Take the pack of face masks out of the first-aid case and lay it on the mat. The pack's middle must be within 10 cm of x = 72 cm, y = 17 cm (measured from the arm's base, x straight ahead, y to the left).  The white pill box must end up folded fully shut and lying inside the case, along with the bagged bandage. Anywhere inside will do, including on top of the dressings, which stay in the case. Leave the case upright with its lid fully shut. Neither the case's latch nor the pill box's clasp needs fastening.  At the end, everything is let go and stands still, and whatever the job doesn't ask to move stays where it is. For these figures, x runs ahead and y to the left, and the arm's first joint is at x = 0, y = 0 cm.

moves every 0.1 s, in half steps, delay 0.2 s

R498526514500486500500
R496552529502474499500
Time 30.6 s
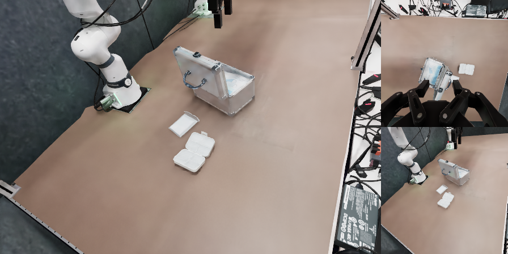C546 R509580426496600501457499410063e403518474

R496554529501478497500
R494550525501478497491
R496550529501472497491
R498552529499476498493
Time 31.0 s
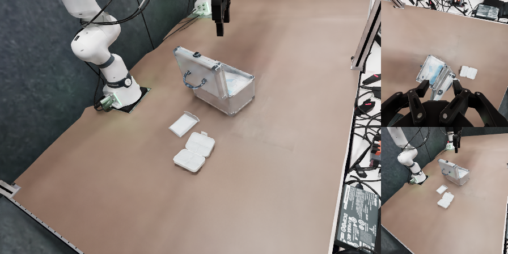C546 R509589431496600501471500404062e401517476

R499554527499476498495
R495552527501472497500
R497550526501476497495
R498552528501476497495
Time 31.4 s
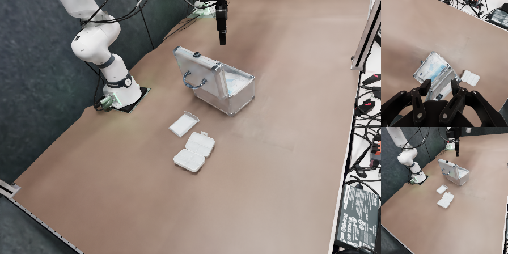C546 R508600437496600500491500400052e398516477

R499554531499472498495
R500552529501476497495
R499552527501476497500
R497550526501472497500
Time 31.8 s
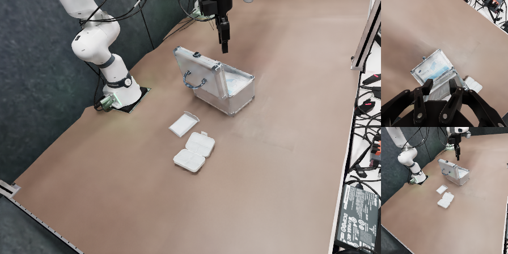C546 R508612443497600500511500401044e397516479

R498550528499478498500
R496552529499478498500
R495554527500472500500
R495550527502476499500
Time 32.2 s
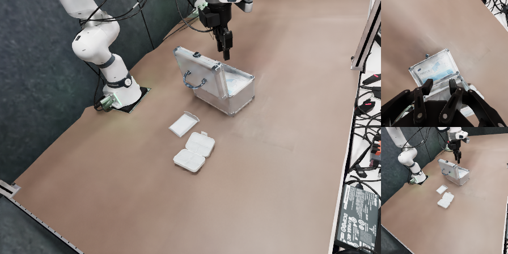C546 R507621448498600500526501404044e397516479

R497552526501476497500
R494548525501474497500
R492550526499478498500
R498528514499488498500
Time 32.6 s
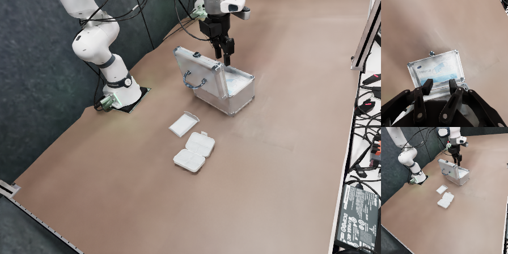C546 R506633454499600500547501412044e399516480

R500520504499490498500
R498522505500488500500
R497530508500488500500
R501524506500490500500
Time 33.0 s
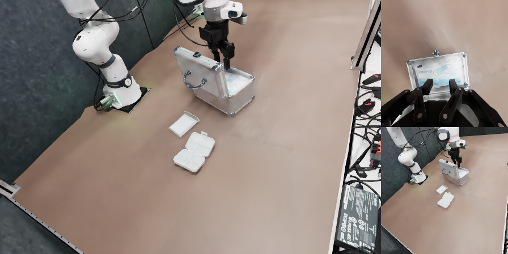C546 R505639457499600500556500417044e400516480

R499514503499492498500
R499512503499494498500
R497514504500494500500
R497514504500494500500
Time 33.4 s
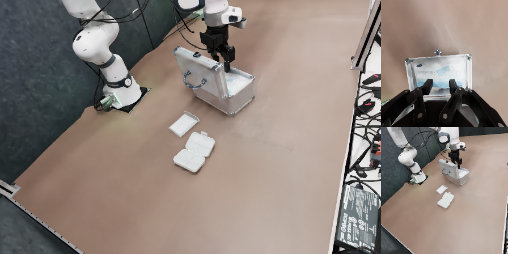C546 R505644458499600500562500421044e402517479

R500514504500494500500
R502510504
R501504502
hold
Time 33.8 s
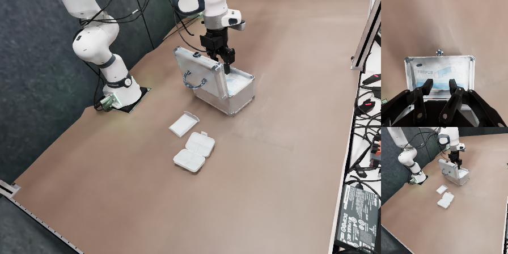C546 R504647459499600500565500424044e402517479

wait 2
R503524496
R502544495
R504554494
R505538496
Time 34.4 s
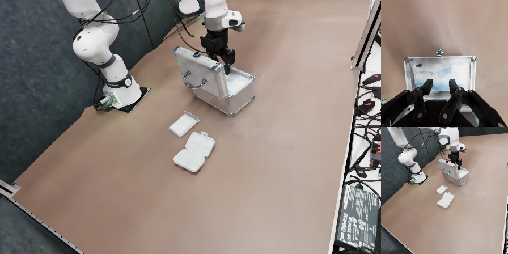C546 R505649459499600500565500424044e404517479

R504518498
R499516498
R499520498
R499520498
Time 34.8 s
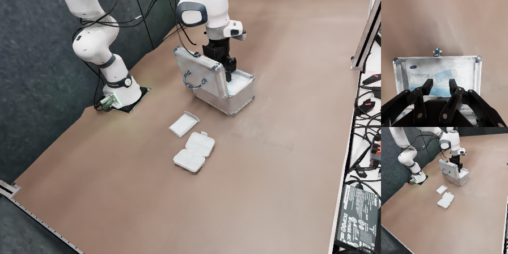C546 R505657459499600500565500424044e409519478

R502516499
R502514499
R501514497
R499512498
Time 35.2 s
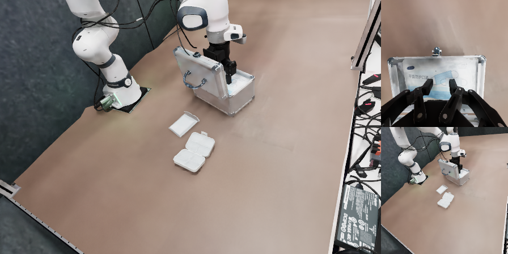C546 R505660459499600500565500424044e411520477

R499508498500498500460
R500504500500498500460
R500504500500500500460
R500504500500500500464
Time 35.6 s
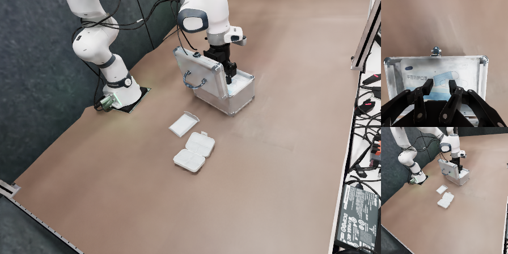C546 R505662459499600500566500425040e412521477

R498504501500500500470
R498504501500500500477
R498504501500500500484
R498502501500500500490
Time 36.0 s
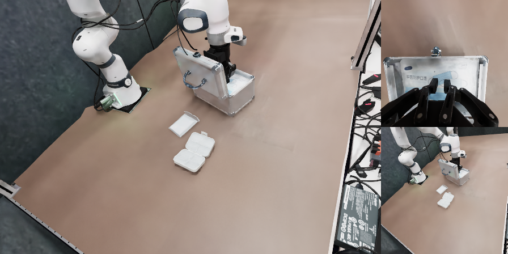C546 R505662459500600500566500425013e412521477

R500502500500500500491
R500502500500500500491
R500500500500500500491
R500500500
hold
R500476500
R500452500
R500420500
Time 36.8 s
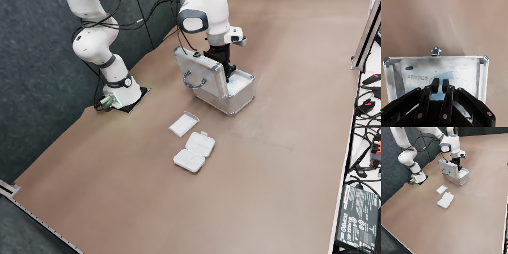C546 R505662459500600500566500425009e411520477

R498408501
R516412497
R532420492
R557450489503504501492
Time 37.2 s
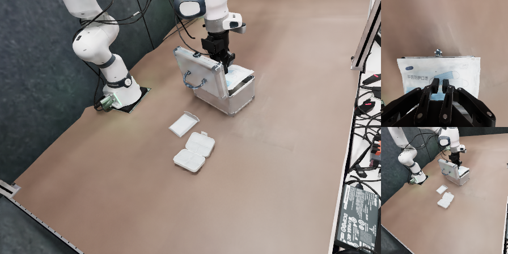C546 R506647458500600499566499425009e405518479

R566476489503506501492
R575492489500508500492
R552490493
R548482495498508501492
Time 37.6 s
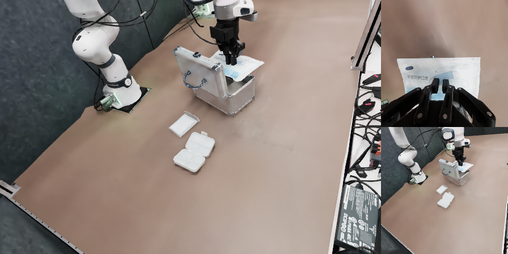C546 R517639456500600500563500422009e408519478

R557486495501512502492
R576490493500514500492
R555494494500510500492
R548490495500510500492
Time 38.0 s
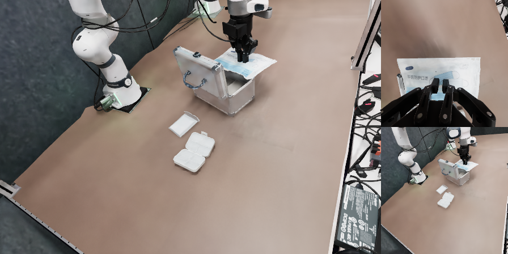C546 R529637455500600500557500418009e417523475

R557488495501514502492
R576492493500514500492
R556498496498510501492
R548498495498510501492
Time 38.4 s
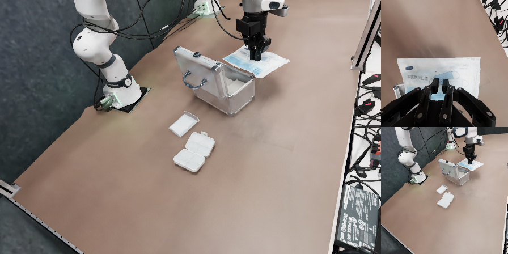C546 R541637453500600500549500413009e427529473

R557498493500512500492
R576506488500514500492
R554506492501510502492
R544510490501510502492
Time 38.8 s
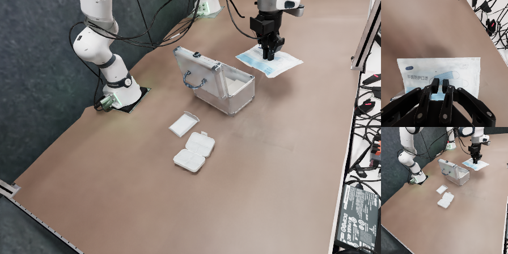C546 R553638452500600500542500409009e436538472

R546520485500514500492
R559536479500514500492
R541526489500508500492
R523524487500510500492
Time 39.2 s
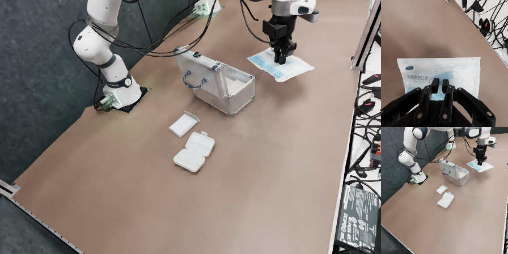C546 R563644449500600500533500406009e446549470

R509534481500514500492
R512558470500514500492
R515542480499508498492
R503532483499504498492
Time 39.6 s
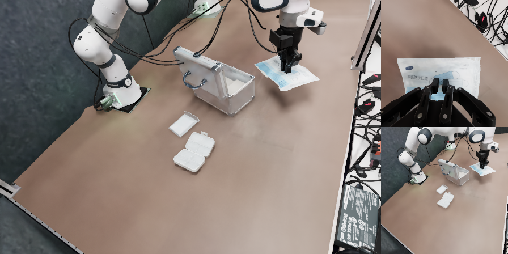C546 R567653445499600500524500403009e451558468

R494536483500504500492
R491554476
R498544481501502497492
R499524494
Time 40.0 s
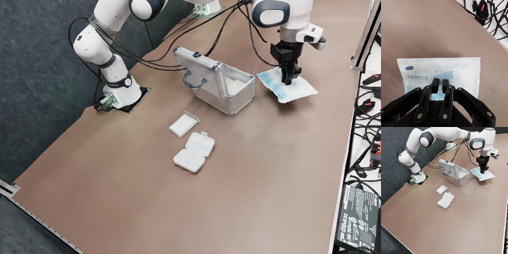C546 R567664440499600500520500402009e453563467

R499516498
R498520496
R500516496
R502510499
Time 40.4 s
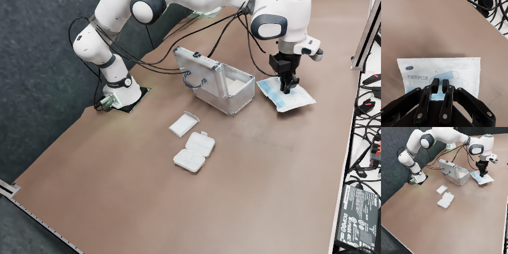C546 R566671438499600500519500402009e454566465

R503506501
R502508499
R502508499
R501506497
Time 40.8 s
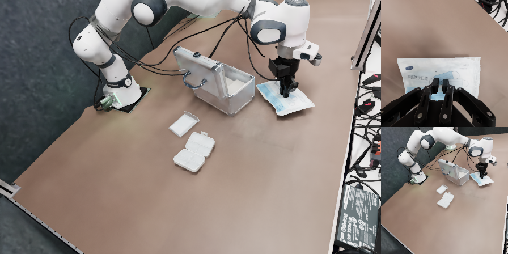C546 R565675437499600500519500402009e454567465

R502500499500500500521
R504498500500500500521
R505494502500500500521
R503494501500500500515
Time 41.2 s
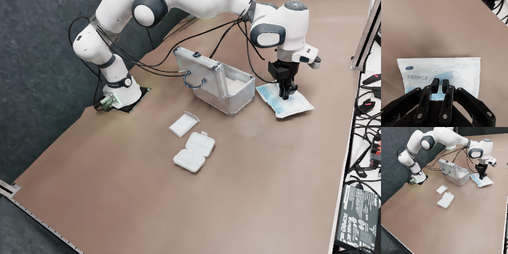C546 R565677437499600500519500402012e455568464

R501494502500500500509
R503494501
R501494502
R501496502
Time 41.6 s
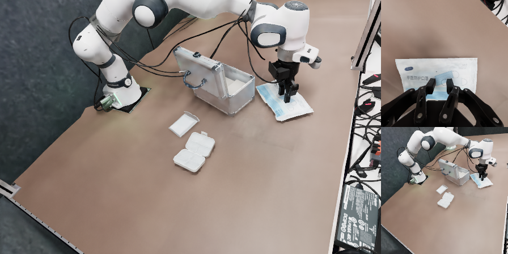C546 R565677437499600500519500402030e455568464

hold
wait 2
R497472499
R496444497
R471446480
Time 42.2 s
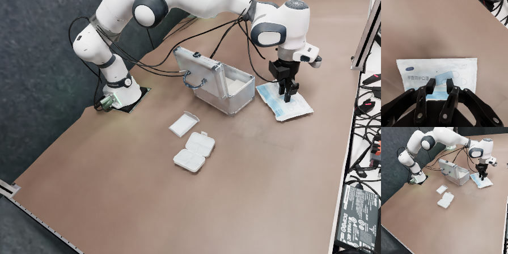C546 R565676437499600500519500402030e454567465

R450474464
R441496455
R447496458503504496505
R446494466505508496505
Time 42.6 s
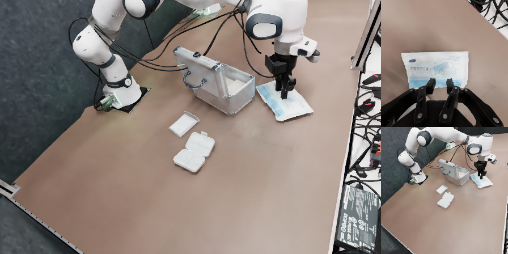C546 R559668431499600500519500402030e450558463

R443502458506510495500
R467504476505506496500
R468502480505508496500
R460502477506512495500
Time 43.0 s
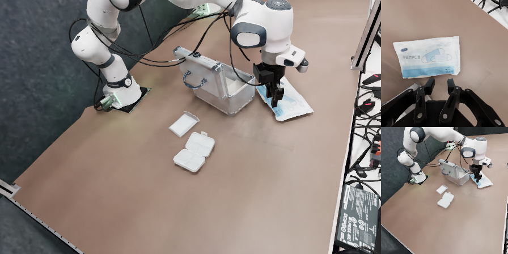C546 R548667423501600503513503401035e443549460

R438502456510514493500
R462500471506508495500
R470500483507508497505
R465502481507512497505
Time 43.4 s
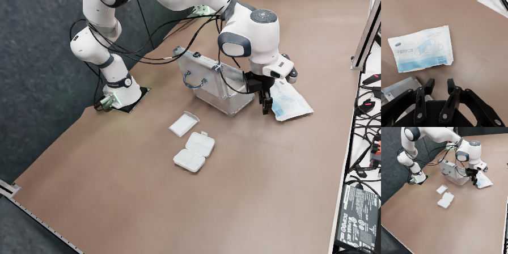C546 R538667415505600508504508400035e438544457

R439500456511516495500
R460498472506508495500
R469498486507506497500
R463500482507512497500
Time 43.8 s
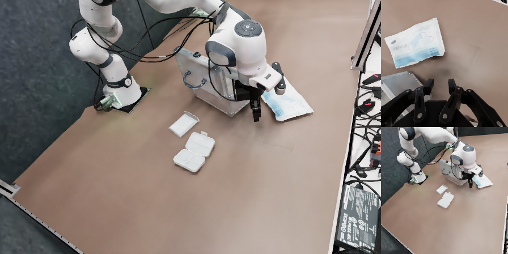C546 R529667409508599513495513401040e433541453

R438496456509516496500
R460494472505508496500
R471496485507506497505
R465498481510512498505
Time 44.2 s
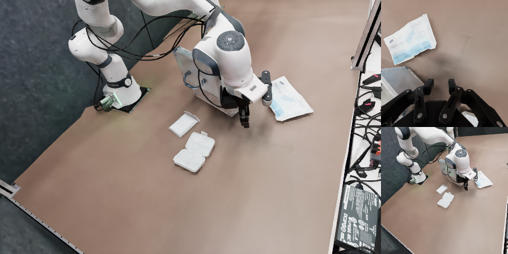C546 R520667403511598518487519403040e427538450

R438494456512516497500
R459492475505506497500
R470492488505506497500
R461494483508512498500
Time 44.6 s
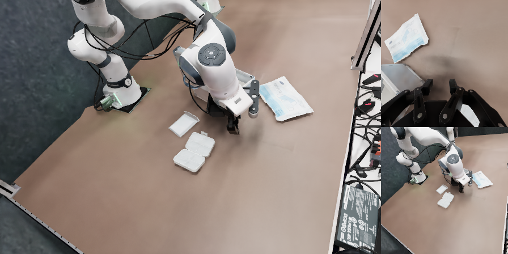C546 R511666397515596523479525405045e423536448

R435490460513514499500
R459492475508506498500
R473492484508508498500
R462494480508512498500
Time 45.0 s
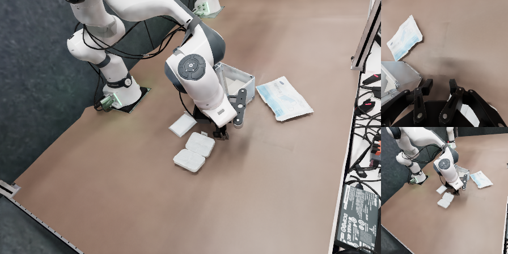C546 R501664391518595527472531409045e418534446

R435490460513514499500
R458492476508508498500
R471494485506506499500
R462496480509510500500
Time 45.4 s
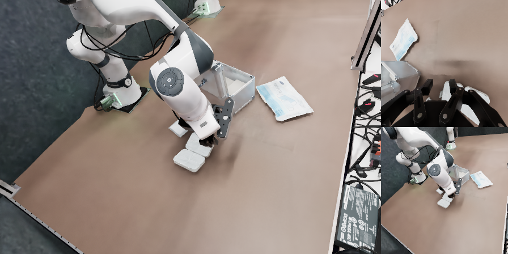C546 R492662385521592532465538414045e414533443

R436492462513514499500
R459492475508508498500
R472498482506506499500
R464502479510510502500
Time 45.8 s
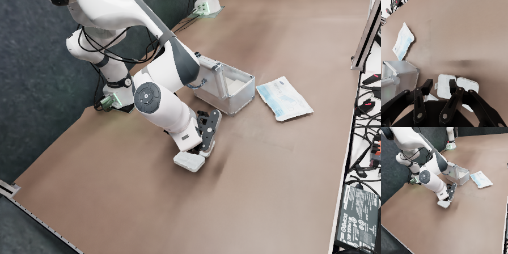C546 R483661381524590536459543420045e411533441

R435500460513514500500
R459498473508506498500
R472502482502500499500
R464508479501502502500
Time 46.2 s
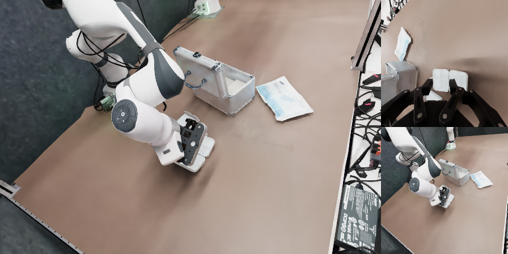C546 R472661374527587540452549427045e408534437

R440510466
R456506477
R479514488
R485522492
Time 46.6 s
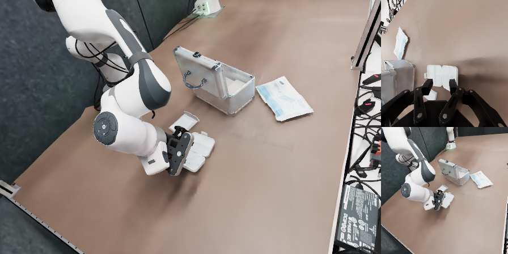C546 R464662369528587541451550428045e406535435

R476526487
R481518489
R488510493
R491510495
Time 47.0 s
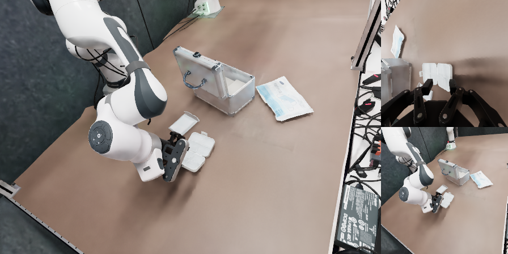C546 R460665367528587541451550428045e405537433

R490512493
R490512493
R490512493
R491510495
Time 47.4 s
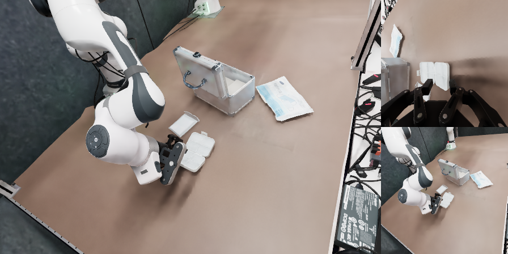C546 R458667366528587541451550428045e405538432

R496506495
hold
hold
hold
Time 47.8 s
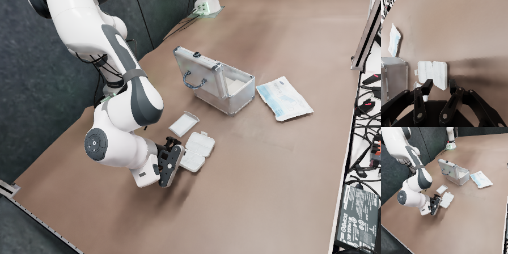C546 R456668365528587541451550428045e405539431

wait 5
R505522506
R508544512
R513556518502502499500
R515548517
R511522508
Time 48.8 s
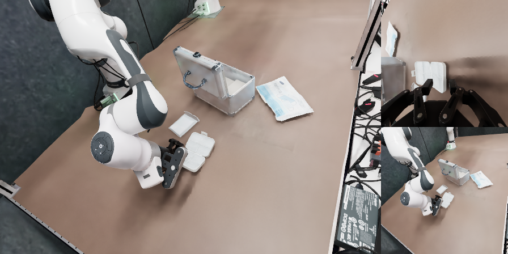C546 R457674367527587542451550428045e406540429

R514506516
R518498525503500496500
R515498522
R507490510512500492500
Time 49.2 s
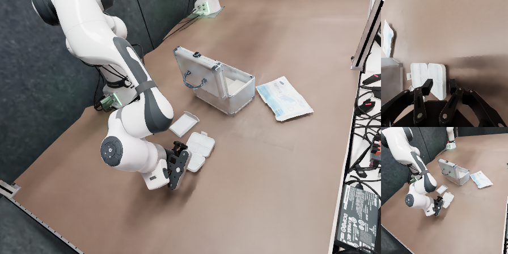C546 R460679370528586542452551429045e407543428

R503480505520500486500
R505476506526500481493
R508482507525502482493
R513488514524500484489
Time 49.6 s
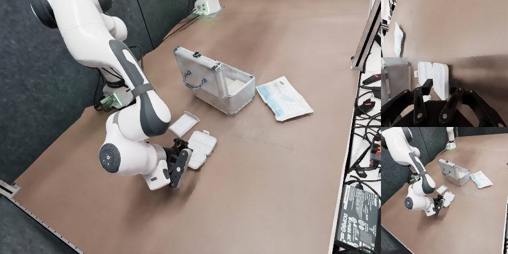C546 R461677373534579551455561435045e406544426

R512490512520500486494
R510492507516500488495
R505496502507500492468
R503500501501500497468
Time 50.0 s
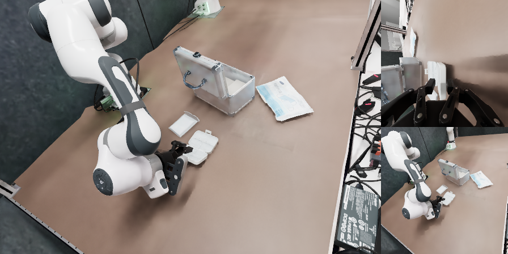C546 R463674375542566562462575446032e403551420

R504500503500500500469
R504498503500500500476
R500500500500500500480
R500500500498500501481
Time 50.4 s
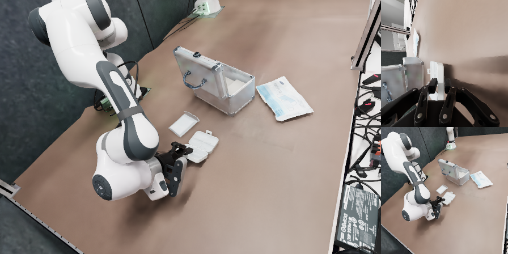C546 R464674376543564564464577447020e403552418

R500500500498500501481
R502486504485500509490
R503470507474500519490
R508468512465500525490
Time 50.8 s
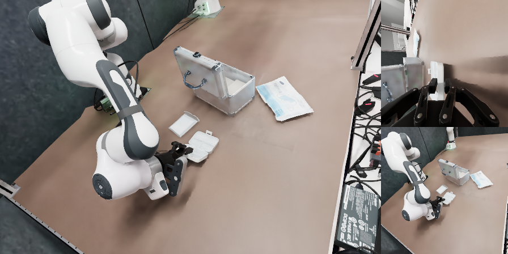C546 R464674376543565563463576446019e403550420

R508480518469500523482
R501496515470500521482
R501492515468500522483
R506484517468500522490
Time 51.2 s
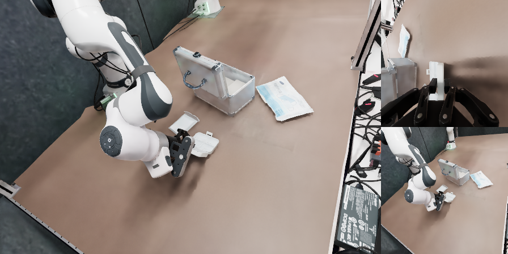C546 R466669377531584545453555431018e406537434

R506486517468500522490
R505494515469502523490
R502494514469502523490
R506492517470500521490
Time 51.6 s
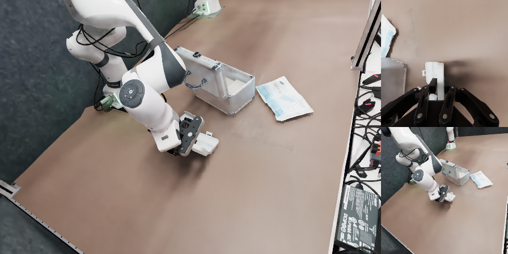C546 R467666380517596524447529421018e407528446

R504490514470500521490
R518470505484502512490
R533448500495502504490
R558432493
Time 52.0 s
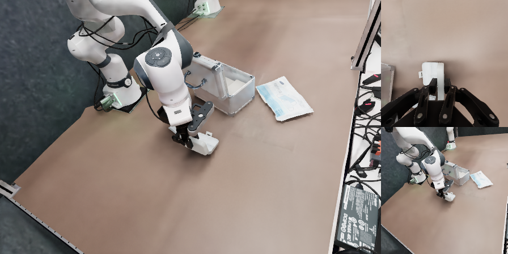C546 R470664383503600503444504417018e408524455

R579430498
R597438510500504504490
R592442508498508505490
R575454509496506506490
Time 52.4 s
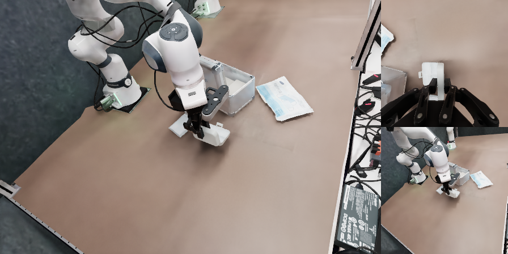C546 R484651383502600502443503418018e410524458

R561462513498504505490
R553468515498506505490
R537476507
R535476514499504503490
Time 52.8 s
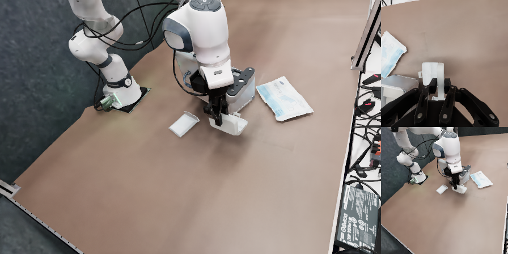C546 R500642385500600500440500420018e415526458

R542474520
R559464527497504504490
R538476520
R530480521499504503490
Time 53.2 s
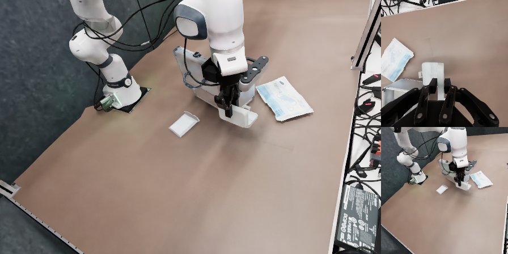C546 R509636389499600499438499422018e418528459

R533478529499506503490
R550466545497506504490
R532478531
R519482531
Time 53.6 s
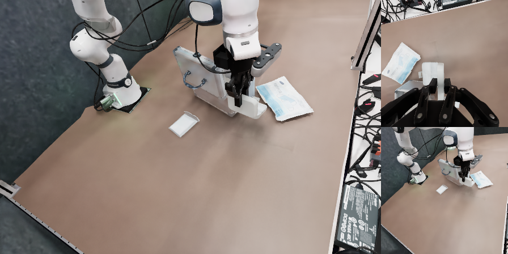C546 R518631395497600498435497424018e422529460

R517480541499504503490
R531472565497506504490
R518480542
R502488537499504503490
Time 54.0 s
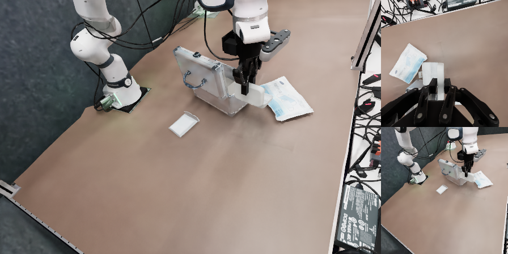C546 R524627404496600497434495425018e423530462

R493488547499506503490
R499480578497504504490
R498484552
R485492538499504503490
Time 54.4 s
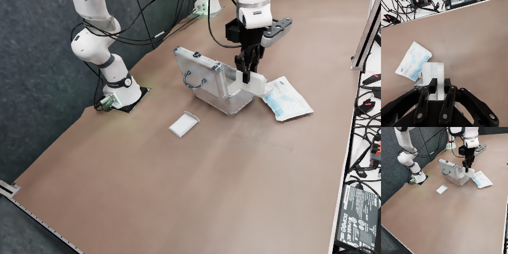C546 R526624415494600496432493427018e423528466

R477496544499506503490
R475490574496506502490
R484490550
R476498538498504501490
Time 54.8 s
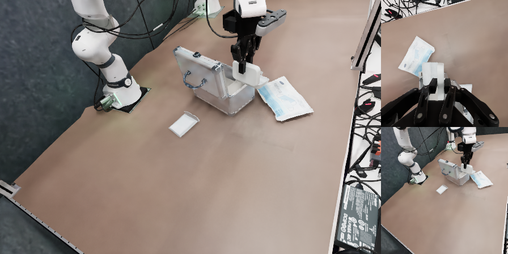C546 R524622426492600495430491430018e419525470

R469502541499504503490
R461498567496504502490
R473494546
R469502532498504501490
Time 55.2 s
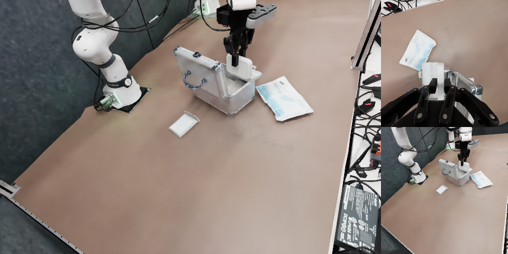C546 R519622437491599493428489432018e414522474

R464506537499506503490
R452504558
R467496542496502500490
R465504530
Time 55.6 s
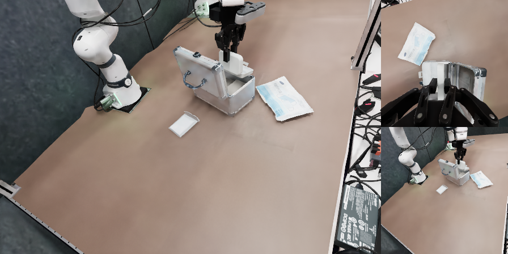C546 R512623446489599492426487434018e407519477

R460510537
R450510550
R463502535
R473510522
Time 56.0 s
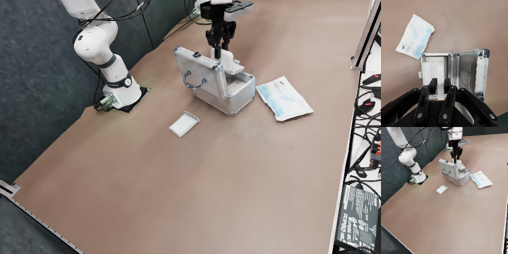C546 R504624455489599491426486434018e400516480

R477518517
R474516521
R479508516
R484506512
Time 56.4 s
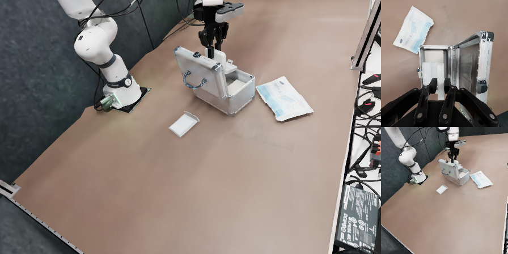C546 R498626460489599490426486434018e394515482

R488508512
R489506510
R489504510
R489504510
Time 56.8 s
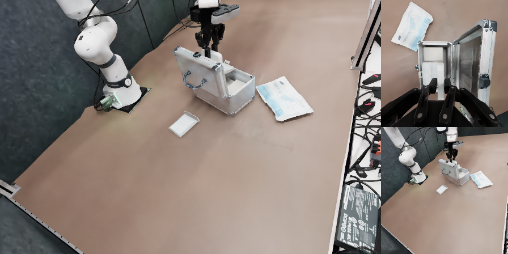C546 R495628462489599490426486434018e391515483

R489506510
R492502506
R496500502
R499498503
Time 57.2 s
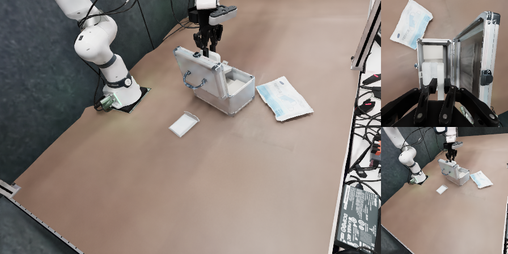C546 R493629464490599490426486434018e390514483

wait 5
R494528496494500507490
R490558493489500514490
R497556493488500512490
R504548494488498512490
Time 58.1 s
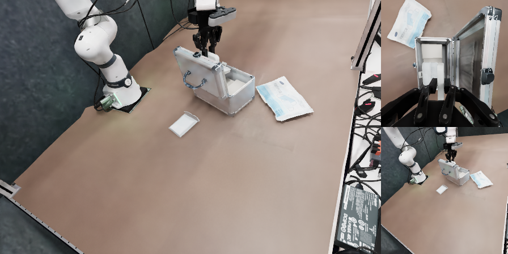C546 R492633464486598488426482435018e392515483

R497546488483498517490
R497558495478500524490
R508556498478500524490
R512530503478500524490
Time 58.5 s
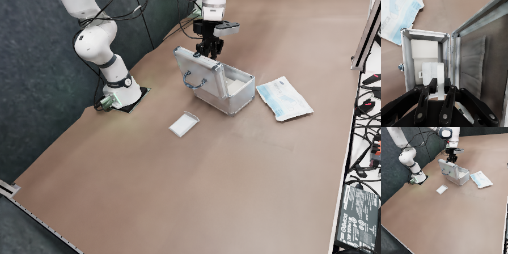C546 R490644463475594478430467437018e403517482

R514520507476500524490
R517516508477500526490
R517516508477500526490
R518514509497500504514
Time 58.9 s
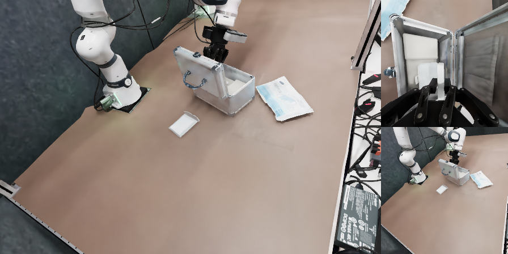C546 R492651464459584463438445444018e420524483

R518512509514500482511
R513508509528500469522
R505508506525500473516
R516512519525500473517
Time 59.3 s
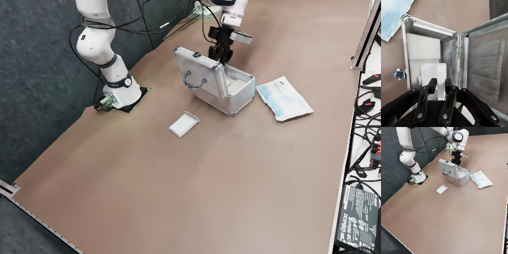C546 R496653466460584464437446444026e425528484

R518512520525500473511
R517510517527498472506
R515514517526498470500
R510518513525500473493
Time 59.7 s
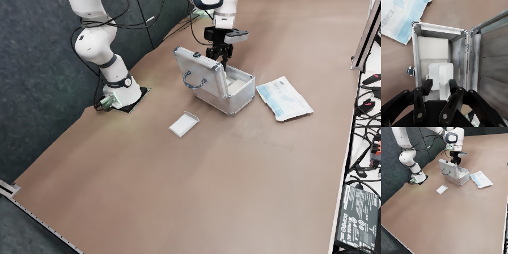C546 R500655469478596481428471437046e415521482

R508520512523500474493
R504522505515500484483
R498520501507498492489
R501518502503498496490
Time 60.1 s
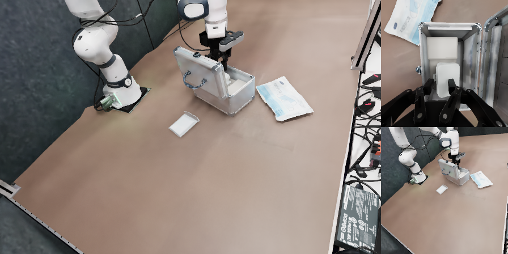C546 R502658472497600497425496434039e408519481

R503512501
R499514498
R498514496
R498518496
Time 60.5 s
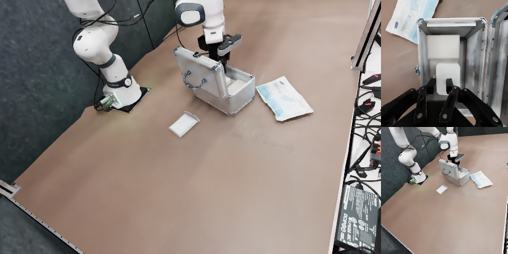C546 R502661472500600499425499433028e408519480

R498520496
R496516497
R496510497
R496508497
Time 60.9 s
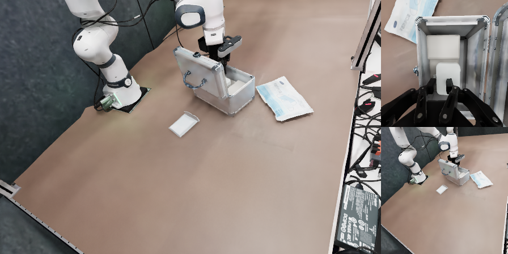C546 R502662472500600500425500433028e409519480

R496508497
R496508497
R496508497
R496506497
R496506497
R496506497
R496506497
R496506497
R497506499
R497504499
R497504499
R497504499
R497504499
R497504499
R497504499
R497504499
R499504498
R496470497
R494436496
R496406495
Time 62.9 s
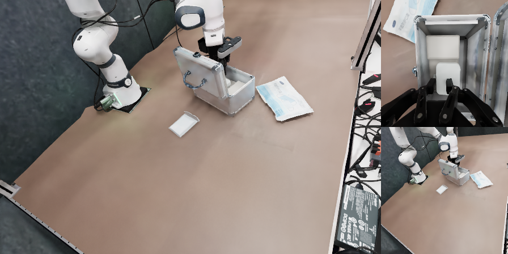C546 R502663472500600499426499433028e408519480

R497402499
R503402496
R507392492
R504384485506500499500
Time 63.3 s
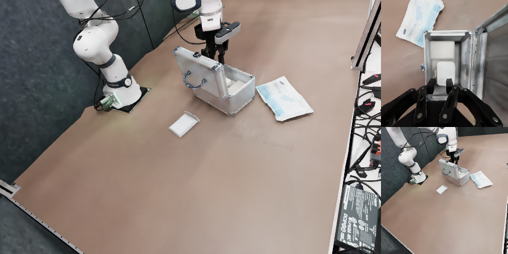C546 R501646471500600499425499433028e398516482

R498388481508500498500
R489396468511500495500
R482398462511498495500
R468406451513498494500
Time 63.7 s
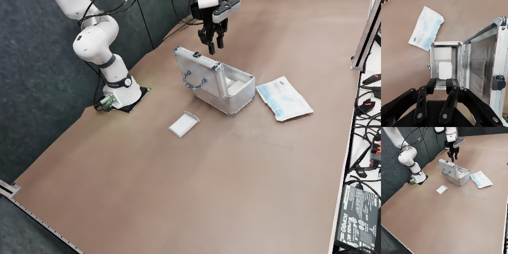C546 R502625467501600502425502434028e389514484

R460414444511498495500
R459440446511498495500
R460460452509498496500
R464472455507498497500
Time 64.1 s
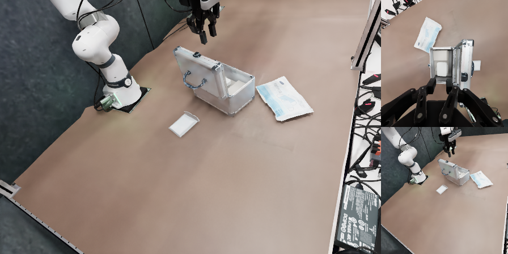C546 R495605455505599510426511434028e378514484

R477480473
R472486473505500496500
R465496463506500495500
R449496444508498494500
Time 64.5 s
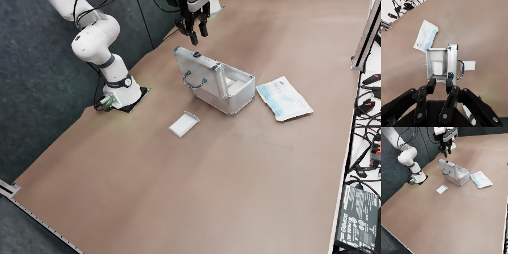C546 R488600447507599514427515434028e374514484

R469494468505498496500
R475506479505498497500
R469518471507498497500
R452526450508500494500
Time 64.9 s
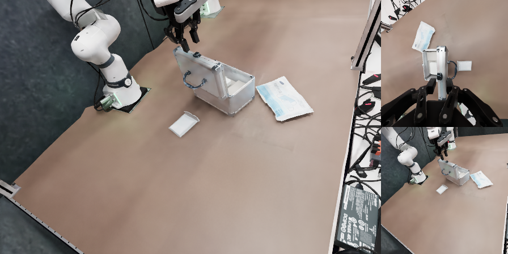C546 R480600438510598518427520434028e370514484

R473510471504500494500
R479518483505498496500
R474532477505498496500
R459548460508500494500
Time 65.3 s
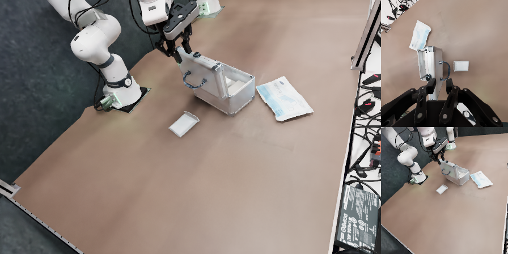C546 R473605431512597522428524435028e368515484

R478526477505500496500
R485526487505498496500
R483540483505498496500
R470562474508500494500
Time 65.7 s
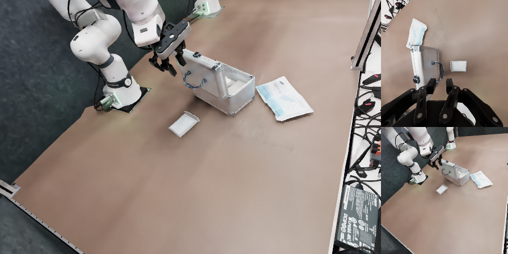C546 R466612425514595527429528436028e368515482

R483536483
R492532493503498496500
R489544492505498496500
R481568487508500494500
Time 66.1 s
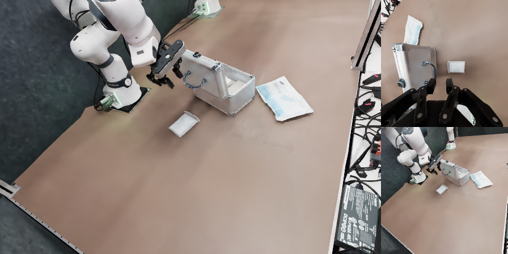C546 R461622422516594530430532437028e370514480

R490542487505500496500
R498536496503500496500
R498546501505500496500
R490574498508500494500
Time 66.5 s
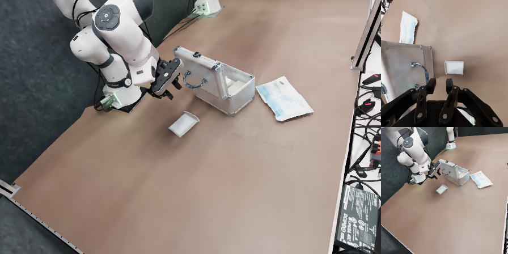C546 R458633420518592534430536438028e375514476

R497546495505498496500
R505536502
R508544507
R502568508
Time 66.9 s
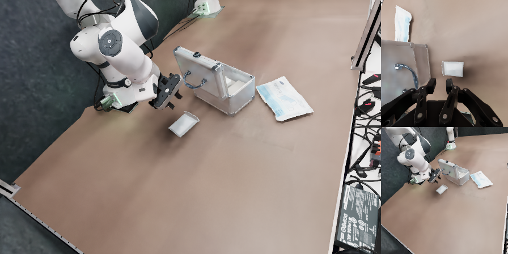C546 R456645420519591538431540439028e382515472

R504548503
R511528504
R511522508
R509532509
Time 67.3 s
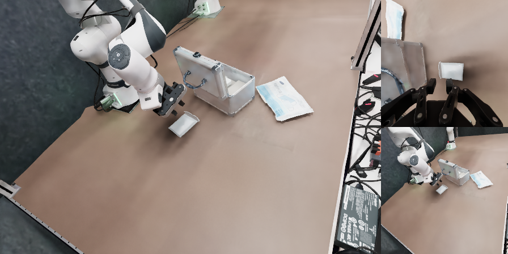C546 R456656421519591537432540439028e388515469

R510526507
R511514504
R508510503
R508512503
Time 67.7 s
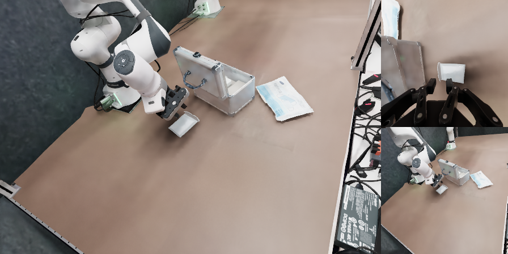C546 R457661423519591537432540439028e392516468

R508512503
R508512503
R509512505
R508506503
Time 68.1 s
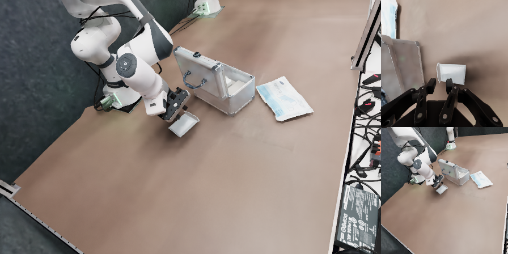C546 R457664424519591537432540439028e395517467

R506500499
R505494497
R504496498
R504496500
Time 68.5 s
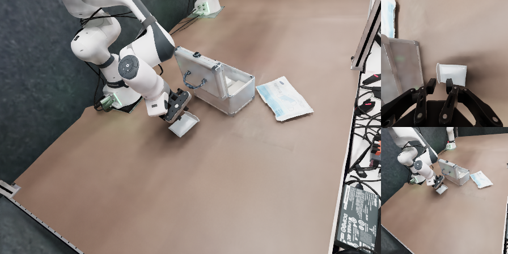C546 R458666424519591537432540439028e396517467

R504496500
R504496500
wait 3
R515520517499500498495
R526536532499500498495
R521536526498500501495
R518528514498500501494
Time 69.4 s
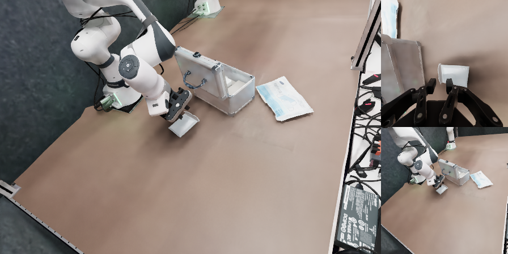C546 R460667426521590538432541439027e397517467

R517518512
R517526518
R514526516
R510514507
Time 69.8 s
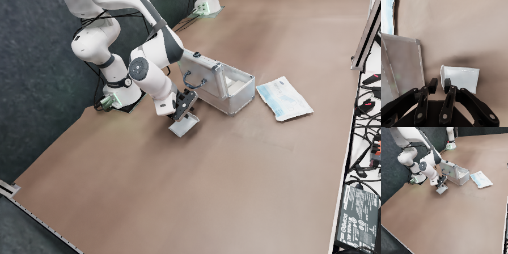C546 R464673431521590537432541439019e403519467

R504510500
R503514501
R504518503
R504516503
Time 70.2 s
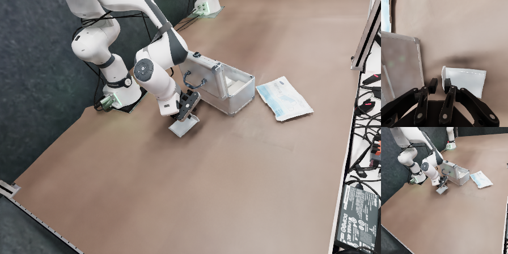C546 R466676433521590537432541439019e406520466

R504514500
R503516501
R500514500
R500510500
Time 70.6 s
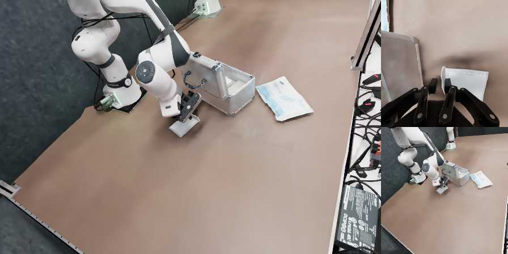C546 R466678433521590537432541439019e408521466

R497506499
R497506499
R497506499
R497506499
R497506499
R497506499
R497506499
R497506499
R497506499
R497506499
R497506499
R494506496501498502481
R490506493501498502481
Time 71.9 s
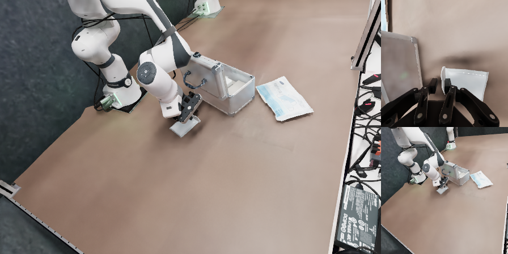C546 R467679433521590537432541439019e410522465

R490506493501498502483
R495506498500500500489
R499504503
R499504503
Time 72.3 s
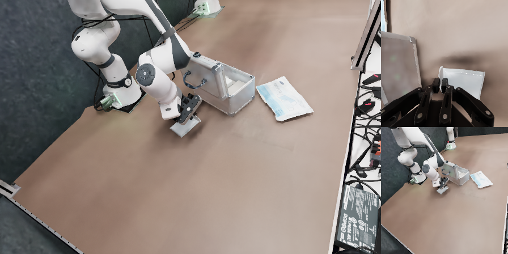C546 R466679432521590538433541438002e410522465

R498504501
R498504501
R498504501
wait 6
R486504489
R475504479
R456504459
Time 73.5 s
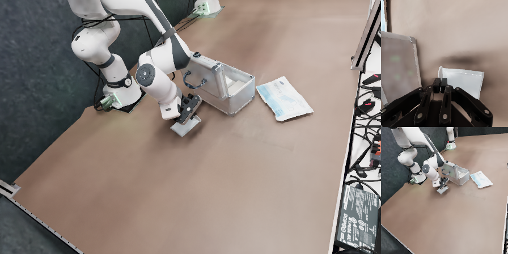C546 R466679432521590538433541439000e410522465

R444506447
R458506462
R465506468
R467506471
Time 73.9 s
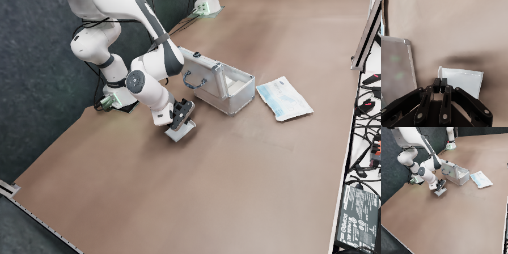C546 R459679425522590538433542439000e408522462

R461506463
R467506471
R485500492487498510514
R497492504475498518514
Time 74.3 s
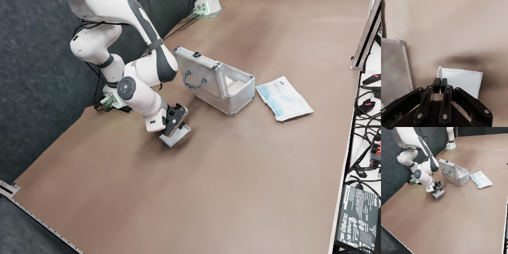C546 R453679419522590538433542439000e407522461

R501494513471498518527
R503496516476498514520
R499500503485500509514
R501504502485500509508
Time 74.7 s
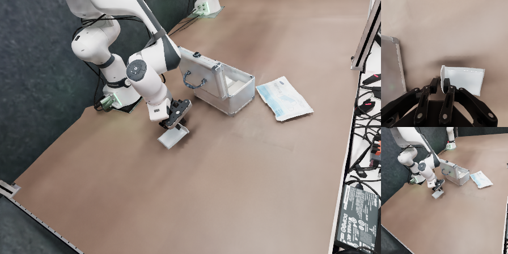C546 R453679420512596524431525432017e405520465

R498506501482498508500
R496508502480498509500
R500502504489500505500
hold
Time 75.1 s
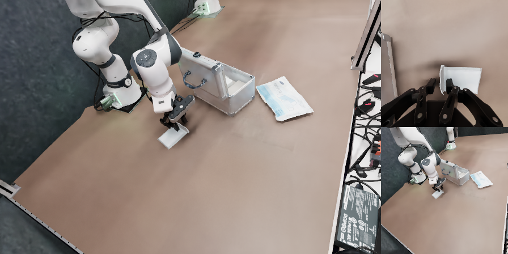C546 R453681421505599511430511429028e405519468

R498496496
hold
hold
hold
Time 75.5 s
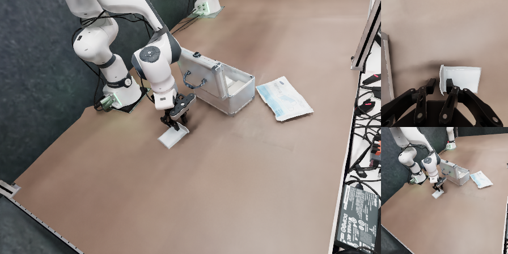C546 R453681421503600508430508429028e405519469

hold
hold
hold
R501500502500500500472
R502500504500500500472
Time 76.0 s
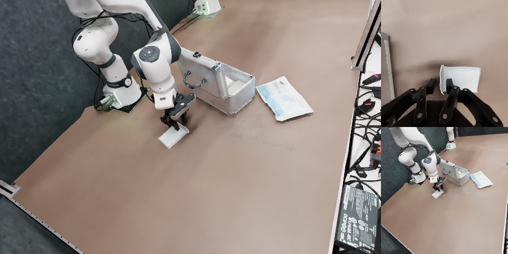C546 R453681421503600508430508429028e405519469

R502500504500500500473
R504500503500500500480
R501500502500500500487
R501502502500500500493
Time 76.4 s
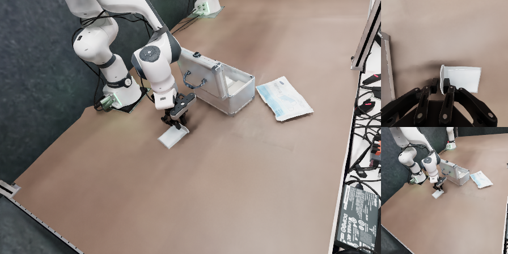C546 R453681421503600508430508429010e405519469

hold
hold
R496480497
R493456494
R478418482
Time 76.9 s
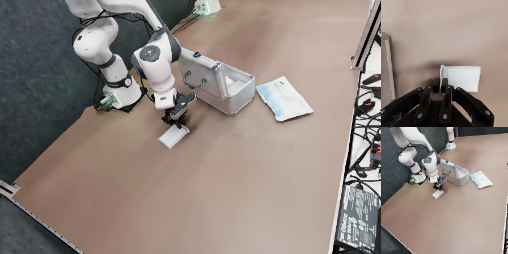C546 R453681421503600508430508429004e404519469

R467400471
R469392466500498500497
R480394472500494500497
R521406470498480501497
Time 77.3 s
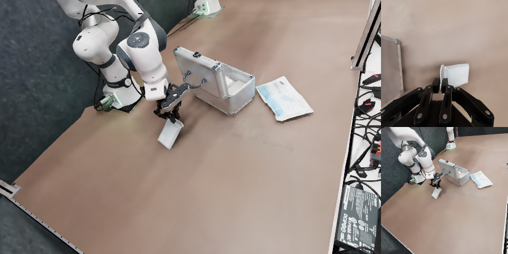C546 R449664417504600508430509429004e385515471

R552414460498470501497
R545456472498482501497
R514490491
R491510504
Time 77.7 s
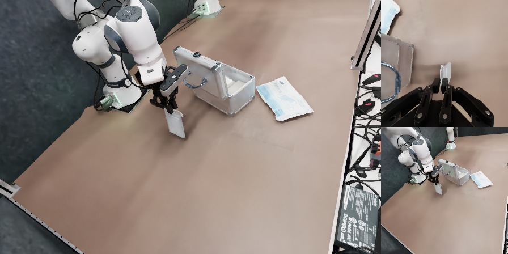C546 R454645410503600507441508420004e374515475

hold
R501496497
hold
hold
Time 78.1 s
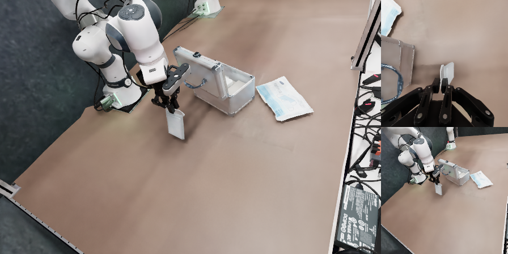C546 R454645410503600507442508419004e375514474

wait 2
R534470482500484500497
R568440466497470499497
R595426462498468501497
R592438470500468500497
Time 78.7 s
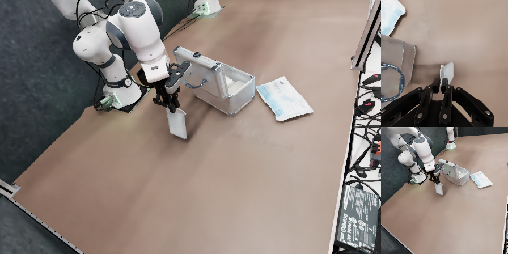C546 R458641407503600506449507414004e377515474

R577456480500474500497
R566462485499478498497
R559468490499480498497
R543478493502488499497
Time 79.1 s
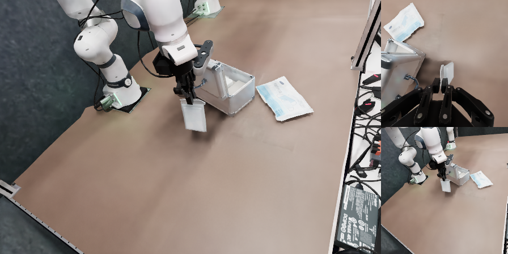C546 R474629401502600505467506406004e388515471

R544480495501486502497
R556476498500480500497
R572470499499480498497
R548480499500488500497
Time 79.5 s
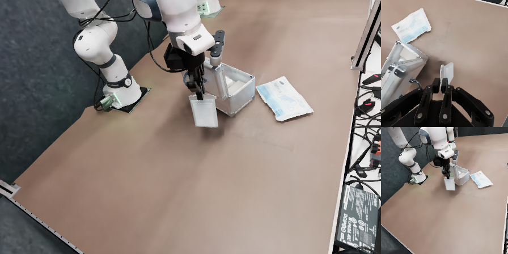C546 R486623399502600505481505402004e397517470

R545486501500486500497
R555482509499480498497
R575476513499480498497
R549486510500488500497
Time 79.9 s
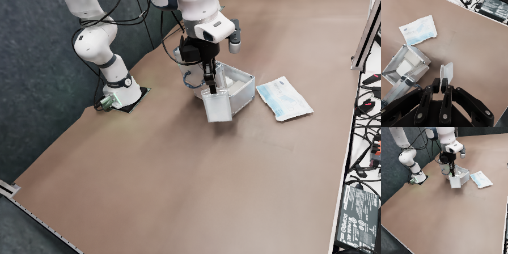C546 R497619399502600504494504400004e404519470

R543490515500488500497
R551490525500482500497
R570488536500478500497
R548494522500486500497
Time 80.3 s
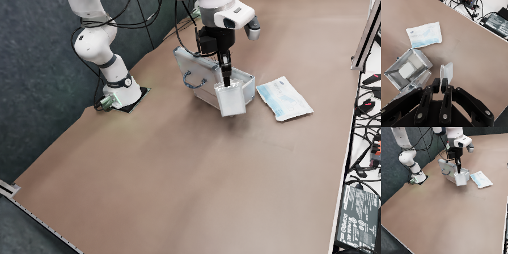C546 R508615402501600503506503400004e411521470

R535498528502488499497
R535498546502482499497
R549498563500478500497
R534502539498486501497
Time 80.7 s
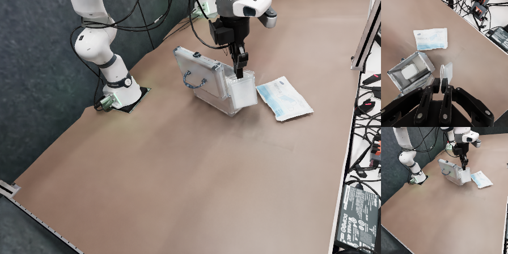C546 R517614408501600503518503402004e416524470

R513504538498488501497
R508504554499482498497
R512506578499478498497
R510506549497488499497
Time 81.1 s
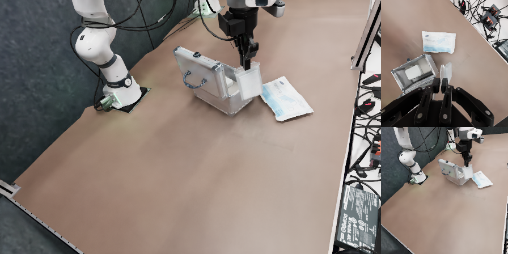C546 R523614418500600502531502405004e418524472

R495506540498488501497
R485506553500482500497
R481506577499478498497
R487504548499486498497
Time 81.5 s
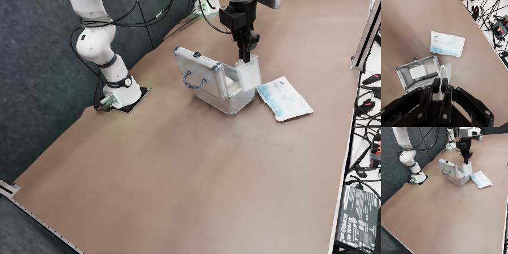C546 R524615430500600502542502409004e415522475

R478506539499488498497
R470506545498484501497
R460506565497478499497
R474504543499486498497
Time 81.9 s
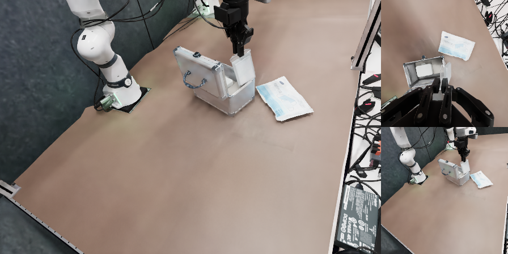C546 R521616439500600501552501414004e409520477

R474526525499488498497
R472546524498484501497
R473546532499486498497
R490546516
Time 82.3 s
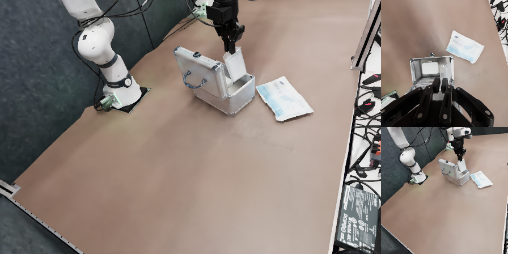C546 R513620449499600500563501423004e401517479

R502558495
R508574494
R499570512
R483556526
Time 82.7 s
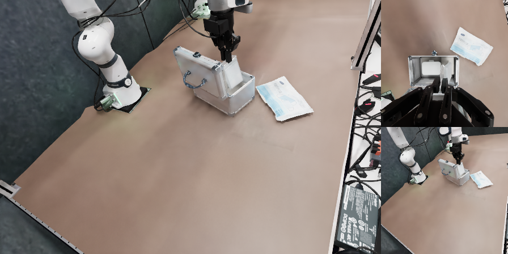C546 R510631451500600500567500426004e401517479

R481540526
R479538530
R474538534
R477530531
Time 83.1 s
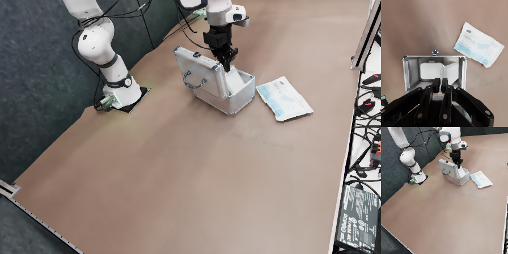C546 R508642455500600500567500426004e403517479

R483528521
R487526515
R486532518
R493524514
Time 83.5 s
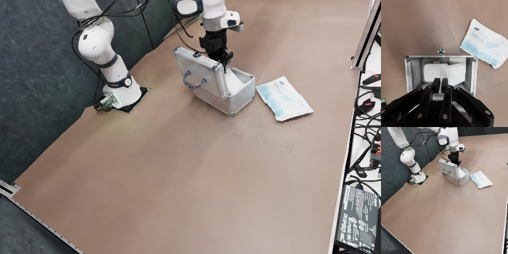C546 R503649460500600500567500426004e402517480

R497518508
R497516508
R497518508
R497516508
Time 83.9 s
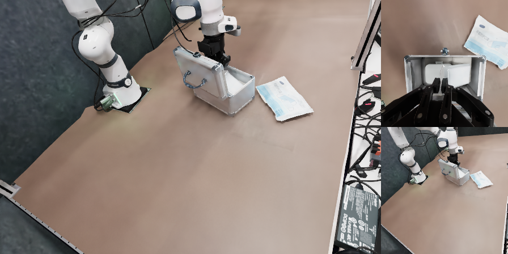C546 R501653462500600500567500426004e403517480

R499514507
R500514509
R499512507
R500508504500500500523
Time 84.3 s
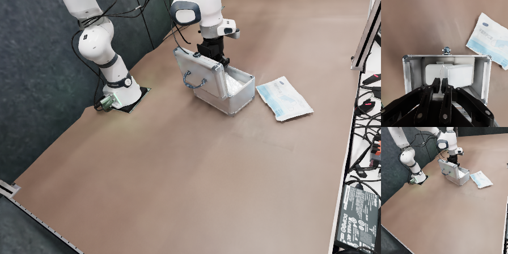C546 R500656463500600500567500426004e404517481

R502504504500502500523
R502502504500502500522
R502502504500500500515
R501502502500500500509
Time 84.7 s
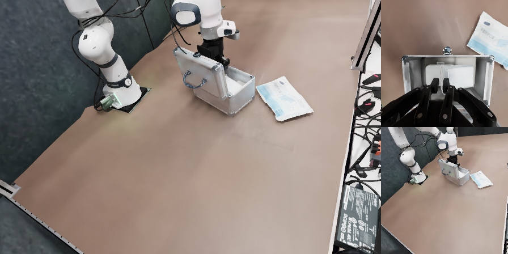C546 R500657464500600500567500425014e405518481

hold
hold
hold
hold
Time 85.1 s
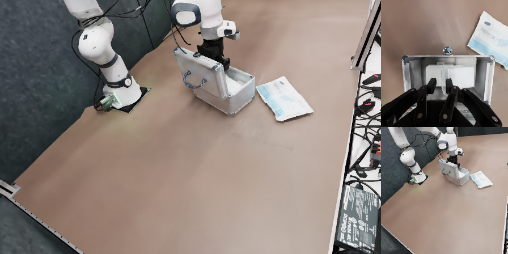C546 R500658464500600500567500425026e405518481

R501464502
R500430500
R496418500499516503500
R490436498498532505500
R491454495495536504508
R492448497495538504508
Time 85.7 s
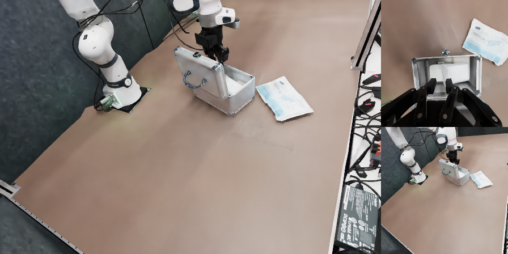C546 R500645464500600500560500420026e397516481

R488442497495538503510
R487444495494536505500
R487448495493536503507
R486446493495536503500
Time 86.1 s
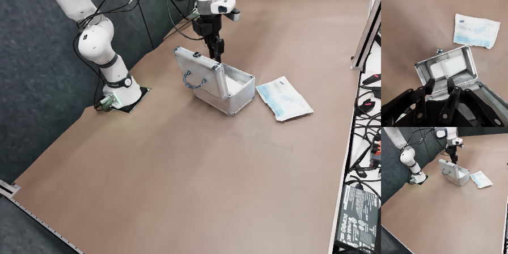C546 R499634464497600497535498406036e392515481

R483446492495536503507
R481448491493538503500
R481448493493538503508
R479448492495536503500
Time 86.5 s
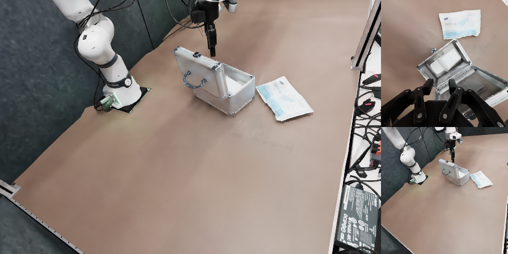C546 R496623463494600494507495400044e387514481

R474450488494536501507
R472452487492536502500
R468456488492536502500
R466456485492538502500
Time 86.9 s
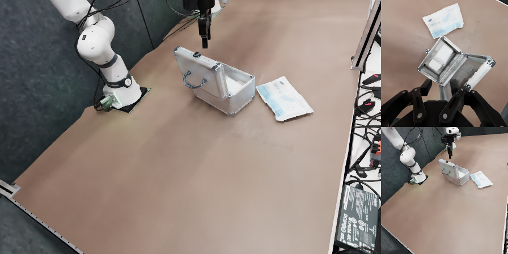C546 R492613461491599492479490403052e382514482

R459464479492538502500
R455472479492536502500
R473486489496520500500
R473498489496516500500
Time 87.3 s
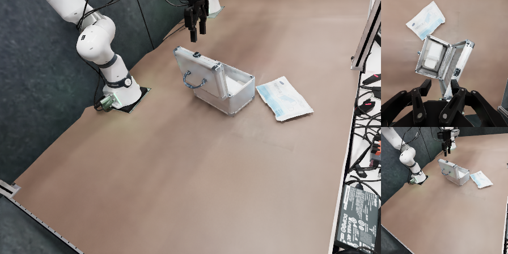C546 R486605459488599490456485412053e378514482

R469504486494522501500
R465502481494522501500
R481496491497512499500
R486504493497510499500
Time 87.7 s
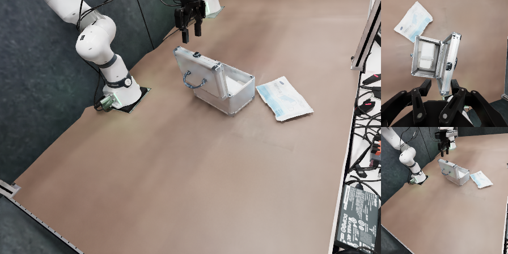C546 R480604456486598488441482421053e373514483

R486510493496512500500
R485510492496510500500
R488506493497510499500
R487506491497510499500
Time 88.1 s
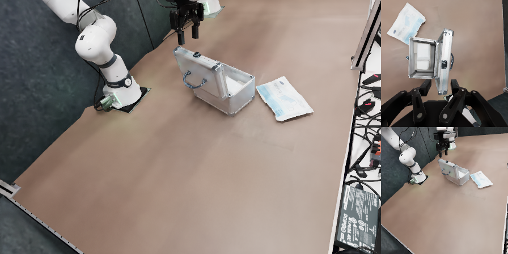C546 R476605454485598487433480428053e371514484

R487508491497510499500
R488508493497508499500
R491502495
R496500497
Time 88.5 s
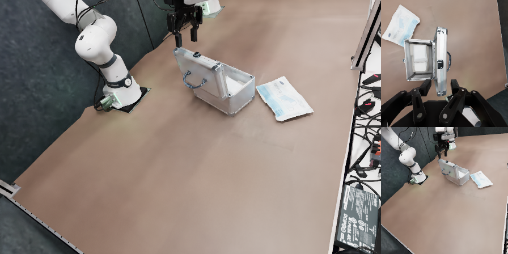C546 R474606452484598487428479434053e370514484

hold
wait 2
R493530494
R489558492
R496572497496500502500
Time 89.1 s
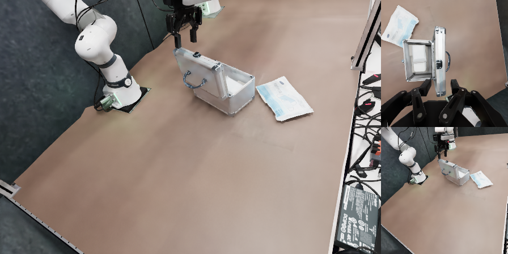C546 R474607452484598486427479435053e370514484

R509562505495500504500
R532526527492500511500
R547502540489500514500
R546488542488500512500
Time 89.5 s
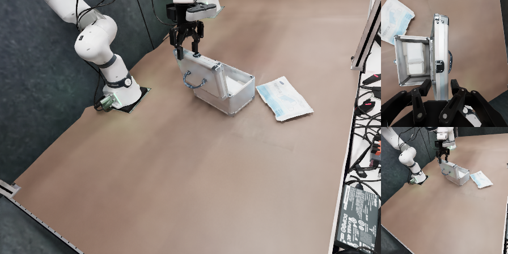C546 R474620452482597484428476435053e374514484

R542500538485502516500
R541508536483500519500
R543508535484500518500
R542518533486502518500
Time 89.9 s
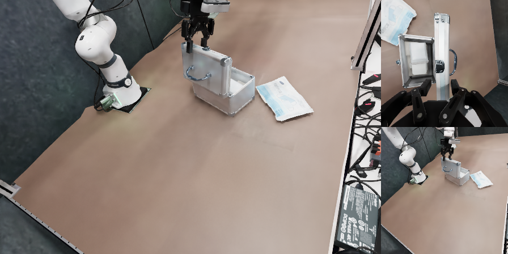C546 R483620460472592474431462438053e389515484

R538520529483502519500
R535522532484500518500
R536532534485500516500
R533534522487502515500
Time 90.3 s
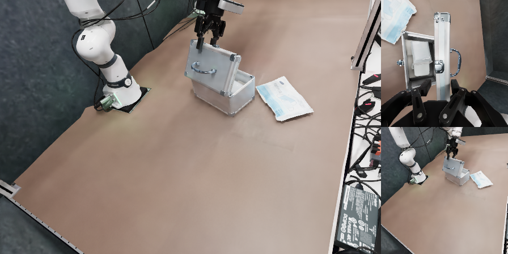C546 R491624468460584464437446444053e409519485

R528534522487500515500
R529542524489500514500
R526544519488500512500
R520534515489500510500
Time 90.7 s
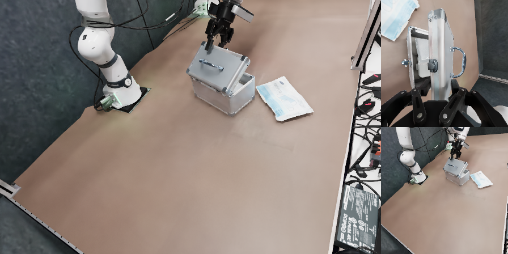C546 R497633474451576457444435449053e427529488

R518534516488500512500
R518528514487500515500
R521528517489500514500
R524528518493500508500
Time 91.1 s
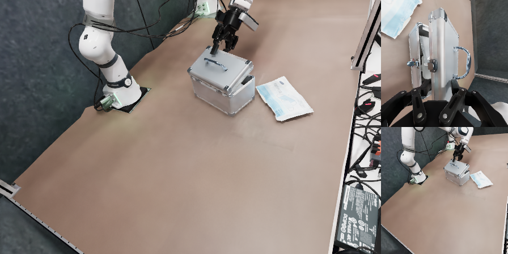C546 R501641477445568451450427455053e438538491

R520506515
R520496515501502497500
R528476527510500489509
R536452534519500480509
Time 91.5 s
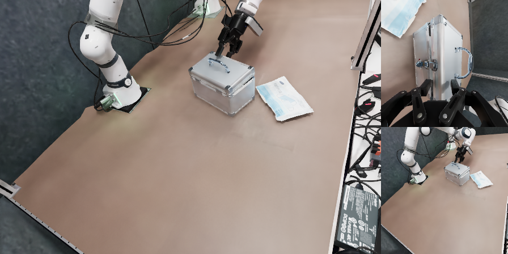C546 R506646481442564448453423458053e445547494

R521456521515500484508
R497486504
R493520499
R503510501
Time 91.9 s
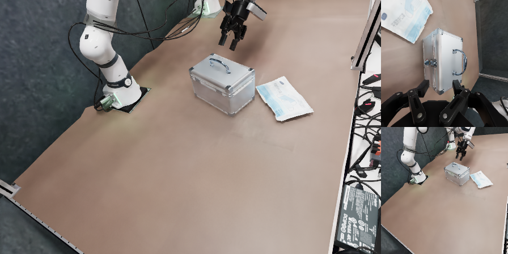C546 R511638485450574455445432451063e441542493

R503490501
R498494501
hold
hold
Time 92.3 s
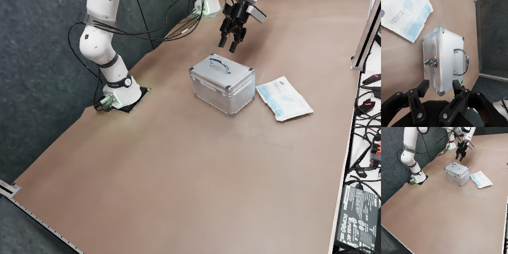C546 R511640485449573454445432451063e442543493

hold
hold
hold
hold
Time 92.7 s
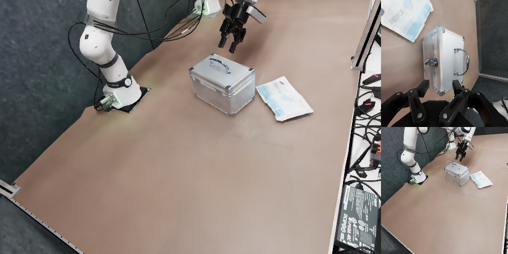C546 R511640485449573454446432451063e442543493

hold
hold
hold
hold
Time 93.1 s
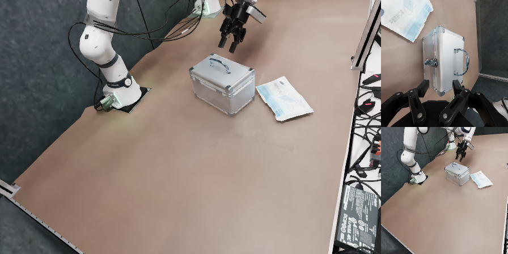C546 R511640485449573454446432451063e442543493

hold
hold
hold
hold
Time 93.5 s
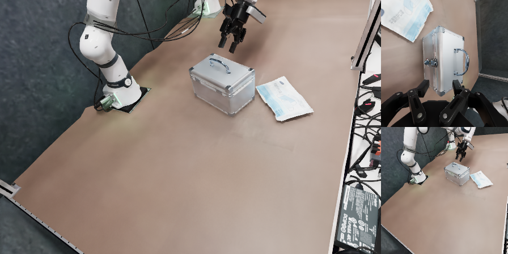C546 R511640485449573454446432451063e442543493

hold
hold
hold
hold
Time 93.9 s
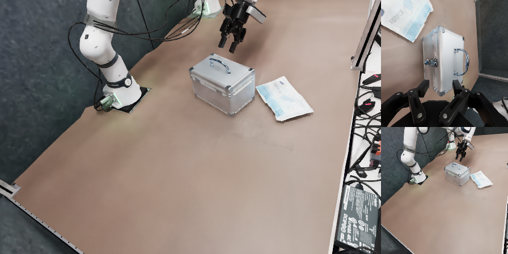C546 R511640485449573454446432451063e442543493

done
